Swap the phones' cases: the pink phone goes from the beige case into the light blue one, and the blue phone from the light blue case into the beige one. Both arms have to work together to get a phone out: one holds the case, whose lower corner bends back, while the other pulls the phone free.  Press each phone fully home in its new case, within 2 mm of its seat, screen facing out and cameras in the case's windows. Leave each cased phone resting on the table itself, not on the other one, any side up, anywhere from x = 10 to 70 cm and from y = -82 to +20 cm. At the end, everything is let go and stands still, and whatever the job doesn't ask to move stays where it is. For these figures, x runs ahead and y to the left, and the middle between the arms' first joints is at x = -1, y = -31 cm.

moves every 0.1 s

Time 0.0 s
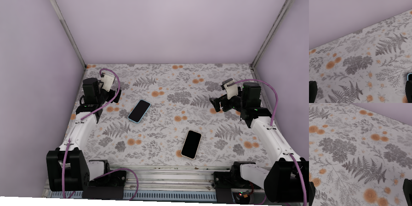C556 R572686382466553577589492545093 L443680398516543589592526471093

L509510501492501502500
L518520503484501503500
L526528504477501505500
L528527505475501505500
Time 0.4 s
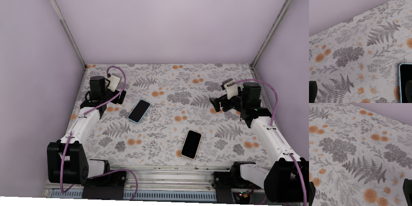C556 R572686382466553577589492545093 L448686398517554582591524465093

L525527503474499506500
L522528502473498505500
L523530501472498506500
L523531499472498506500
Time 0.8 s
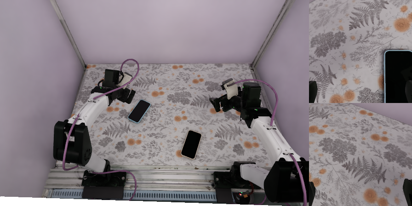C556 R572686382466553577589492545093 L458696400515576563587519456093

L523530498472498506500
L524530496471498506500
L523529496471498506500
L522529495471498506500
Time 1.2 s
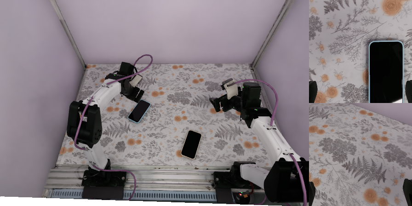C556 R572686382466553577589492545093 L467706402510591540586513450093

L514521491478498504500
L510519489479498504500
L508516488481499504500
L510514494482499504500
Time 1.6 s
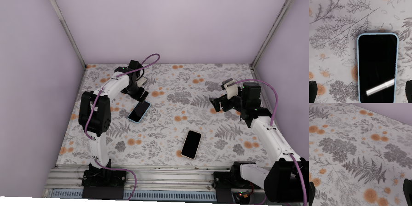C556 R572686382466553577589492545093 L471713402505597523585508448093

L509512493486499503500
L506512490486499503500
L504508490488499502500
L504506494489499502500
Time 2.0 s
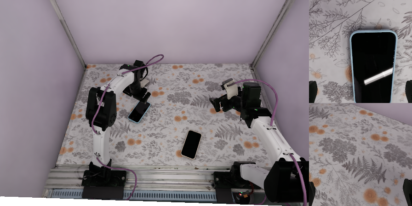C556 R572686382466553577589492545093 L472717402502599512585505447093

L505507493489499501500
L505508492489500501500
L506507491489500501500
L507506492490500501500
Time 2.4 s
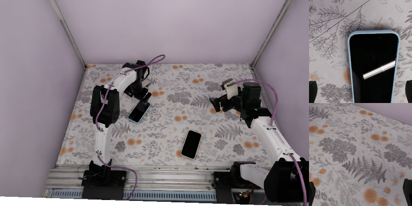C556 R572686382466553577589492545093 L473720402499600506585503447093

L507504492491500500500
L505501491493499499500
L504499491495499499500
L504497492496499499500
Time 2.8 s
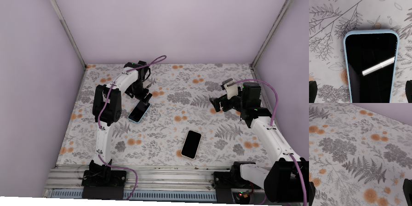C556 R572686382466553577589492545093 L474722402499600502584502447093

L504497493496499499500
L504497493496499499500
L504497494497499499500
L504497494497499499500
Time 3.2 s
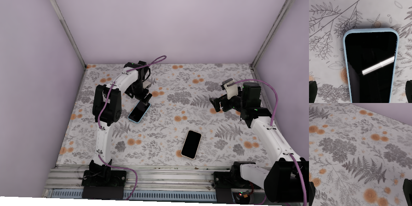C556 R572686382466553577589492545093 L473722402498600502584502447093

L504497495497499499500
L504497495497499499500
L504497495497499499500
L504497495497499499500
L504497495497499499500
L504498495497499499500
L503500495
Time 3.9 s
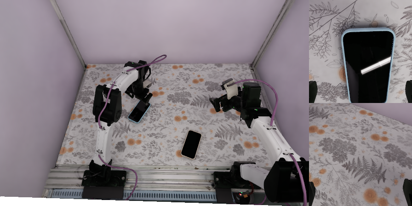C556 R572686382466553577589492545093 L474720401499600500585501447093

L501501496
L500501498
hold
hold
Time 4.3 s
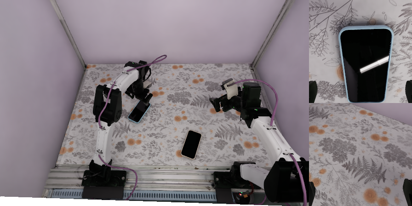C556 R572686382466553577589492545093 L474721400499600499585500447093

hold
L504513497500498500500
L507522495
L508525495500497500500
L506527496
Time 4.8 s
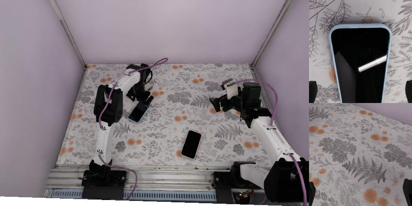C556 R572686382466553577589492545093 L476725398498600497586500448093

L503524501
L500523501
L499522501
L499519500
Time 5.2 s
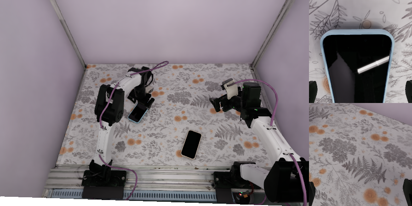C556 R572686382466553577589492545093 L476730399499600498586500449093

L499517500
L499517499
L499517499
L499515499
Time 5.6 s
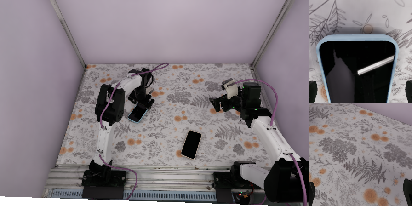C556 R572686382466553577589492545093 L477732399499600499586500450093

L498514498
L498512498
L498511498
L498509498
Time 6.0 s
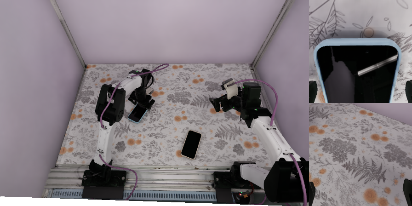C556 R572686382466553577589492545093 L477734399499600499586500450093

L498508497
L498508497
L498508497
L498508497
L498507496
L498507496
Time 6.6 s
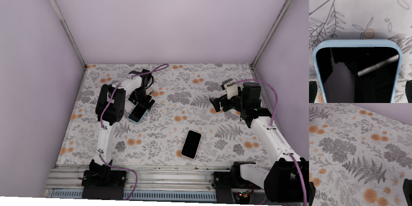C556 R572686382466553577589492545093 L477734399499600499586500450093

L498506497
L498505498
L498504498
L498504498
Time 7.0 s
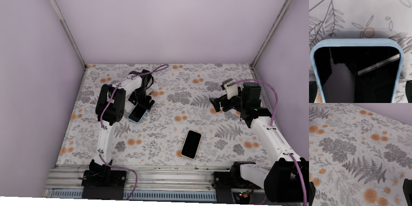C556 R572686382466553577589492545093 L477735399499600499586500450093

L498504498
L498504498
L498504498
L498504498
L498504498
L498504498
L498503498
hold
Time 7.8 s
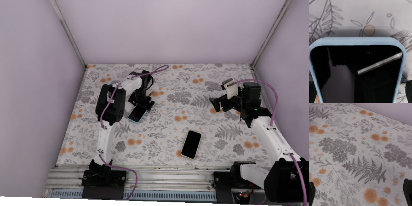C556 R572686382466553577589492545093 L476736398499600498586500450093

hold
hold
hold
R490500496504495495460 L500499501500500500467
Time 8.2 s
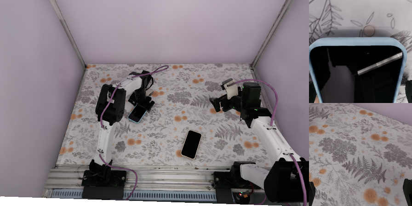C556 R572686382466553577589492545087 L476736398499600498586500450087

R480500492509491491460 L500499500500500500467
R472500488513487487460 L500499500500500500479
R468494488518484485460 L500499501500500500486
R473488493520486485460 L503485500499498498486
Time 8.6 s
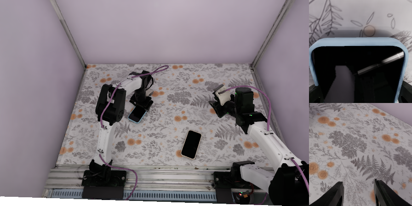C556 R564690378462554575582483554033 L476736398499600498586500450075

R476486496520487486472 L507470499498496496486
R480487498519489487491 L510459499498495495490
R479488497519489487500 L517448498497492491490
R476488495520488486500 L522445495496489488490
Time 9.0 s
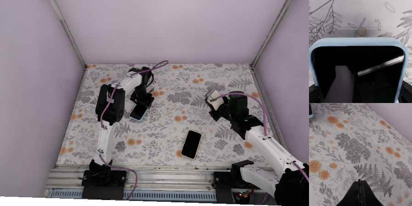C556 R556690375458549576569464562002 L479729399504600496589495454075

R480487497517490489500 L518455492495490490490
R479486497518490489500 L521462489494488488490
R478486497519489488500 L525467487493486486490
R472488493521486486500 L531469486492484483490
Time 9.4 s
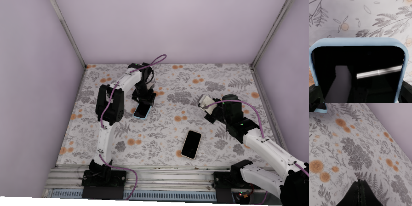C556 R549690372454546575555449566002 L484723397514599490593484466075

R469488491522485485500 L535467488492483481490
R469487492523485486500 L538466490493482480490
R470486492523485486500 L539465491494482479490
R470487493523485486500 L540464491494482478490
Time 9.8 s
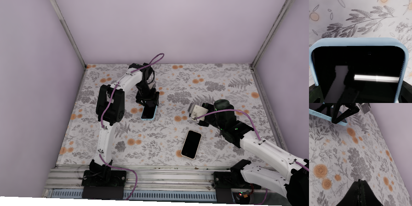C556 R539690367446542573534432565002 L492721394529595484594469484075

R469488493522486485500 L541462492495482478490
R468491493521486485500 L532464494497486482490
R468492492521486485500 L524465497501491486490
R469491493521486485500 L516467500503495490490
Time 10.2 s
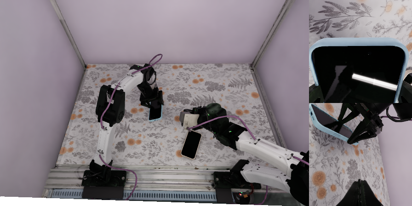C556 R529691363441541570511419557002 L498720392540590483591459499075

R469490493522485486500 L511470500504498492490
R468489493522485486500 L510471500504499493490
R467487494522485487500 L509471499504500493490
R466486496522484488500 L509471499504500493490
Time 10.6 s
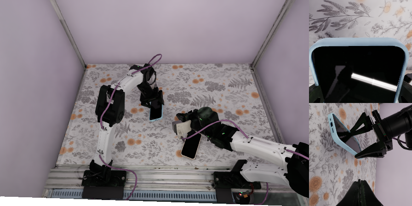C556 R521694359436542564487412545002 L498719392541590483591459501075

R466484500522484488500 L509471499504501493490
R467484507522485490500 L509471499504501493490
R469483511522486492500 L509471500505501493490
R473484512519487495500 L509471500505501493490
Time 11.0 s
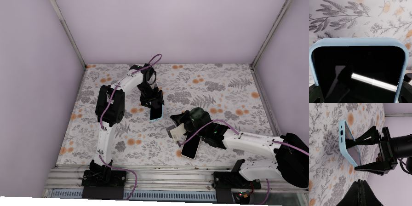C556 R515698360435545561467411531002 L498719392541589483591458501075

R477483511517489497500 L509471500505501493490
R479480510514490500500 L509471500505501493490
R480479510513491502500 L509471500505501493490
R481480510511492502500 L509471500505501493490
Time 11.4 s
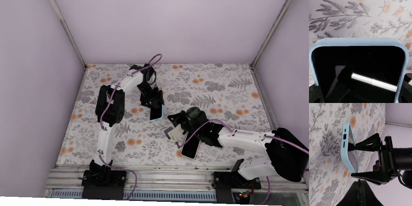C556 R512700361433545559458411520002 L498719392541589483591458501075

R482481510510492502500 L508471500505501493490
R483481511510493502500 L508471499505501494490
R484481512510493503500 L508473499504501494490
R486480510508495504500 L507477499504501495490
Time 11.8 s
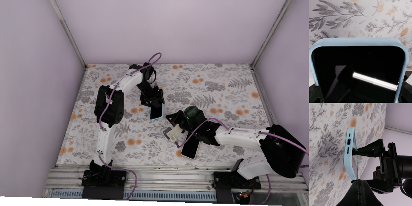C556 R510701362432545557455412515002 L499717392543589484590457500075

R487479508507496504500 L506481500503501495490
R488477507506497505500 L506481500503500496490
R488477506505497506500 L506481500503501496490
R489478506505498506500 L506481500503500496490
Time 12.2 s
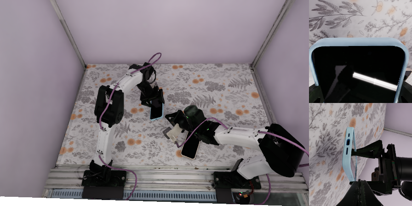C556 R509701363431545557453412512002 L499717392543589484590456500075

R490479506504498506500 L506481500503501496490
R490479506505498506500 L506481500503501496490
R490480506504498506500 L506481500503501496490
R490480506504498506500 L506481500503501496490
R490480506504498505500 L506481500503501496490
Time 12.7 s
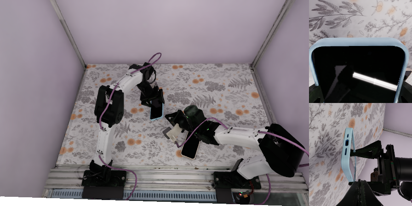C556 R509701363430544557454412512002 L499717392543589484590456501075

R491480506504498505500 L506481500503501496490
R491480506504499505500 L506482500503501496490
R491480506504499505500 L504483501503500497490
R491480506504499505500 L503488501503500497490
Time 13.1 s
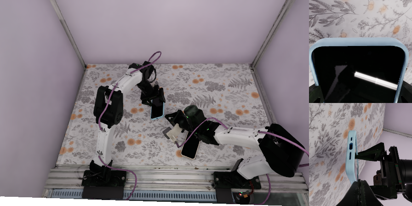C556 R509701363430544557454412511002 L500713391546588485589454499075

R491480506504499505500 L502493502
R491480506504499505500 L501497502
R491481506504499505500
R492482506504499505500
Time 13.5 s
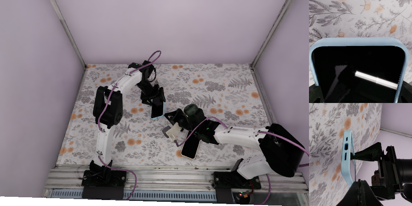C556 R508698364430542557455411510002 L501712391546588486588453499075

R494489503503499504500
R496494502
R497495501
R497496501
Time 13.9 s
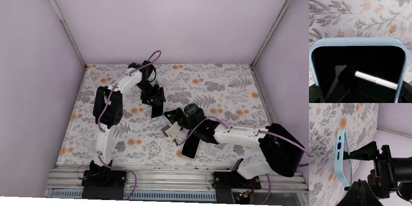C556 R507697364429540558457410509002 L501712391546587486588453499075

R497496501
R497496501
R497496501
R494499503
R492502505501499503500
R492502505501499503500
R492501505501499504500
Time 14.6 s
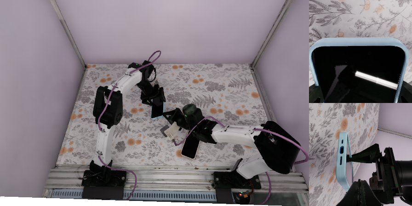C556 R506700365429540557457410509002 L501712391547587486588453499075

R493498505502499505500
R493499506502499505500
R495502505501500504500
R498504504500500503500
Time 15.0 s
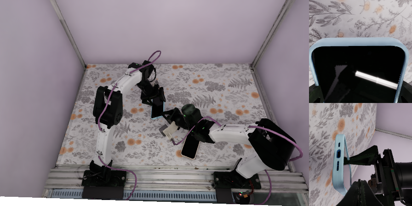C556 R504700367427538557459409507002 L501712391547587486588453499075

R500505502500500503500
R501505501
R501505500
R502506498
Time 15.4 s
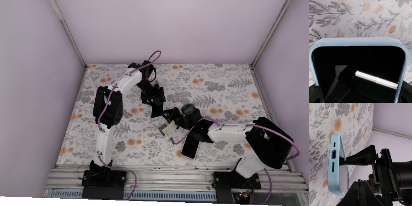C556 R503700368426535558461408506002 L501712391547587486588453499075

R503507498
R503508497
R504508497
R504508497
R504509497
R504509497
R504509497
R504509497
R504509497
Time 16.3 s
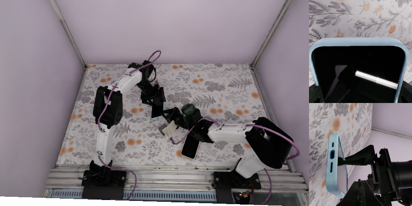C556 R503700368426534558461408505002 L501712391547587486588453499075

R504509497
R503507498
R501503499
hold
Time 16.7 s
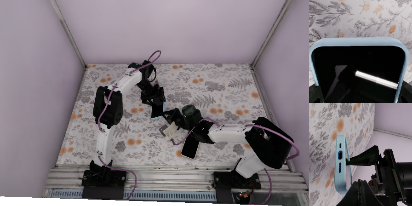C556 R504701367426536557461408506002 L501712391547587486588453499075

hold
R500501500500500500540
R500501500500500500540
R500501500500500500540
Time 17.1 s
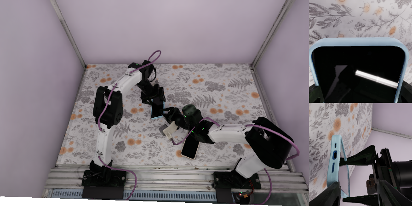C556 R504700367426533558462407505042 L501712392546588487588453498075

R501505499498500499522
R502508498498500498517 L500499497
R502510498497500497506 L500499497
R502510497497500497500 L500499497
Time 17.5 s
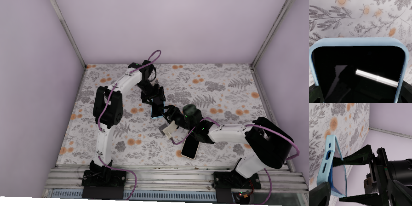C556 R503699368425532558464407504061 L501712393546588488588453498075

R502510497497500497500 L500499497
R502510497497500497500 L501499497
R502511497497500497500 L500499497
R502511497497500497500 L500499497
R502510498497500497500 L500499497
R502510498497500497500 L501499496
R502510498497500497500 L501499496
R502510497497500497500 L500499497
R502510498497500497500 L500499497
R502510498497500497500 L500499497
R502510498497500497500 L500499497
R502510497497500497500 L500499497
R502510497497500497500 L500499497
R502509498497500497500 L500499497
R502508498498500497500 L500499497
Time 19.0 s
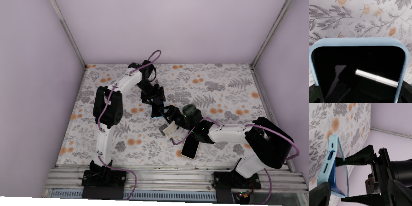C556 R504700368426533558463407505061 L501712392546588488588453498075

R502508498498500498500 L500499498
R501506498 L501499498
R501506499 L501499498
R501505499 L501499498
R501505499
R501505498
R501505499
R501505499
R501505499
R501504499
R501504499
R501504499
R501504499
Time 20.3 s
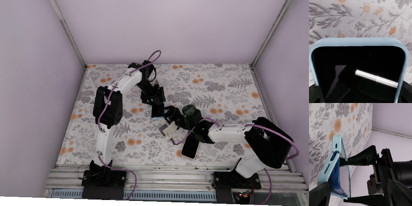C556 R504701367426534558462408506061 L501712392546588487588453498075

R497506502
R492508506
R487508509
R483503513
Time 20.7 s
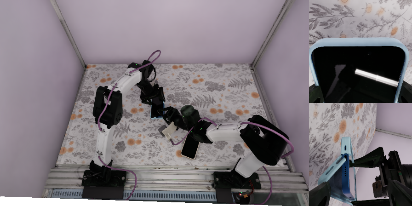C556 R503704368426536557461408508061 L500712392546588487589454498075

R481501514 L502499499
R481500514 L506498496
R486498511 L509497493497500497490
R490495509 L512496490495500496490
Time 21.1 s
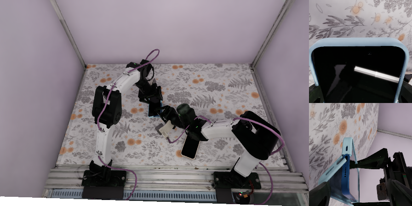C556 R500706371427537557460409508061 L497713395542590492590457496075

R493493507 L515495488494500495490
R493492506 L515495488494500495490
R492492506 L515495488494500495490
R492492506502500501496 L515495488494500495490
R493492506 L515495487494500495490
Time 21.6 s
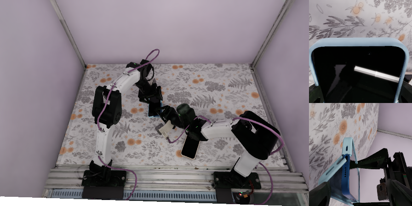C556 R500707371427537557460409508059 L497713395542590492590457496075

R493492506 L515495487494500495490
R493491506 L515495487494500495490
R492491505 L515495488494500495490
R492491505 L515495488494500495490
R492491505502500502493 L514495488494500495490
R493491506502501502493 L514495488494500495490
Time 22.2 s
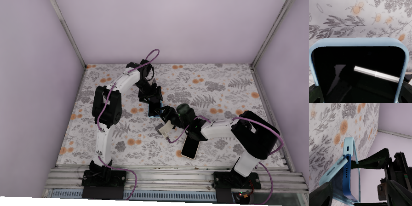C556 R500707371427538557460409508056 L497713395542590492590458496075

R493491506502501502495 L515495488494500495490
R494491505 L512496493496500496490
R494493505 L509496497498500496490
R494493505 L508497498498500497490
R494493505 L508497498498500497490
R494493504 L508497498498500497490
R494493504 L508497498498500497490
R494493505 L508497498498500497490
R494493504 L508497498499500497490
R495493504 L507497498499500497490
R496493503 L507497499499500497490
R497492502 L507497499499500497490
R499491501 L507497499499500497490
R500491500 L507497499499500497490
R502490499 L507497499499500497490
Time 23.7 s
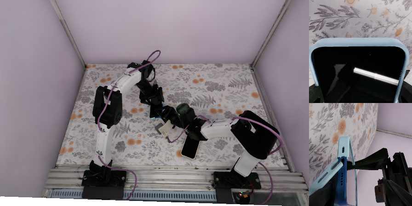C556 R499706372427537557461408508051 L498713393543589488590456498075

R505494498500501498469 L507497499499500497490
R508499496499501496469 L506497499499500497490
R509503496498501494460 L505499500
R508504497499502494478 L502501502
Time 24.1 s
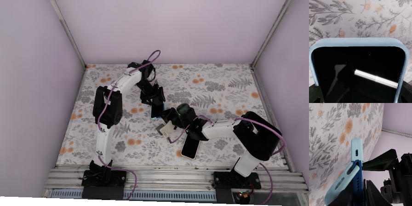C556 R502708371429541557457410511010 L500712391546587486588453500075

R505501498500501496489 L500502503
R504499499500502497493 L500502504
R502496500498503498493 L499502504
R500492501495504498493 L499502504
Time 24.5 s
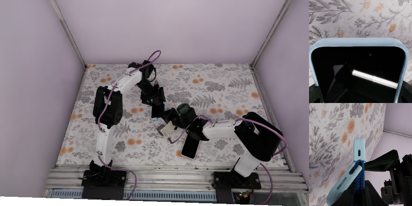C556 R502708370429542556456411511008 L501712391546587485588453500075

R498489502493505498493 L499502505
R495486503492506499493 L498502505
R493483503491507500493 L498502506503501500490
R491480504490507501493 L498503506503501501490
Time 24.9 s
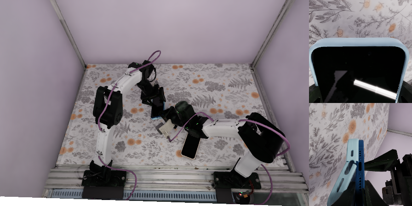C556 R501706370431547555454413518008 L501711391547587485588453501075

R490476504492506500493 L498503505503501501490
R488472504494505501493 L498503505503501501490
R487469504496505501493 L498503504503502501490
R485465503497504502493 L498503504503502501490
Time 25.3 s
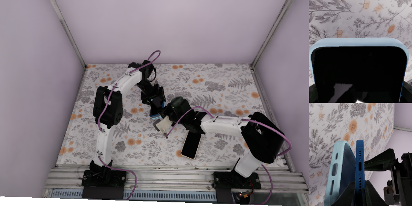C556 R500704371435553554452416526008 L501711391547587485588453502075

R483460504499503504493 L497503504503503501490
R481456504500503505493 L497504505504503502490
R481460504502501506493 L496504505505503502490
R482464504504500507493 L494506505505503503490
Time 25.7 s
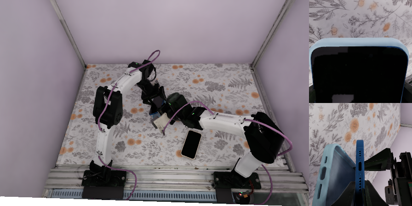C556 R499700371440560553450420534008 L502710391550585484587450504075

R482467504506499508493 L493508506505504504490
R482467504507499509493 L492508506506504505490
R482467504507499509493 L492508506506504505490
R482467504507498509493 L492508507506504505490
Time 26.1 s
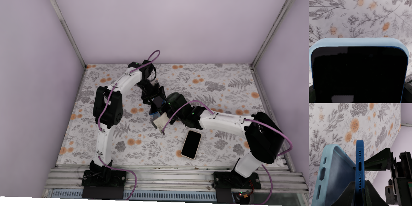C556 R499700371440560553450420535008 L502710390550585484586450504075

R482468504507498509493 L492508507506504505490
R482468504507498509493 L492508507506504505490
R481465505507498509493 L492508507506504505490
R480462505507498509493 L492508507506504505490
R478460505507498509493 L492508507506503505490
R477458505507498509493 L492508507506503505490
R478458505508498509493 L493508506505503505490
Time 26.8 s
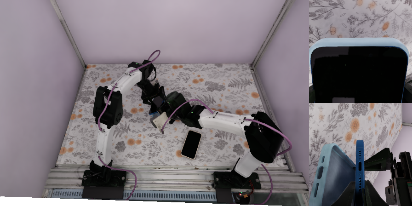C556 R499700371441561552450421536008 L502710390550585484586450503075

R478459505508498509493 L493508506505502505490
R479460505509497510493 L493508507505502505490
R479460505509497510493 L492508507505501505490
R479460505509497511493 L492508507505501505490
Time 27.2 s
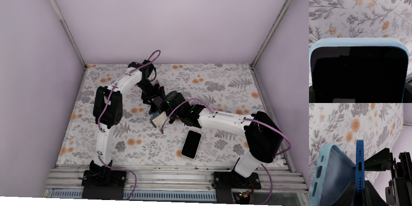C556 R499699371442562552449422537008 L502710390550585484586450502075

R479460505509497511493 L492508507505501505490
R479460505509497511493 L492508507505501505490
R479460505509497511493 L492508507505501505490
R479460505509497510493 L492508506504501505490
R480461505509497510493 L492508506504501505490
R484467504508498509493 L493508505503500505490
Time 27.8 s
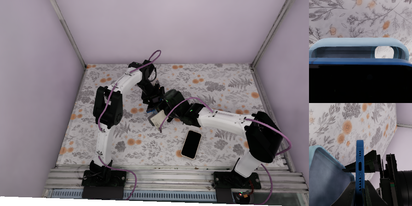C556 R496695372439559553452420535008 L502710390549585484587450500075

R489476504507498507493 L492508506503499504490
R491479503506498506493 L492507506502499504490
R491479503506498506493 L492507506502499504490
R491479503506499507493 L492507506502499504490
R491479503506499507493 L492507506502499504490
R491479503506498506493 L492507506502499504490
R491479503506498506493 L493507505502499504490
R491479503506499506493 L493507505502499504490
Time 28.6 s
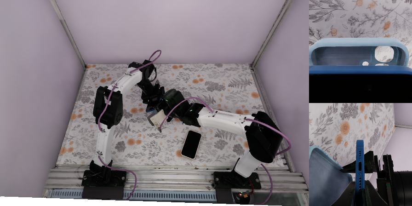C556 R496695372439559553452419534008 L502710390549586484587450499075

R491480503506499506493 L493506504501499503490
R492480504506499506493 L494506503501499503490
R493481504506499506493 L494506503500499503490
R493481504506499505493 L495506503
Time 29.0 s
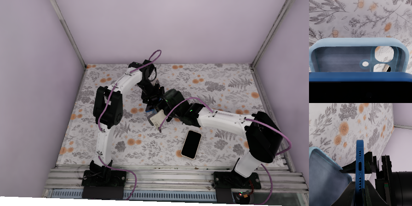C556 R495694372438558553452419534008 L502711391548586485587451498075

R493481504506499505493 L495505502
R493482504506499505493 L495505502
R493482504506499505493 L495505502
R493481498506499505493 L495506506
R493481493506499505493 L495506509
R494481486506499505493 L496506513
R495481481506499505493 L497507517
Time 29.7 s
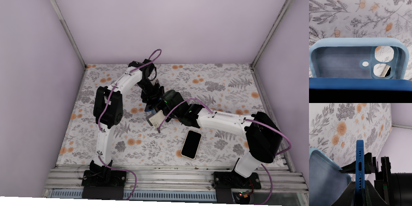C556 R494693371438557555453418532008 L501710391547587485588453498075

R497483473505498505493 L499509520
R497485467504497505493 L499512521
R497486466503497505493 L499512522
R497487467503497505493 L498511522
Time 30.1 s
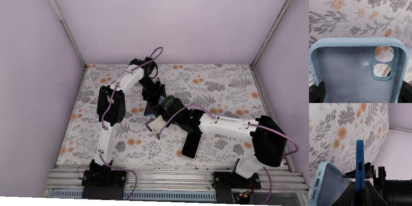C556 R494692365438555556452417529008 L502710395546588485589454497075

R498488469502497505493 L498510522
R499489470502498505493 L498510521
R501488474503499505493 L497511517
R506487481504502504493 L494514514496498500490
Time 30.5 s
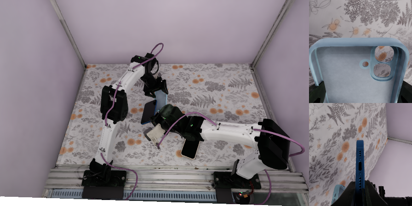C556 R490692353434555551451417527008 L505709402547588490588452494075

R517482490504504504493 L479522507495500505490
R528476497505506504493 L466528502496501509490
R537474502505506503493 L454532498497503513490
R541475503505507501493 L446537495499505516490
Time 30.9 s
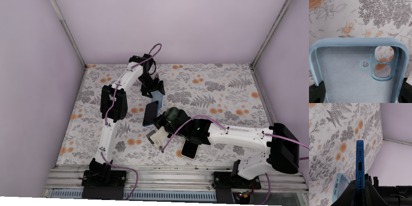C556 R494686349432551552454415525008 L498714403542590488590457492075

R533484504504506500493 L456528495499504514490
R529502507505507497493 L458518491503505513490
R527517510506508495493 L459507489506506513490
R526524511507508494493 L457506484506506513490
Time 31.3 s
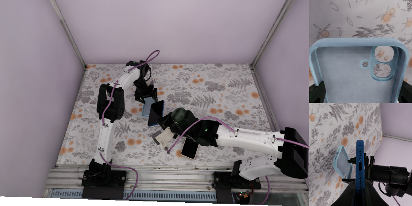C556 R500687348434553553453416525008 L488722398531594485593467486075

R518524514510508496493 L453504483507505514490
R508520518512508499493 L451507482508505515490
R501520521514509501493 L451509480507505516490
R497528522514509500493 L452512480507506516490
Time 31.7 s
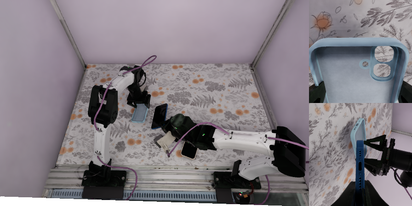C556 R502698350439554558449417524008 L477723391519597488595479479075

R496534522514510499493 L453514482507506516490
R496527519513508500493 L457515484506505515490
R496524517513508502493 L464520490505504514490
R498522516513508503493 L472525497505503512490
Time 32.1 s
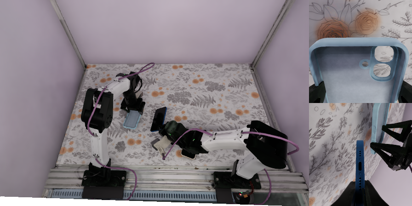C556 R500712353445554564446419521008 L468727385508599492595490471075

R501523515513507503493 L480531501504503510490
R505524512511507503493 L484533502503502509490
R506510511510506503493 L487524503503501507490
R505503510509506504493 L489519501501500506490
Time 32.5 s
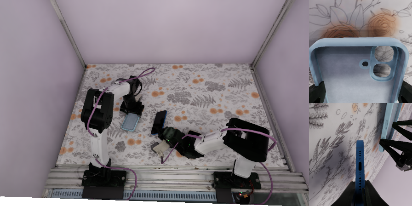C556 R500723354447553567444419520008 L466732385504600496595495468075

R504500510509505505493 L490515499499499505490
R506505508508505504493 L490512497498498505490
R509507507507504501493 L490512495497498505490
R510505506506504501493 L489512494496498505490
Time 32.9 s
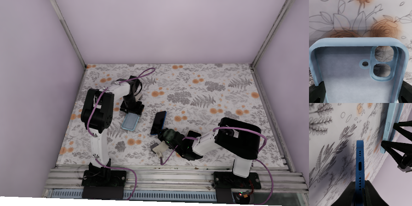C556 R499727355447550568446418518008 L465733387504600499595496468075

R508499507507504502493 L489512494496498505490
R508500507507505502493 L489512494496498505490
R510503507506505501493 L490512494496498505490
R511504506506505500493 L490512494496498505490
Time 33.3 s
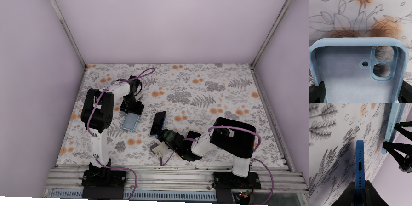C556 R499729356446548569447417517008 L465733387504600499595496468075

R511503506506505500493 L490512494496498505490
R510501506506505500493 L490512494496498504490
R510500505505504500493 L490512494496498504490
R511500504504504499493 L491512494496498504490
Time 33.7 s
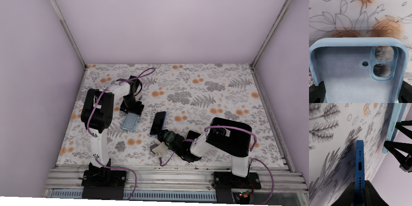C556 R499730356446546570448416516008 L465733387503600499595497468075

R511499504504504499493 L492512493496499504490
R511499503504504499493 L493512493496499504490
R511499504504504499493 L493512493496498503490
R511499503504504498493 L493512493496498503490
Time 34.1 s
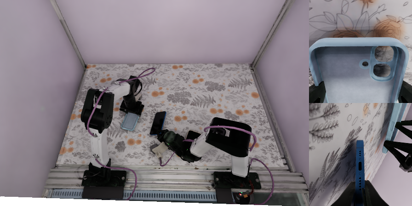C556 R499730356446546571448416516008 L465733387502600499595497468075

R511499503503504498493 L492512493496498503490
R512499503503504498493 L493512493496498503490
R512499504503504498493 L493512494496499503490
R512499504504504498493 L493511494496499503490
R512499504504504498493 L493511494496499503490
R512499504504504498493 L494511494496499503490
R512499504503504498493 L494511494496499503490
R512499504503504498493 L494511494496499503490
R510499503503503499493 L493511494496498503490
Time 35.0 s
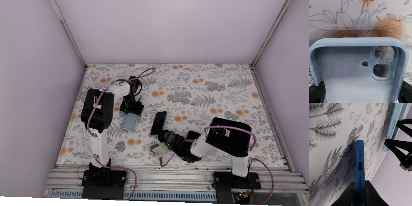C556 R500730356447546571448416515008 L465733387502600499595497468075

R509498503503503499493 L493511494496498503490
R509498503503503499493 L494510495497499503490
R508498503502503499493 L495508495497499502490
R508498503502503499493 L495508495497499502490
R508498503502503499493 L495508495497499502490
R508498503502503499493 L496508495497499502490
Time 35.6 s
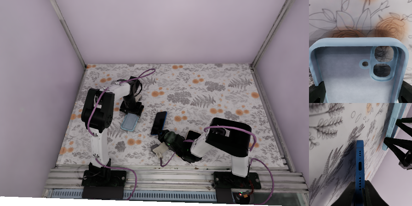C556 R500730356447546571448416515008 L464734386502600498595498468075

R508498503502503499493 L496508495497499502490
R507498503502502499493 L496508495497499502490
R505497502 L496508496497499502490
R502497502 L495508496498499502490
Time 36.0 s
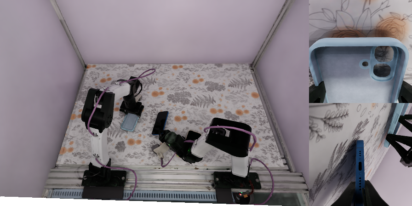C556 R501730357449546573447417515008 L464735386501600498595498468075

R501497501 L496507496498499502490
R501496501 L496505497
R501496502501501501514 L497506498499499502519
R501497501501501501511 L497508498499499501519
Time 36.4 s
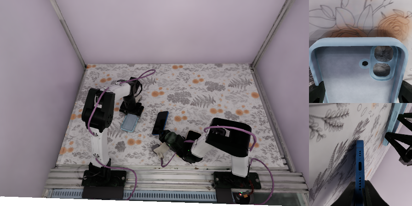C556 R502730357449546573447417515013 L464735386501600497595498468084

R501496501501501501524 L497508498499499501516
R501497501500500501514 L497507497
R500498500500500501510 L497506497
L497506497
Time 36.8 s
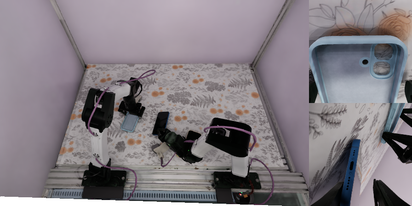C556 R502730357450545574447417515032 L464736386501600497595498468092

L497506497
L497505497
R501498498500500501516 L497494498
R502499496500500501516 L497483498
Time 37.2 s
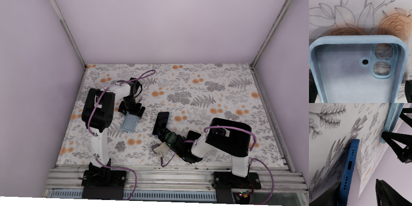C556 R502730357450545574447416514042 L464736385501600497595498468092

R505499493500500500511 L498473498
R507498489 L498463500
R509495484 L499456502
R512492480 L498451501
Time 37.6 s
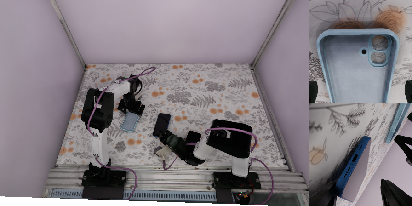C556 R505731354450546573445418514047 L464730386500600495595498468092

R514485480498505506500 L498459500
R516480481495511509500 L497471498
R515477488492518511500 L497482496
R517482494489523509500 L497487497
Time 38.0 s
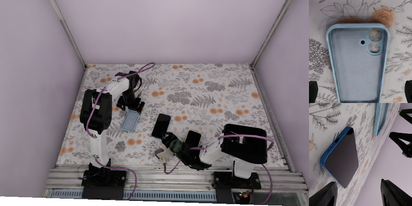C556 R507722348450541577456412519047 L464724386500600495595498468092

R519489499487526507500 L498487499
R517489502486527506500 L498487501
R516486501486527507500 L498487501
R518486500486527507500 L498487501
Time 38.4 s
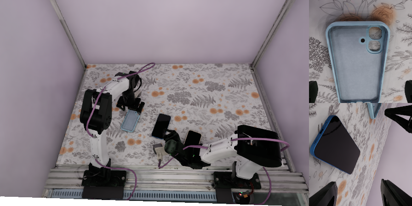C556 R509716348464545582473411537047 L464724385500600495595498468092

R520489499486527507540 L498487502
R523493499487527506540 L498487502
R525498498487527506532 L498487502
R526500498487528506507 L498487502
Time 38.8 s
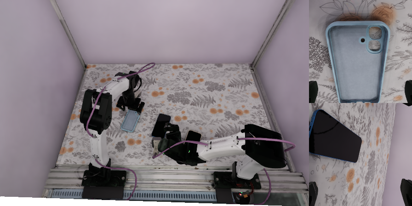C556 R511712348478551583494414551090 L464724385500600494595498468092

R525502497487528506500 L498487502
R525505497488528506500 L499488502
R527510497488527505500 L499489503
R529514497488527504500 L499493502
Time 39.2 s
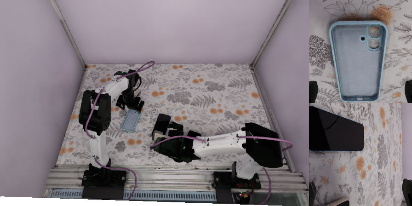C556 R515711347490558581518421559092 L464721385500600496595499468092

R529513497487527504500 L499498501
R526511497487528506500
R525511497486528506500
R526511497485528506500
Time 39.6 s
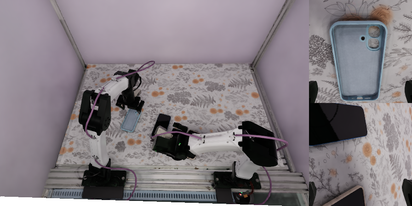C556 R518713347502565576540430559092 L464721385500600496595499468092

R527511496485527506500
R527511494485527506500
R526511493484527505500
R525511493484527505500
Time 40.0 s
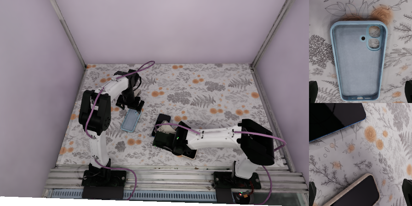C556 R522714347510573568561442553092 L464721385500600496595499468092

R525510493484527505500
R526510492484527505500
R526510491484527505500
R525509490483527506500
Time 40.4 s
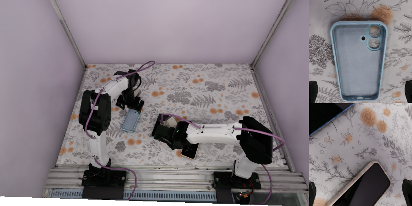C556 R526716347516581556579456542092 L464721385500600496595499468092

R524509490483527506500
R523507490483526506500
R522505489483526506500
R522504488483526507500
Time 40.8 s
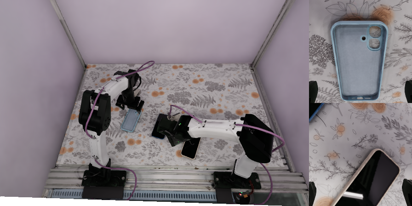C556 R530718347518589543592469526092 L464721385500600496595499469092

R521503488483526507500
R521501488484526508500
R521500487484526508500
R521498486484526509500
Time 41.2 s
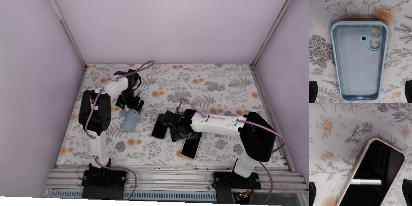C556 R533720348516594529598482506092 L464721385500600496595499469092

R522499485483526509500
R523501483482526508500
R523504481482524507500
R523505479482522506500
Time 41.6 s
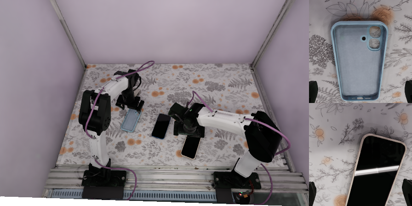C556 R536719349508598518599495484092 L464721385500600496595499469092

R521505479483519504500
R519503480484518504500
R519503480484519504500
R519503480484517504500
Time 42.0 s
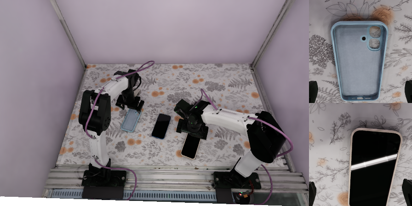C556 R539720348503600509595501468092 L464721386500600496595499469092

R516502481487512502500
R513501481489507500500
R510501481490504498500
R510501482491503498500
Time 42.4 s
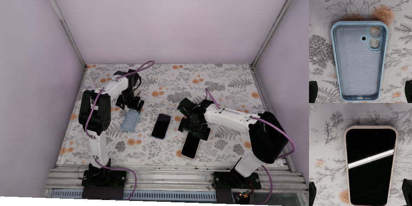C556 R541721347499600506592503461092 L464721386500600496595499469092

R510501483491502497500
R511501483492502497500
R511501484492502497500
R511501484492502497500
R511500484492502497500
R511500484492502497500
R511500484492502497500
R511500484492502497500
R511500484492502497500
R510500485493502497500
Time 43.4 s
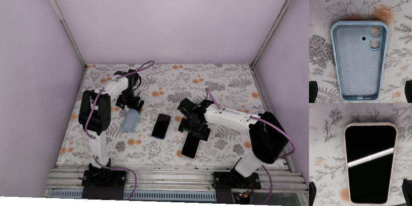C556 R541721346499600504592503460092 L464721386500600496595499469092

R510501487494501496500
R508501490495501497500
R507501493496500497500
R506501494497500497500
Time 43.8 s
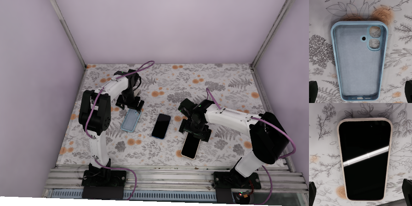C556 R541720345500600502592501460092 L464721386500600496595499469092

R506501494497500497500
R506501495497500497500
R506501494497500497500
R506501495497500497500
R506501495497500497500
R505501495497500498500
R505501495497500498500
R508512500498500498500
R510522505498499497500
R510522506498499497500
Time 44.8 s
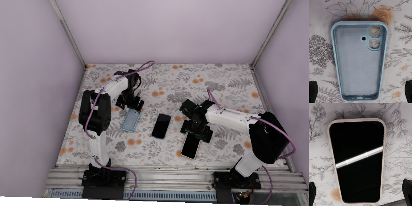C556 R543722344501600500591499458092 L464721386500600496595499469092

R504524507499498498500
R500525505499497499500
R500526502498497499500
R501524501498497499500
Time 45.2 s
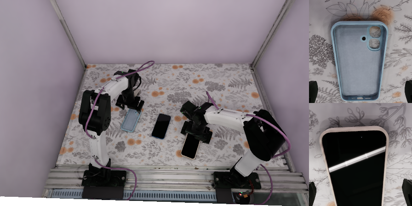C556 R545729346501600500591499458092 L464721386500600496595499469092

R500521502499498499500
R500518501
R500517501499498498500
R500517500498498498500
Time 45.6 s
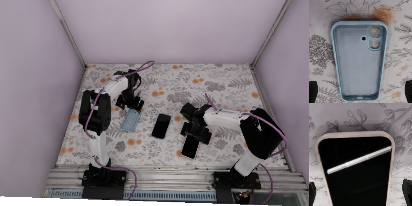C556 R544732346500600500591500458092 L464721386500600496595499469092

R501516499498498498500
R501514499498498498500
R500513500498498498500
R500511500498498498500
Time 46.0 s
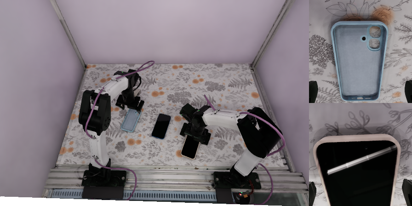C556 R544734347500600501591500458092 L464721386500600496595499469092

R500510499498498498500
R501507499498498498500
R501507498498498498500
R502507497497498498500
R502507497497498498500
R502507497497498498500
R502507498498498497500
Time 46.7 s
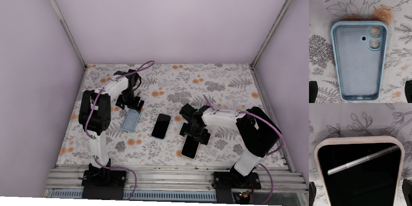C556 R544735347500600501591500458092 L464721386500600496595499469092

R502507498498498497500
R502506498498498498500
R501504499498498498500
R501504498
R501503499
R501503499
R501503499
R501503499
R501503499
R501503499
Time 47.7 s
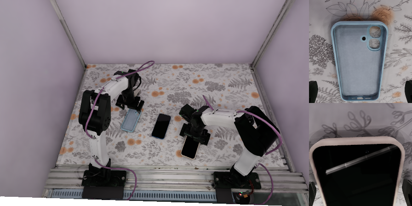C556 R544736347501600499591499459092 L464721386500600496595499469092

R501502499
hold
R499499501
R498498502
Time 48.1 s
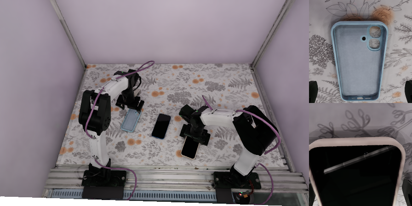C556 R544737346502600498592498460092 L464721386500600496595499469092

R498498501
R498498501
R498498501
R498498502501500501468
R498498502501500501468
R498498501501500501478
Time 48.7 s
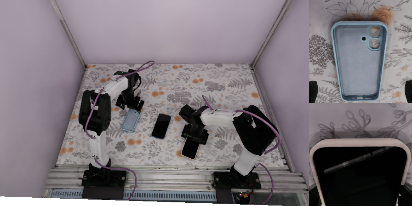C556 R544737346502600498592498460075 L464721386500600496595499469092

R499499501500500500486
R499499501501500500486
R499498501501500501486
R499498501 L513494495503496495460
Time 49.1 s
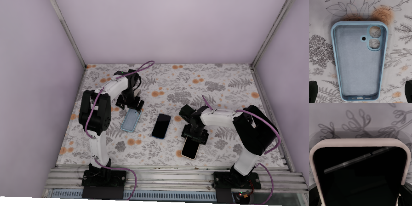C556 R544737346502600498592498460075 L464721386500600496595499469085

R499498502 L526487491505493490460
R499498501 L529486489506492489460
R500484505499504501490 L535485486506491486460
R502470508498508503490 L539488484505491485460
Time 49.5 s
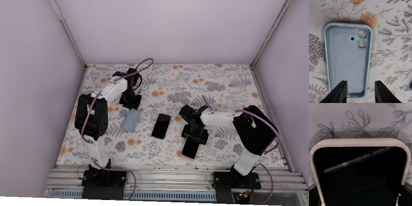C556 R545736347502600498591497459075 L469715384508600505597494476021

R503457512497511504490 L541491483504490484476
R504451515496515505490 L545488483505489483494
R505450513495518506490 L548485483507488481500
R505458507495516505490 L542487486506489483500
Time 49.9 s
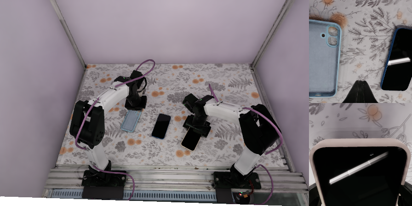C556 R546726353498600495585499448075 L479711379520597513597482484002

R506467505493518505490 L543487486506489482500
R506473505493519506490 L544486488507488481500
R504477506494517506490 L539491488505489484500
R503481509494518506490 L542488487506489482500
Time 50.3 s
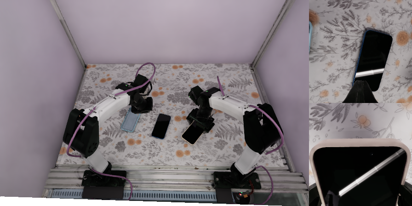C556 R549720357493599491576500435075 L489706375532592522595470491002

R502484510493519507490 L544484489507488481500
R500487508493517506490 L538489490506490483500
R502489510493518506490 L541486490507489483500
R501490510492519507490 L541484492508487482500
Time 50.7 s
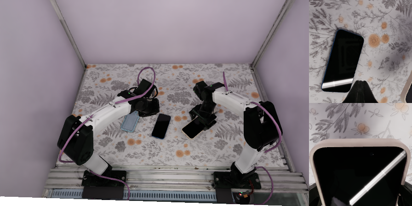C556 R550718360487598488565499424075 L500701371543585531590456497002

R500490508493517507490 L536488493507488485500
R501489511493518507490 L538485492508488483500
R501488511493519507490 L538483495509486482500
R499488510493517507490 L533486496508487485500
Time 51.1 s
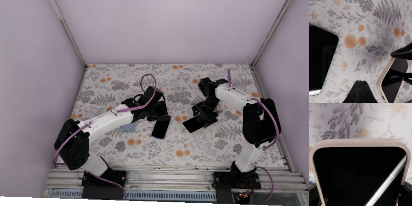C556 R552718364481597486554498416075 L509697367550577539584445501002

R500488511493519507490 L537483494509487483500
R500489511492519508490 L538481496510485482500
R498489509493517507490 L532484496509487484500
R499488511492519508490 L535482495510486483500
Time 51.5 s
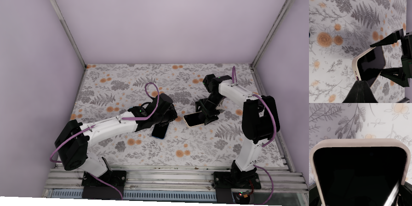C556 R554717368475596485539496408075 L520692363556567549575434504002

R499487512492520508490 L534481498510485482500
R498487510493518508490 L529487499509486484500
R500487512492519508490 L529497504509486483500
R499487510492519508490 L525507512509485484500
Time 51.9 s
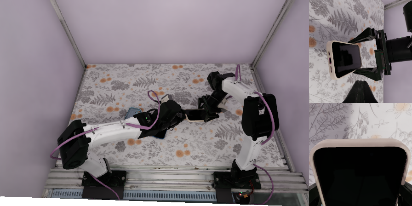C556 R557716373468594485522492403075 L530685361560551561562422505002

R497488510492517508490 L521512513508487487500
R497488508493516508490 L517511513507489488500
R495488505494513507490 L513507512507491488500
R495488504495511507490 L510507512506492489500
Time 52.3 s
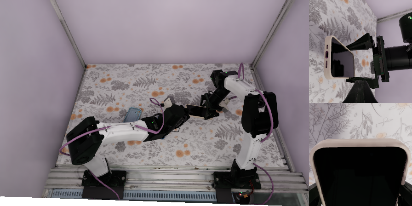C556 R558716376463592486510489401075 L534688365558542570553416506002

R495488503496510506490 L509510510505494491500
R495488504496509506490 L508512508504495493500
R495488504496509506490 L507512506504496494500
R495488504496508506490 L506513506503496494500
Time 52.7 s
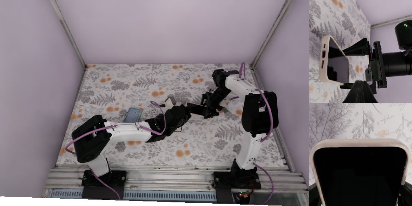C556 R558715377460591486504487401075 L536688368558535573547412505002

R496489504496508506490 L505514506503496495500
R495489502497506505490 L504513504502497496500
R495489501497505505490 L502512501502498497500
R494489499498504505490 L501511499
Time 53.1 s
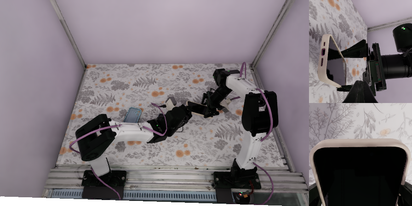C556 R559715378459590487501486401075 L537689369558532575544410504002

R494489499498503505490 L501511498
R494489499498503505490 L501512498
R494489499498503504490 L501513498
R494489499498503504490 L500513498
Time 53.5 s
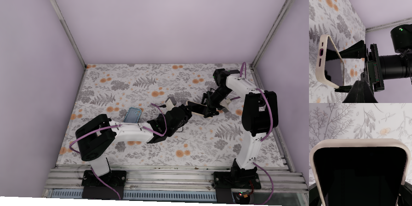C556 R559715378459590487500486401075 L537688369558531575543410504002

R494489499498503504490 L500514498
R494489499498503504490 L500514498
R494490499498502504490 L501514498
R495491500499502504490 L501514497
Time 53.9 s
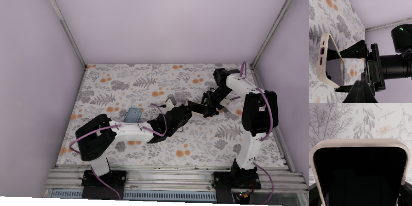C556 R558715378458590487500485401075 L537688369558530575543410504002

R496492499499502504490 L501514497
R496493499499502503490 L501514497
R496493499499502503490 L500514498
R496493499499502503490 L500514498
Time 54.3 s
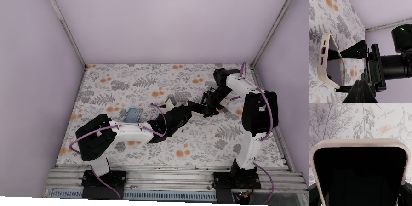C556 R558714378458590487499485401075 L537689369558530576543410504002

R496493499499501503490 L500513498
R496493499499501503490 L500510499
R496493499499501503490 L501509499
R496493499499501503490 L501509498
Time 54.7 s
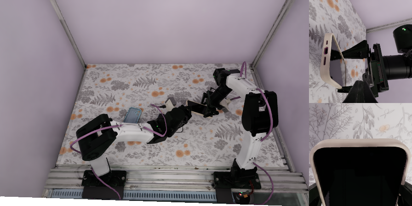C556 R558714378458590487499485401075 L537690370558531576543410504002

R496493499499501503490 L501509498
R496493499499501503490 L500509498
R497494500499501503490 L500509498
R498495500 L500509498
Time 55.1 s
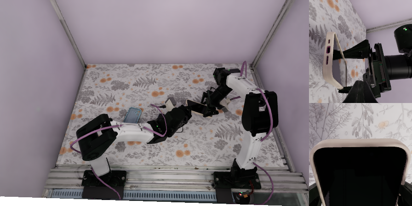C556 R558713378456589486499484401075 L537690370558530576543410504002

R499497500 L501509498
L500509498
L501509498
L501507498
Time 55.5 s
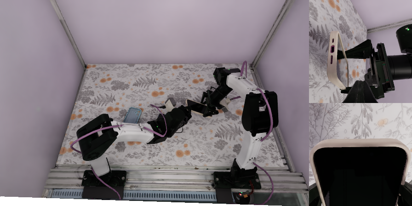C556 R557713378455588486499484401075 L537690370557531576543410504002

L501506498
L501506498
L501506498
L501506498
L502508502500500500500
L503509505500499499500
L504508507500499498500
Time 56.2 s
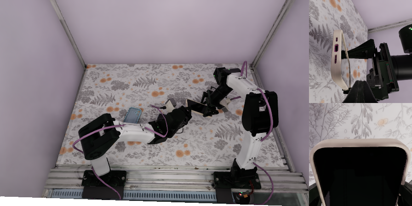C556 R557713378455588486499484401075 L537693370557531576543410504002

L503504507
L502502506500500497500
L501502505501500497500
L500504506501500497500
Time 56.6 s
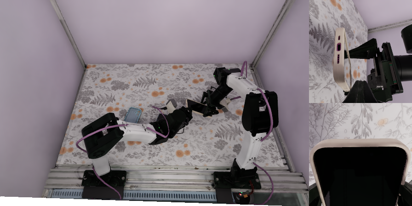C556 R557713378455588486499484401075 L538694371557530576542409504002

L499506506
L498505506
L499501505
L499499504
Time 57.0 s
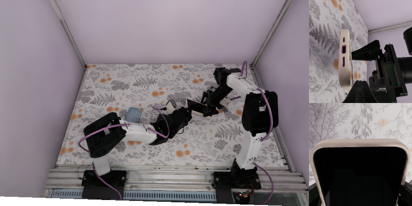C556 R557713378455588486499484401075 L538696371557529577541409504002

L500500503
L499501502
L499501502
L499501502
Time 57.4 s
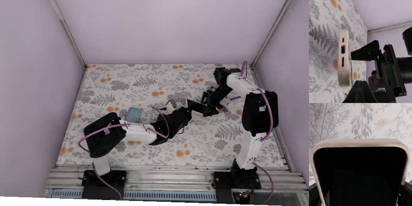C556 R557713378455588486499484401075 L538695372557529577541409504002

L499501503
L499501503
L500501503
L500501502
L500501502
L500501502
L500501502
L500501502
L500501502
L499501502
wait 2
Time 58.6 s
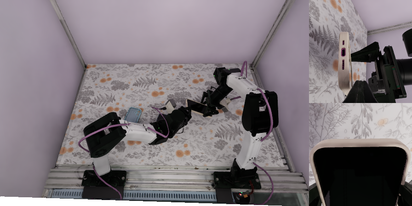C556 R557713378455588486499484401075 L538695372557529577540409504002

L500501501499501500540
L500501500499501500540
L500501500499501500540
R498499498 L499505500499501501518
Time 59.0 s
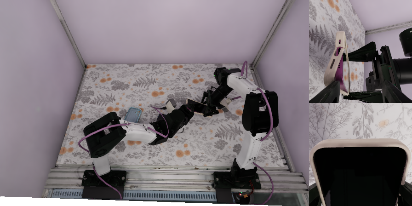C556 R558713379455588487498484401075 L538694372558527577539408503050

R498499498 L499505500499500502512
R498499498 L498505500
R499499498 L498506500
R499499499 L498506500
L498506500
R499499498 L498506500
R499499498 L498506500
R499499498 L498506500
R499499499 L498506500
R499499499 L498505500
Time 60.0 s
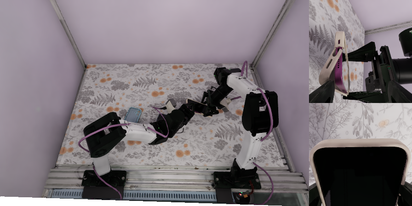C556 R558713379455588487498484401075 L538694372558527577539408503057

R499499499 L498505500
L499504500
L499503500
L500503500
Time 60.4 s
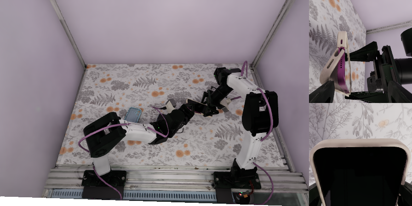C556 R558713379455588486498484401075 L538695372558528577540408504057

L500502500
L500502500
L500502500
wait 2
L503503505499500500490
L507504509500501500490
L510504514500500500493
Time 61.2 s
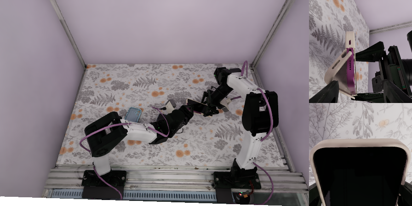C556 R558713379455588487498484401075 L538697373557530576541409505048

L514500518
R498500497 L516496519
R496499495 L515498519
R495499494 L511497514
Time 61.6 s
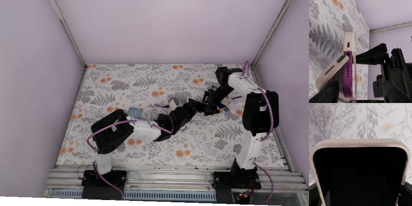C556 R559713380456589489496485401075 L542699377558530576541409505048

R495499494 L506496509
R494499493 L503496507
R494499493 L503496506
R494499493 L503496506
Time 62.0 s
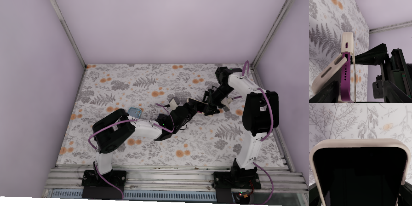C556 R559713380456589489496486401075 L542699377558530576541409505048

R494499493 L503495506501500499492
R494499493 L502495506501500499492
R494499493 L503495506502500499495
R495499493 L503492506
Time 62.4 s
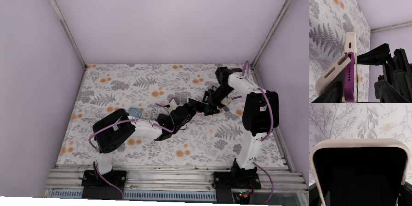C556 R559713380456589489496486401075 L542700377558531575541409506040

R495499493 L503492506
R495499494 L503492506
R495499494 L503492506502499498494
R495499494 L503492506502499498494
R495499494 L503492506502500498495
R495499494 L503490506502500498500
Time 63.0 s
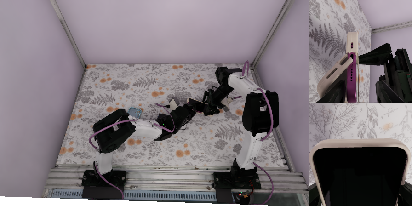C556 R559713380456589489496486401075 L542701377557532575542409506034

R495499494 L503490506502500498500
R496499494 L503490506503499497500
R496499494 L503490506503499497500
R496499494 L503490506503499497500
R496499494 L503490506502500497500
R496499494 L504490506502500497500
R496499494 L504490506502500497500
R496499494 L503490505503499497500
R496499494 L502489505503499497500
R496499494 L501489503503499497500
R496499494 L500488501503500497500
R496499494 L499488500502500497500
R496499494 L498488498502500497500
R496499494 L496491497500499499486
R496499494 L493495495498498501486
R497499495 L492497495497498502471
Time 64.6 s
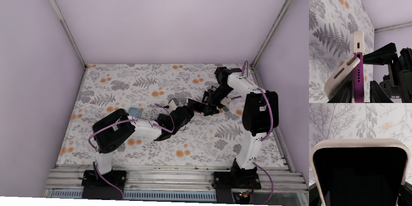C556 R559713380456589488497485401075 L541702377557534575544410508020

R498499496 L492498496496497502480
R499499497 L494497497498497501491
R501500498 L495498498498498502493
R502500499 L498495499499498504493
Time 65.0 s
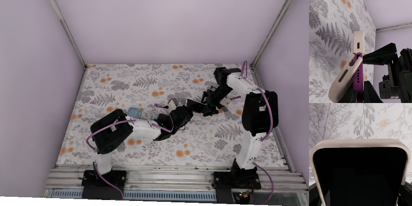C556 R558713379455588487498484401075 L540702376556536575544411510008

R502500499 L499492500499498507493
R502500499 L502489500500499509493
R502500500 L503486501500499510493
R503501500 L505483502501500511493
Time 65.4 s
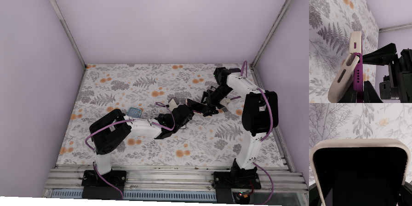C556 R557713379455588487498484401075 L541701376554539574547412512008

R503501500 L506480502502501512493
R503501499 L508476503502501511493
R503501499 L509472503503501509493
R503501499 L511468503504501507493
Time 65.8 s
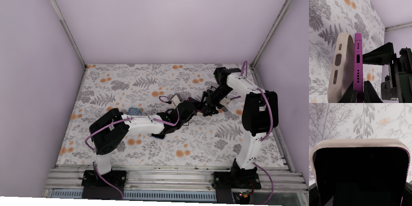C556 R557712379454588487499484401075 L542697377550547573556418514008

R503501499 L513465503505501505493
R504501500 L515461504505500503493
R505502501500502497490 L517457506506500501493
R506503502501502497490 L515460507507499498493
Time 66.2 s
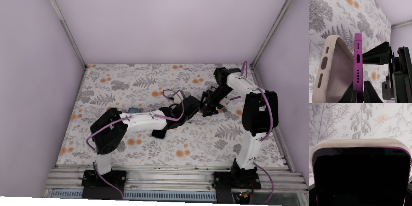C556 R556712378453587485500483401075 L543694377546554570564425515008

R506503502501502497490 L513463507508499496493
R506503503501502496490 L512466507509499493493
R507503503501502496490 L512466507509499493493
R507503503501502496490 L512466507509499492493
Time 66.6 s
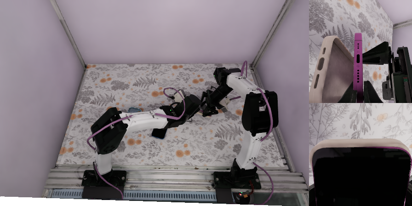C556 R556712378452587485500483401075 L543694377546555570565426515008

R507503503501502496490 L512466507509499492493
R507504503501502496490 L512466506509499492493
R507503503501502496490 L512466506509499492493
R507503503501502496490 L512467506509499492493
R507503503501502496490 L512467506509499492493
R507503503501502496490 L512467506509499492493
R507503503501502496490 L512467506509499492493
R507503503501502496490 L512466507509499492493
R507503503501502496490 L512467507508498492493
R507503503501502496490 L511468507508498491493
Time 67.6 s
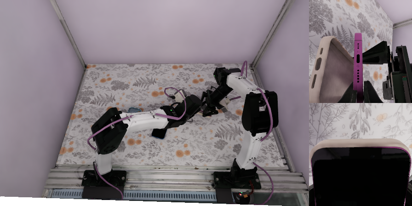C556 R556712378453587485500483401075 L544694377545555571567427514008

R507503503501502496490 L510469507507498490493
R506503503501502497490 L509469507507498490493
R506503503501502497490 L509469507507498490493
R506503503501502497490 L509469507507498490493
R506503503501502497490 L509469507507498490493
R506503503501502497490 L509469507507498490493
R506503503501502497490 L509470507507498490493
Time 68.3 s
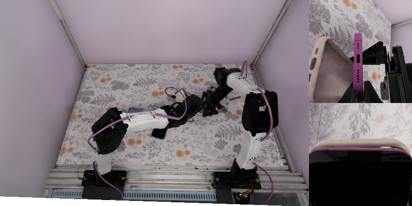C556 R556712378453587485499483402075 L545692377546553572566426513008

R506503503502501497490 L507474507506498491493
R505503503502501497490 L504481505504498493493
R505503502502501497490 L502487503502499495493
R505503502 L502488502502499496493
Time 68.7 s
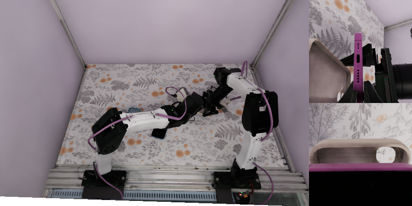C556 R557712378453587486498483402075 L546689378547549573563423511008

R505503502 L502489502502499496493
R505504502 L502489502502499496493
R504504502 L501489503502499496493
R504504502 L501490503502499496493
R507506502 L496487503502499496493
R510507502 L492484503502499496493
R514509502 L486481503502499495493
R518510501 L481478503502499495493
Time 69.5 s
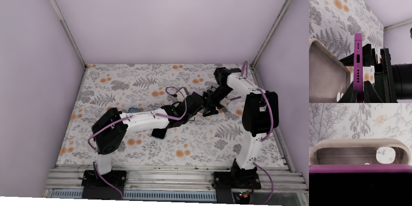C556 R557712378453587486498483401075 L546688378548549573563423511008

R521512501 L475474503502499495493
R523512502 L469472504501499495493
R524511503502500498490 L465474504501499496493
R524511504503499498490 L464481503
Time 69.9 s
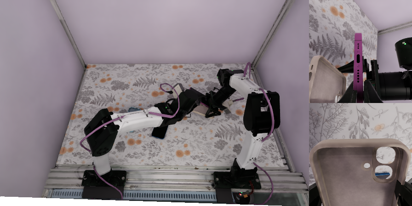C556 R561714377453587486497482402075 L541681379549545574559420510008

R523513502502498498490 L466485501500500498493
R523513501502498497490 L468487501
R522514501502499497490 L469490500
R522514503502499497490 L473493497498501500493
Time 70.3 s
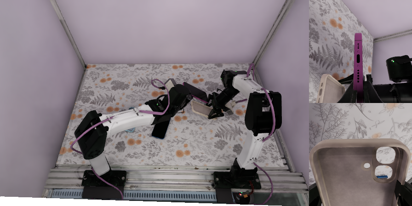C556 R564715376452587485498481402075 L533674382548542577556418510008

R516513505505491497490 L471497496496501499493
R511513507508483496490 L467499496495499497493
R506514507510476495490 L458502497493497496493
R504515509511473495490 L453503498492495495493
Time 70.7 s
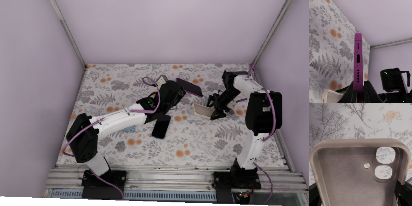C556 R565716375455587483509485402075 L524669385546539580551415512008

R501515510510473495490 L451512495491495493493
R502514512510475495490 L451522492491495493493
R503513512510478495490 L456531489490496493493
R504513512510479495490 L459533489491497493493
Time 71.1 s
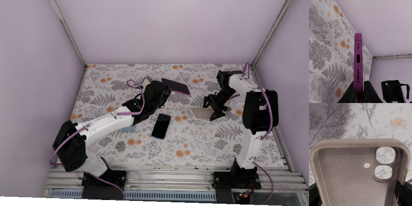C556 R563717374460589479531491405075 L509672386539540583546413520008

R504513513509479495490 L461529491493497491493
R504513514509479496490 L461527491494497490493
R504513514509479496490 L460526491494496489493
R504513513509479496490 L462525491495497488493
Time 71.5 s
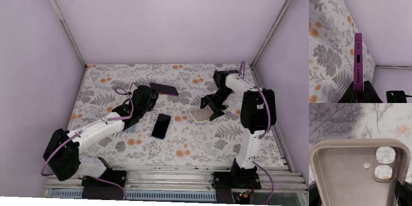C556 R562718374465591477547496412075 L495678386534540585538411527008

R503513513509479495490 L463526491495497489493
R502513514510478495490 L463528491494497489493
R503513514510478495490 L464528491494497489493
R503513514510479496490 L465528490494498489493
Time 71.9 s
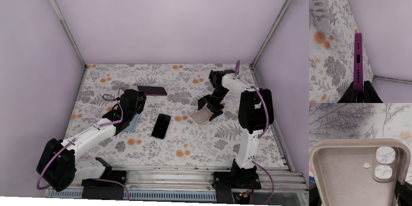C556 R560719374470592476561499421075 L482682387529540587530410531008

R503513515510479496490 L465530490494498489493
R503514516510479496490 L466530490495498488493
R502514517510479496490 L467530490495499488493
R502514518510479496490 L468531489495499488493
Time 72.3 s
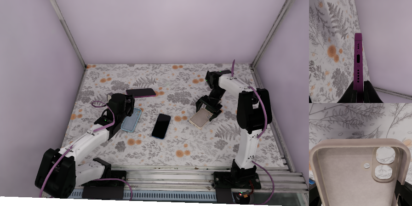C556 R558720373475594475575502434075 L466689387522540589518409536008

R502513519511479496490 L469530489495499488493
R502513519511479496490 L471529489495500488493
R502513519512479496490 L472529490495500488493
R501514520512478496490 L472529490495500488493
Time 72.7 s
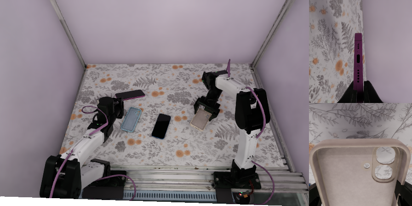C556 R557720372481595475586504449075 L451695387516541590508409540008

R501514522512479496490 L473529489496501488493
R500514522512478496490 L474530489496501487493
R500514522512479496490 L474531489496501487493
R500514523513479497490 L477532490495502487493
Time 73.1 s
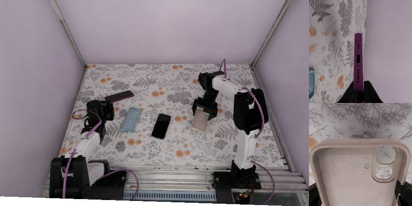C556 R555721372486596476594505466075 L437700387510540591497409541008

R499515523513478497490 L478535490495502487493
R499515523513477497490 L479536490495502486493
R500515522512479497490 L486533490496504487493
R500516521513477497490 L490533490497504488493
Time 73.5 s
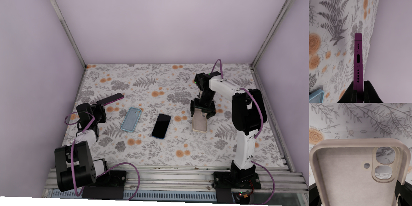C556 R554722373490597480598507482075 L425707387506543590488411544008

R500517521514475496490 L493533491498505488493
R499520519514472496490 L494536491499504489493
R498522519514470496490 L493537491499504489493
R500524520515472497490 L496533491500504490493
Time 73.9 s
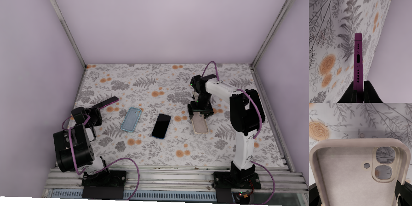C556 R551725373494598483600507505075 L417716387504545589481413545008

R502526521514475497490 L499526492501505490493
R503525522514479497490 L502520492501505491493
R502518524513485498490 L509513491501506492493
R502517523512488498490 L511512491501506492493
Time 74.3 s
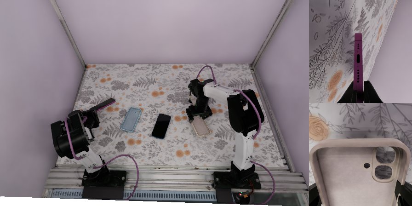C556 R551730372498599487597506525075 L411723387502545589477414545008

R503517522511490498490 L512512491500507492493
R504518520510491498490 L511516490499506491493
R503517519510492498490 L511518489498506491493
R503517519510492498490 L511515490499506491493
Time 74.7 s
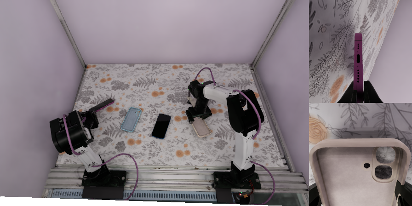C556 R551732373498599490594505532075 L409725388502545589476413544008

R503517519509492498490 L511513491499506491493
R503517520509492498490 L511512491499506491493
R503514520509494498490 L513510492499506492493
R503514518508496498490 L515508493500507492493
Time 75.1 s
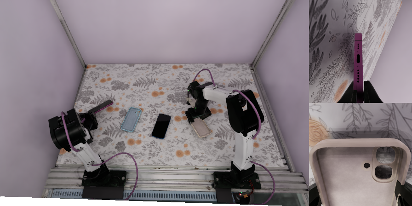C556 R551734373498600492593505537075 L408727387502545589474414544008

R504513517507497497490 L516506494500507493493
R504512516507497497490 L516505493500507493493
R504511516507498497490 L516505493499506493493
R504511516507498497490 L516505493499506492493
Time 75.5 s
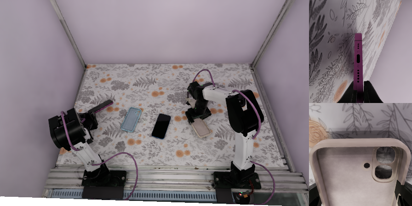C556 R551734374498600493593504538075 L407727387502545590474414543008

R504511516506498498490 L517506493499506492493
R504510516506498498490 L516506493499507492493
R504510517506498498490 L516506492499507492493
R504511516506498498490 L517506492499507492493
R504511516506498498490 L517506492499506492493
R504510517506499498490 L517506493499506492493
R504510517506499498490 L517506493499506493493
R504511517506499497490 L517506492499506493493
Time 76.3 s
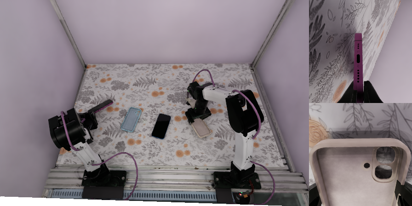C556 R551734374499600493592504538075 L407727387502544590474413543008

R504511517506499497490 L517507492498506492493
R504510517506499498490 L517507492498506492493
R504510516506499498490 L517508492498506492493
R504510517506499498490 L517508492498506492493
R504510517506499498490 L517508492498506492493
R504510517506499498490 L517508492498507492493
R504510517506499498490 L517508492498506492493
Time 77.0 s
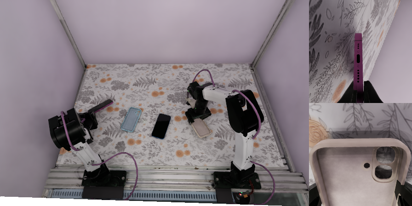C556 R551734374499600493592504538075 L408727387502544590474413543008

R504510517506499498490 L516507492498506492493
R504510515506499498490 L515508492498506493493
R503508513505499498490 L515508492498506493493
R501505509504499499490 L515508492498505493493
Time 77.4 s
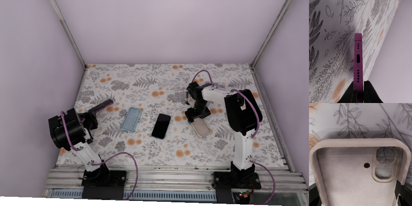C556 R551736376500600496592501540075 L408726387503543590474413543008

R501503506 L515508492498505493493
R502503504 L514508492498505493493
R502503503 L514508492498505493493
R502503503501500500518 L514508492498505493514
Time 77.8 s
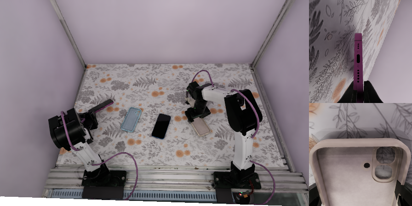C556 R551736377500600497592501540075 L408727387503543590474413543008

R502503502501500500518 L514508492498505493511
R502503502501500500516 L514508492498505493509
R501503502 L513509491497505494500
R501503502 L511509491497503495500
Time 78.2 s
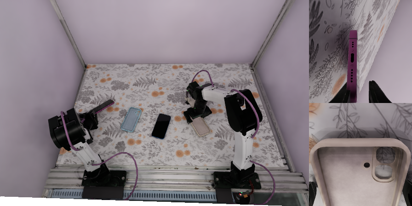C556 R551736377500600498592501540091 L410726387507542590473414543018

R501503502 L509509492497502496500
R501503502 L506508494497501497500
R502503502 L505507495497501498515
R501502502 L505507495497501498515
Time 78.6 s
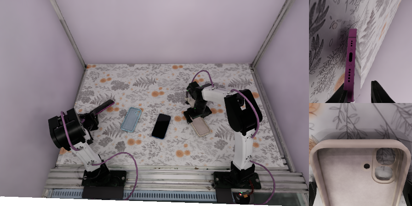C556 R551737377500600498592501540091 L410727387508543590472414543027

R501502501 L504507495497501498510
R501501501 L504507495497501498500
R501501501 L504507495497501498500
R501501501 L504507495497500498500
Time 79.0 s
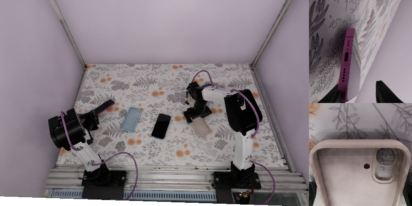C556 R551737377500600498591501540091 L411727387509542590472414543032

R501495501 L504507493497500498515
R501488501 L503507491497500498515
R501482501 L503507487497500499510
R501476502 L502505483
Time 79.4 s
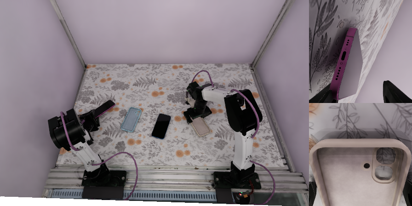C556 R551737377500600498591501540091 L411727385509543590471415544047

R500469503 L502503477
R499464505 L501499473
R497461506503501501500 L502490475499508505500
R496459504503502501500 L505485477499514509500
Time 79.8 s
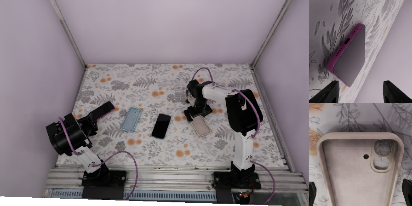C556 R551732377501600496591501540091 L409726378508543590471415543047

R492460503503504501500 L510483485497521512500
R489462502503506501500 L514484492495525513500
R486467500503508501500 L516485499494528513500
R483471499503509501500 L517488498492528513500
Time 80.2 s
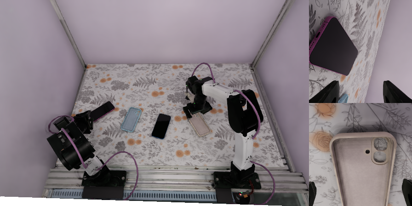C556 R549727377501600496593500537091 L409717378519544588494411545047

R481475498503510501500 L518490496492528513500
R482478499503510501500 L518490495492528513500
R481481499503511501500 L519491495493528513540
R482483500503511501500 L519493495493528513540
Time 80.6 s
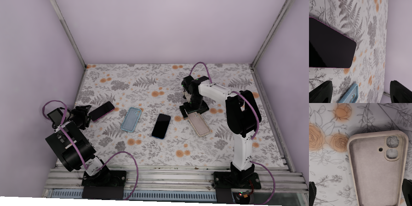C556 R545725377501600497595500530091 L409711381530550581519413546073

R481485500502511501500 L521500495493528513531
R481487500502511500500 L523507496492528512507
R481489500501511500500 L524510496493529512500
R482492499500511500500 L523511498493529513500
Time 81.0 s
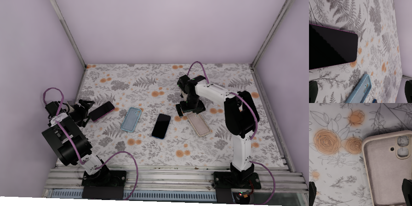C556 R540722377500600499597500524091 L411711382539556573539418543092

R483494498500511499500 L520510498494529514500
R483494498500511500500 L518510498494528515500
R482493498500511500500 L517510497493528516500
R481493499500511500500 L516511497493528516500
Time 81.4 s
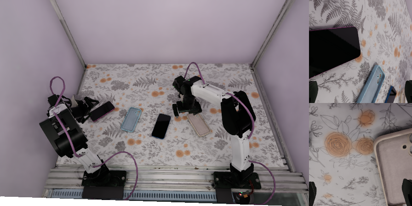C556 R535723376501600499599500515091 L415712386548564560562427529092

R481493499500511500500 L515511496493528516500
R481494498500511500500 L515511495492527516500
R482494497500511500500 L515511494492527516500
R482494497500511500500 L515510494492527516500
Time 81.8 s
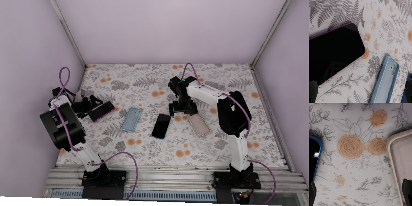C556 R530723376501600499600499507091 L417714388549572548578438513092

R482493498500511500500 L514510494492528516500
R482493498500511500500 L513510493491527516500
R481493497500511499500 L512509493491528517500
R482494497500511499500 L512509492491527517500
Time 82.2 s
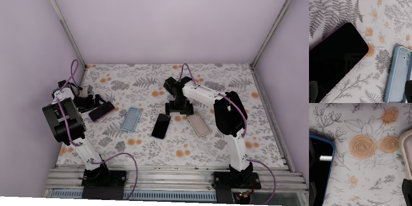C556 R526723376501600499600499500091 L419715391547580537587450497092

R482494497500511499500 L511509492491528517500
R483494497500511499500 L511509491491527517500
R483493497500511499500 L510509491490527517500
R483493497500511499500 L510508491490527517500
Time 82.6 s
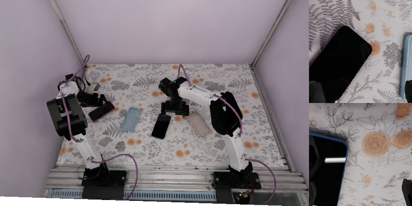C556 R520723375501600499600499491091 L422717394540588525591467473092

R483494496500511499500 L509507491490528517500
R484494496500511499500 L508507491490528517500
R484494496500511499500 L507507490490528517500
R484494497500510499500 L507507489490527518500
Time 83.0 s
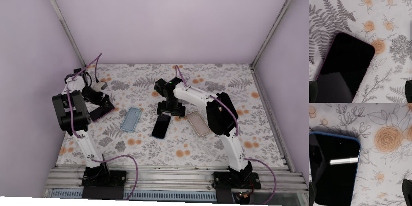C556 R515723375501600499599499483091 L424719397530594516586481453092

R483493497500510499500 L507507489490527518500
R484494496500510499500 L506506490490527518500
R485494496500510499500 L504505491490526517500
R487494495500510499500 L503505490490524516500
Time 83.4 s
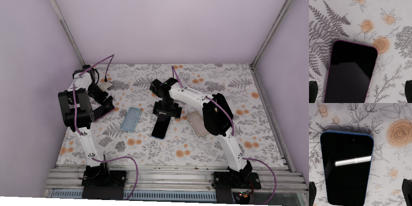C556 R510723374501600499597499476091 L426720400518598510575493435092

R489494496500509499500 L502504488490521514500
R490494497500508499500 L502503487490519514500
R490494497500508499500 L502502488491519513500
R489494497500507499500 L502502488491519513500
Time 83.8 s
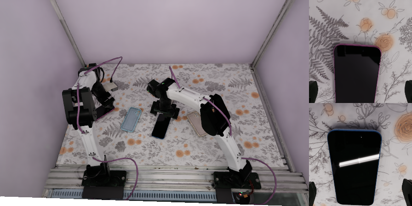C556 R507723374500600499595499470091 L427721401508599507564500423092

R491494496500506499500 L501502488491516511500
R494494496500504499500 L500501487491511508500
R498494497500503499500 L500501485491507506500
R499494498500503499500 L500500484492505504500
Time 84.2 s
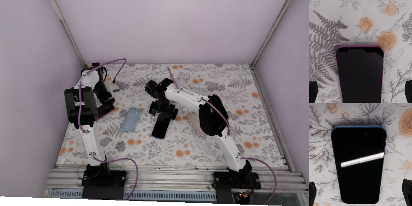C556 R506723374501600499595499467091 L427722401503600506558503419092

R499494499 L501499484492504504500
R499494499 L501499484492504503500
R499494499 L502500484492504503500
R499494499 L502500484492504503500
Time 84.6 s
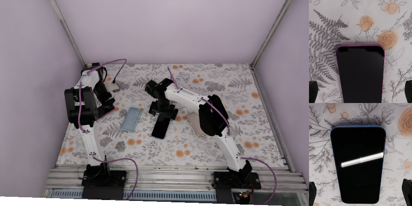C556 R506723374501600499594499467091 L427722401503600506558503418092

R499494499 L502499484492504503500
R499494499 L502499484492504503500
R499496498 L502499484492504503500
R499496499 L502499484492503502500
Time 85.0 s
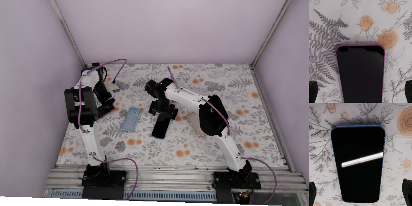C556 R506723374501600498594499466091 L427722401502600506557503418092

R499496499 L502499484492503502500
R499496499 L503499486492503502500
R499496499 L502499487493503502500
R499496499 L502499488494503502500
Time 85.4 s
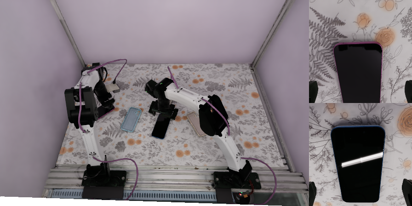C556 R506722374501600498594499466091 L427722400502600504557503418092

R499496499 L502500488494503502500
R499496499 L502500488494502501500
R499496499 L502500488494502501500
R499497499 L502500488494502501500
R499498499 L502500488494502501500
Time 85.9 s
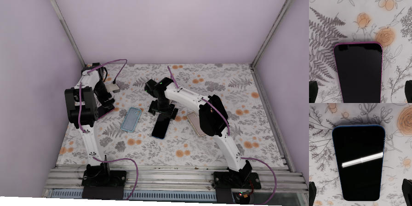C556 R505722374501600499594499465091 L427722400501600504557503418092

L502500488494502501500
L502500488494502501500
L502500489494502501500
L502500492496502501500
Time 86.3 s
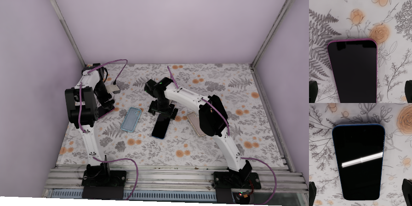C556 R505721374501600499594498465091 L427722398501600501556500417092

L501500495497501501500
L500500498
hold
hold
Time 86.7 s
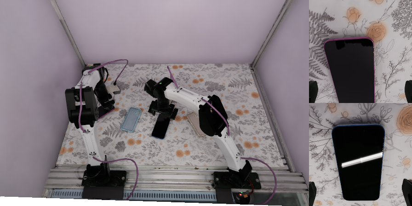C556 R505721374501600499594498465091 L427722398500600499555499417092

hold
hold
R499512499 L490510498500497500500
R498522499500499500500 L481518497500493500500
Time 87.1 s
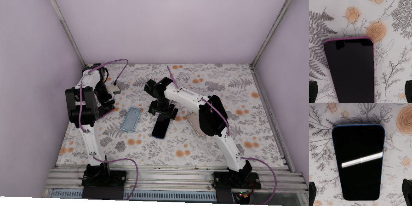C556 R505722373501600499594498465091 L427722398500600499555499416092

R498523498 L481518498500493500500
R499529498 L482523497499494500500
R499530500 L485525497500495500500
R499524501 L490521497500496500500
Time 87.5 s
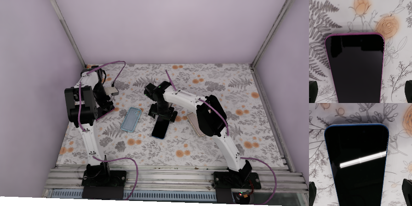C556 R505728373503600498594497466091 L424727398500600498558499418092

R499524501 L493520497500497500500
R499523501 L494517499501497500500
R500522501 L494517498501497500500
R501520500 L494516497
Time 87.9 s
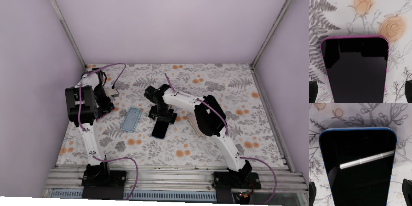C556 R505733373502600498594497466091 L424730398500600499558499419092

R501516500 L494515497
R501512500 L494515497
R501510500 L494516496
R502511500 L494517496
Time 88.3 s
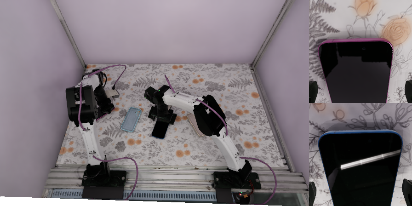C556 R505734373502600499594498466091 L424732398500600499558500419092

R502510499 L494516496
R503510499 L494514496
R503509498 L494511496
R503509498 L494509496
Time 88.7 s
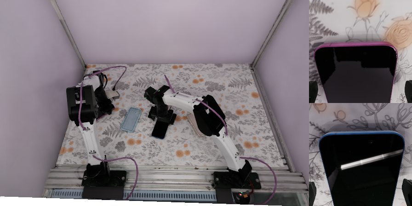C556 R504734373501600499594498466091 L424735398500600500558500419092

R503509498 L495508495
R503509498 L495508495
R503509498 L495508494499497500500
R503509498 L495508494499497500500
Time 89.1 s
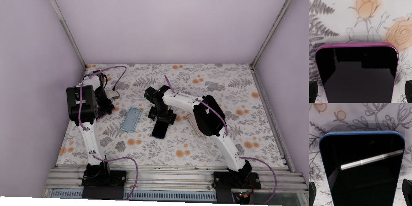C556 R504735373501600499594498466091 L423735398500600500558500419092

R504509498 L495508494499497500500
R503507498 L495508494499497500500
R501504500 L495508494499497499500
L495507494499497499500
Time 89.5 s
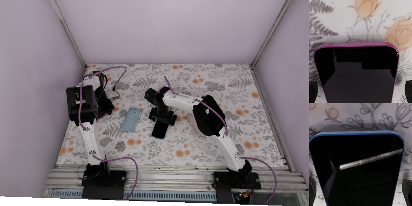C556 R505736373502600498594497466091 L423735398500600499558500419092

L495506495
L496504497
L497504498
L497504498
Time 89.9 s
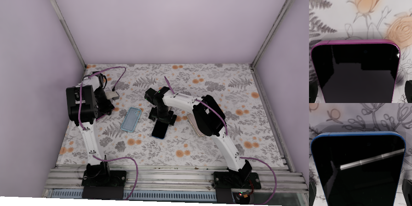C556 R505736373502600498594498466091 L423736398500600499559499419092

L497504498
L497504498
L497503498
L498503498
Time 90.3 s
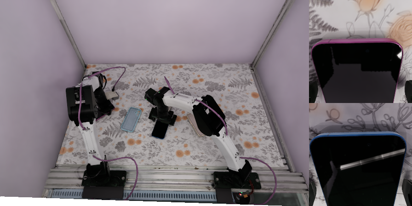C556 R505737373502600498594498466091 L422736398500600499559499419092

L499503497
L500502498
L501502498
hold
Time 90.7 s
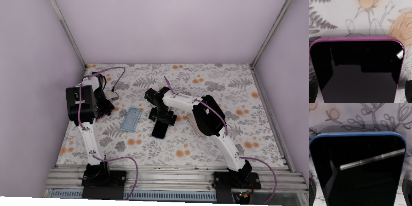C556 R505737373502600498594498466091 L422736397500600499559499419092

hold
R501500500500500500463 L500501499500499500463
R501499500500500500463 L500501499500499500463
R500499500500500500475 L500501499500499500476
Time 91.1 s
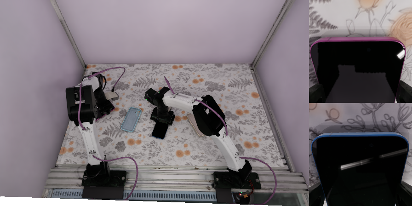C556 R505737373502600498594498466071 L422737397500600499559499420071

R501499500500500500484 L500501499500499500484
R501499500500500500484 L500501499500499500484
R501499500500500500484 L500500499500499500484
L500500499
hold
R501476500499496500490 L501480499499497500490
R502454500498493500490 L501460499499495500490
R517444501497486500490 L513449495497489501490
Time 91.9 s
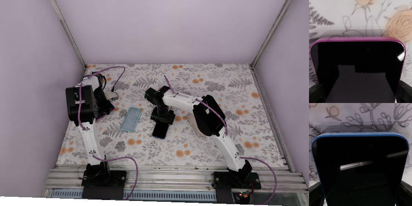C556 R505735372503600497595496468071 L422736396500600497561498421071

R530441502495480501490 L525440494497485503490
R547456498493478500490 L538450488497483504490
R554462498493478501490 L547459483497483505490
R548468495494479503490 L545466484498484504490
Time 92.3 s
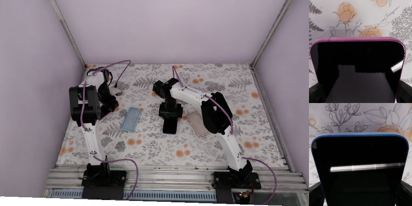C556 R519727374507599492599492486071 L432726394498600491572495431071

R542473494495478504490 L541473484498482505490
R539476495495477505490 L539477482498480505490
R536478496495479505490 L537479483498481505490
R537477498495479506490 L538479482498481505490
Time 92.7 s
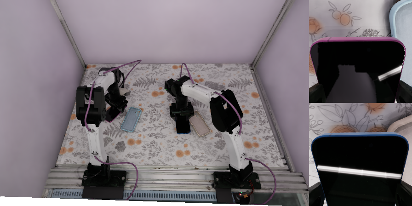C556 R532726373509599487599491505071 L444725391496599487582496443071

R540477499496479506490 L541479481498482504490
R538478496496480505490 L538479481498482504490
R535479496496480505490 L534481484498484504490
R530481497497481505490 L529483487498485503490
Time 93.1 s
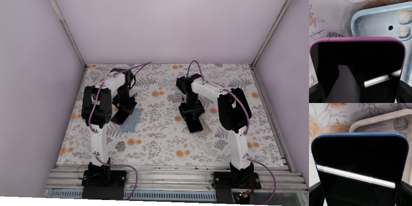C556 R544725373509598483597495522071 L455725386494598483590498456071

R526483497497483504490 L524484490499487502490
R523483496497486503490 L521485493500489501490
R516482497499489503490 L518487495500492501490
R510485497499491503490 L514491498500494500490
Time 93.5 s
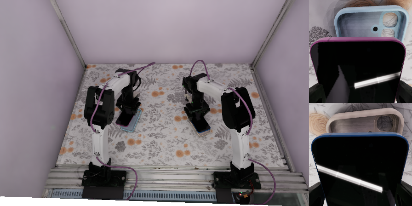C556 R551726373510598480594497533071 L460724384493598481594500465071

R506487497500493502490 L511493500500496500490
R504489499500495502490 L509496501
R503492500501497502490 L508498502
R502494502501498502490 L509499503
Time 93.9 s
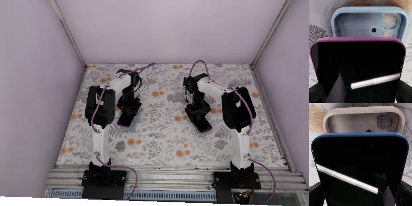C556 R552727373510597479592498538071 L461725384492598480595501468071

R502497502501498502490 L509500504500500499490
R501496503 L509499505
R501495502 L509496504
R501494502 L509493504
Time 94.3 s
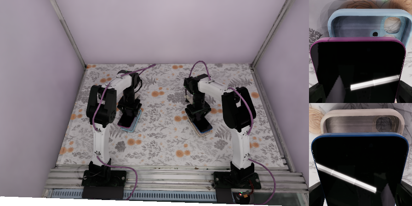C556 R552728373510597480592499539071 L461728383492597478595501469071

R500494501 L509490505502501498490
R500493501 L509490505502501498490
R500493500 L509490505502501498490
R500493500 L509491504502501498490
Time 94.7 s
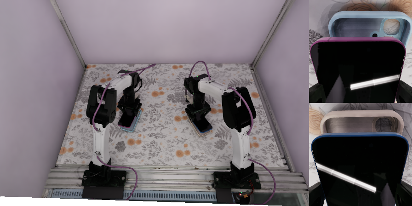C556 R552728374510598480592499540071 L461728384492597479595501469071

R500493500 L508491503
R500493500 L508491503
R500493500 L508491503
R500493500 L508491502
R500494500 L508491502
R500494500 L508491502
R500494500 L508491502
R499494500 L508491502
R499494500 L507491502
R499494500 L505492502
R499494500 L502494499
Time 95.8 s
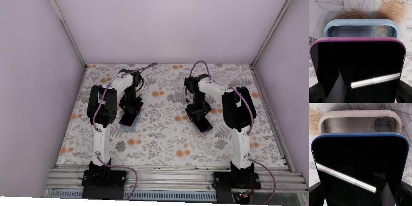C556 R552728374510598480592499540071 L463727385494598481595500468071

R499494500 L499496498
R499494500 L499497497
R499494501 L499497497
R499495502 L499497498
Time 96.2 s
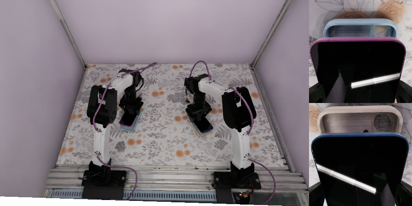C556 R553727373510597479592499540071 L463726385494598481595500469071

R499495503 L499497498
R499495503 L499497498
R499495503 L499497498
R498495503 L499497498
R498498504 L499501498
R498501504 L500504498
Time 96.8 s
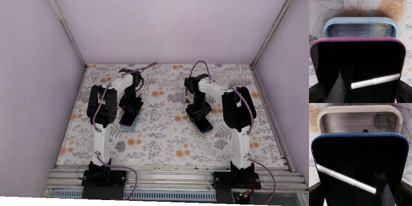C556 R553727373510597479592499540071 L463726385494598480595500469071

R498503505 L500507499
R498505505 L501510499501500500490
R497508506501499501490 L501513499
R497510506 L501516499
R497510506 L500514498
R497510506 L500512498
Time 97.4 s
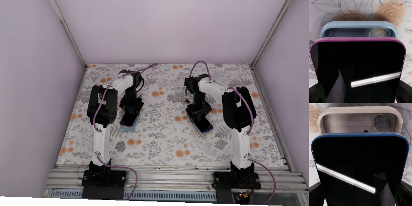C556 R553727373510597479591499540071 L464728385494598482595500469071

R498510506 L500510498
R498510505 L499510497
R498509504 L499509497
R498509503 L499509497
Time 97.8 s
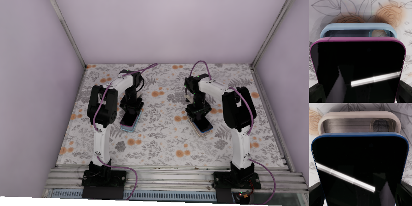C556 R553728374509598481591499540071 L464728386494598482595500469071

R498509502 L499509497
R498509502 L499509497
R498509502 L499509497
R498509502 L499509497
R499509502 L499507497
R499508502 L499504499
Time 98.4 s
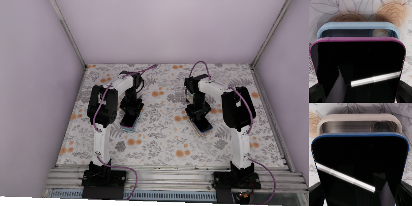C556 R553728374509598480591499540071 L464729385494598482595500469071

R499505501 L500503500
R499503501 L500503500
R499502500 L500502500
R499502500 L500502499
R499502500 L499502499
R499502500 L499502499
R499502500 L499502499
R499502500 L499502499
R499502500 L499502499
R500502500 L499502499
hold
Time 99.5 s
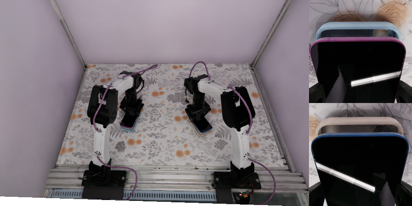C556 R552730375509598480591499540071 L464730385494598482595500469071

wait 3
R499504500 L500504501
R499506500 L500506501
R499508500 L500508501
R499509500 L500508501
R500507499 L500505502
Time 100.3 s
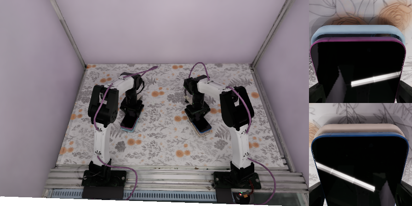C556 R552731376509598481591499540071 L464732385494598481595500469071

R500505498 L500503502
R501504497 L501501502
R501504498 L501500502501500499490
R500504499500500500490 L501500503
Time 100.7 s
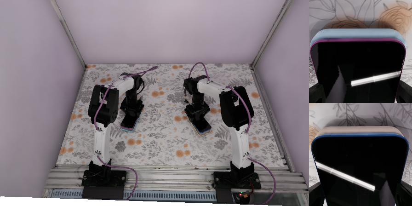C556 R552732376509598481591499540071 L464733385494598481595500469071

R500504499 L501500503502501499490
R500504499 L500500502
R500504499
R500504499 L500499502
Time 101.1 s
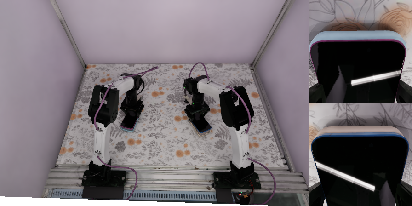C556 R552732376509598481591499540071 L464733385494598482595500469071

R500504499 L500498502
R500504499 L500498502
R500503499 L500498502
R501503498 L500498502
R501503498 L500498502
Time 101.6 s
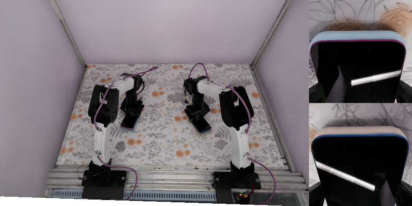C556 R552733376509598481591499540071 L464733385494598482595500469071

L500498502
R500497499 L501498502
R500497499 L501498502
R500498499 L501498502
R500497499 L501498502
R500497499 L501498502
R500498499 L501498502
R500498499 L500498502
R500498499 L500498502
R500498499 L500498502
R500498499 L501498502
R501498499 L501498502
R501498499 L501498502
R500497499 L501498502
R500498499 L501498502
R500498499 L501498502
R500498499 L501498502
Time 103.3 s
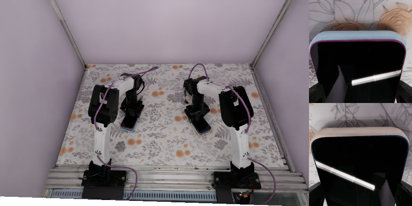C556 R552733376509598481591499540071 L464733385494598482595500468071

R500499500500500500509 L501500502501499500509
R500500501 L501501502
R500501501500500500514 L500502502501499500514
R500502501 L500503502
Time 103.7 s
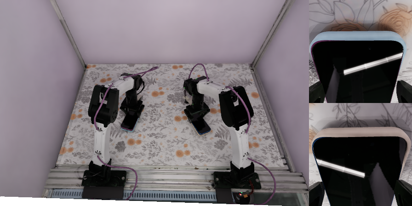C556 R552733376509598481591500540074 L464733385494598482595500468075

R500502501500500500511 L500503501501499500511
R502502502 L500502499
R502502502 L499502497
R502502502 L499501497
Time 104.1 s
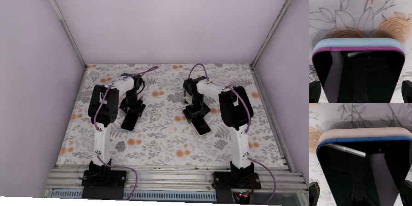C556 R551733375507598481591501540084 L464734387495599484595500468085

R502502502 L499501496
R502501502 L499500496
R502500502 L499499496
R502492502 L498491496
R502484502 L499483496
R502476502 L499475496
R502469502 L499468497
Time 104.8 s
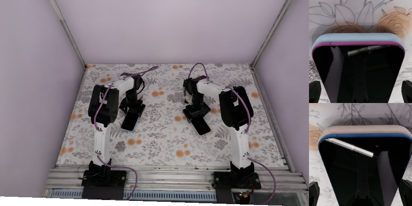C556 R551732376508598480591501540084 L464732386494598483595500468085

R502473500503500500460 L498471497502499500460
R504479497506500502460 L497479493504499499460
R505484495509500503460 L496487490506500499460
R505485494511501504460 L495495487506500498460
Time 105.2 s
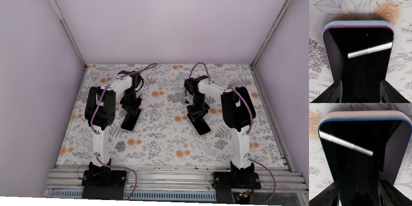C556 R552730373508598481591500540032 L464726384496599487595500468031

R502486500514501506460 L496500491507500498460
R500488504515501506477 L497501495509500498478
R500490504515501506500 L498501497510500498500
R499491505516501506500 L498500498510500497500
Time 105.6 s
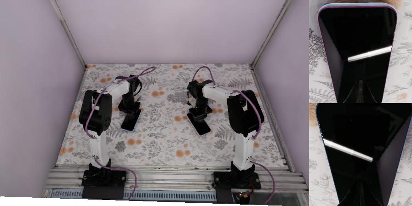C556 R554730370505599489591500541000 L462727380498600493595500468000

R498497507513500505500 L498505502508500498500
R497503509511501504500 L499512504506500499500
R496505511509501504500 L500516505504500499500
R496507510507501503500 L500518503
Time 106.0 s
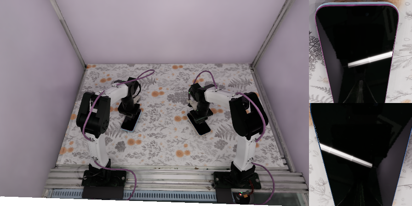C556 R554732370503600494591500541000 L462729380500600498594500467000

R497505508506501502500 L500516503
R497508508505501502500 L499516502
R497511508505501502500 L499517501
R497513508505501502500 L499519500
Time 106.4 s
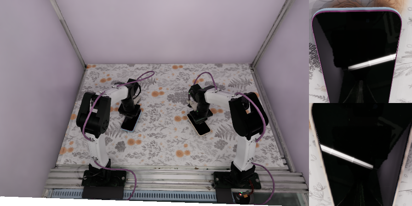C556 R554734370502600496591500541000 L463732381501600501594500467000

R497513507504500502500 L499520499
R498516507504501501500 L498521498497499501500
R498517507503501501500 L498521497497499501500
R498520507503501501500 L498524497497499501500
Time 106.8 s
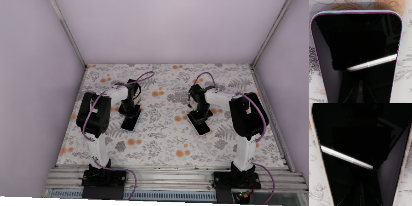C556 R554734370502600496591500541000 L463732381501600502594500467000

R498523507503501501500 L498526497496499502500
R498524507503501501500 L498527497496499502500
R498524507503501501500 L498526497496499502500
R498524507503501501500 L497525497496499502500
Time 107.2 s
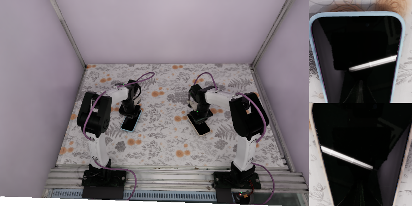C556 R554734370502600496591500541000 L463734382501600502594500467000

R498524507503501501500 L497523496496499502500
R497524507503501501500 L497523496496499502500
R497524507503501501500 L497523496496499502500
R498524506 L497523496496499502500
R498524507 L498523496496499502500
R497524507 L497523496496499502500
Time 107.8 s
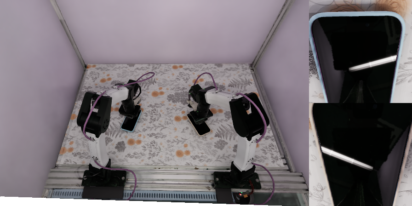C556 R554734370502600497591500541000 L463734382501600502594500467000

R497524507 L497523496496499502500
R498524507 L497523496496499502500
R498514507 L497512496496499502500
R498504507 L497502496496499502500
R497492507 L498491496496499502500
R497482507 L498480497496499502500
R496466510502500501540 L499466502497499501540
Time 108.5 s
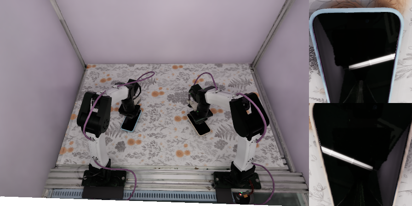C556 R554733370502600497591500541004 L463732381500600500594500467004

R494452514503501501540 L500454507499499501540
R493439518503501501540 L501445510499499501540
R493433516502501501540 L502439510498499501540
R497448507500501500540 L500454504497499501540
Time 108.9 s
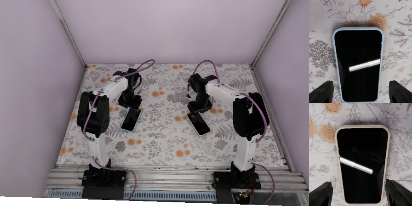C556 R550718378500600502591500541067 L465716388502600504594500467069

R501468499498501499535 L497475495496499502533
R505487491496501498515 L495496487493499503514
R504492492497501499508 L495501487494499502507
R502492497 L496501492496499502500
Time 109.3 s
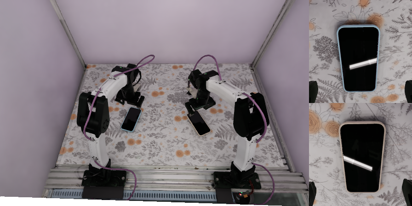C556 R551715377501600499591500541092 L465712387501600502594500467092

R501492500 L497501495497499501500
R501492501 L497501495497499501500
R500492501 L497501496497499501500
R500492501 L497501496497499501500
R500492501 L498501496
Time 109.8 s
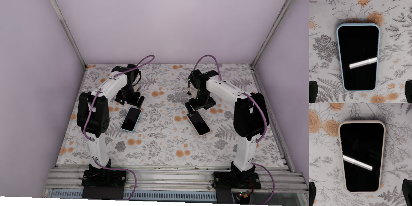C556 R551715377501600499591500540092 L465712387501600501594500467092

R500492501 L498501496
R500492501 L498501497
R500492501 L498501497
R499493502 L498501497
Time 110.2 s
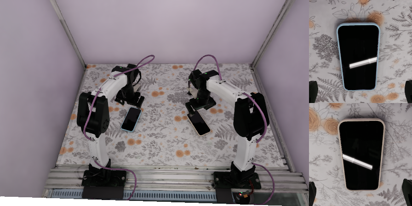C556 R552714376501600498592500540092 L465712387501600501594500467092

R499493502 L498501497
R499494502 L498501497
R499494502 L498501498
R499494502
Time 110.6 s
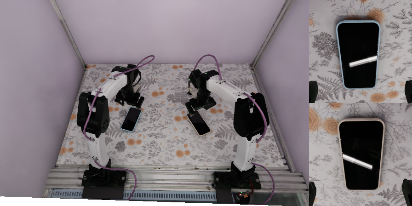C556 R552714376501600498592500540092 L464712386500600499594500467092

R499494502
R499494502
R499495502
R499495502
R499495502
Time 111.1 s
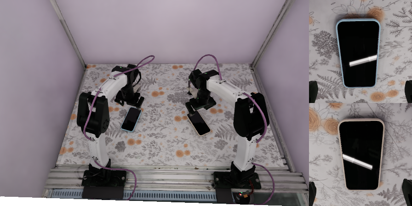C556 R552714376501600498592500540092 L464712385500600499594500467092

R499495502
R499495502 L499502501
R499495502 L499502500
R499495502
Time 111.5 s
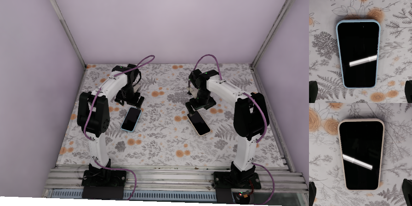C556 R552714376501600498592500540092 L464712386500600499594500467092

R499495502
R499496501
R499496501
R500497500
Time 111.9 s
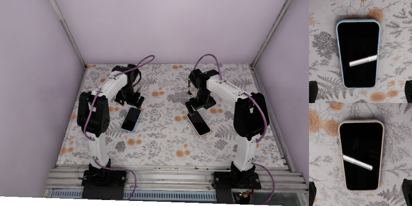C556 R551714377501600498592500540092 L464712386500600499594500467092

R500496500
R500496500
R500497500
R500497500
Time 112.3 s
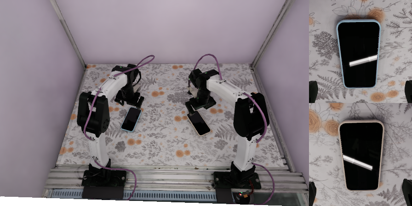C556 R551714377501600499592500540092 L464712386500600499594500467092

R500497500
R500497500
R500496500
R500497500
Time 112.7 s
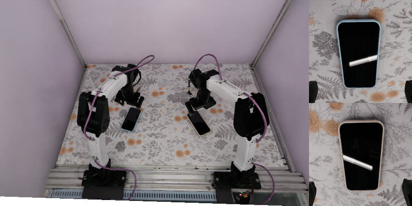C556 R551714377501600499592500540092 L464712386500600499594500467092

R500497500
R500497500
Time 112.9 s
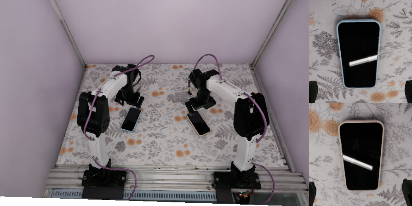C556 R551714377501600499592500540092 L464712386500600499594500467092

done
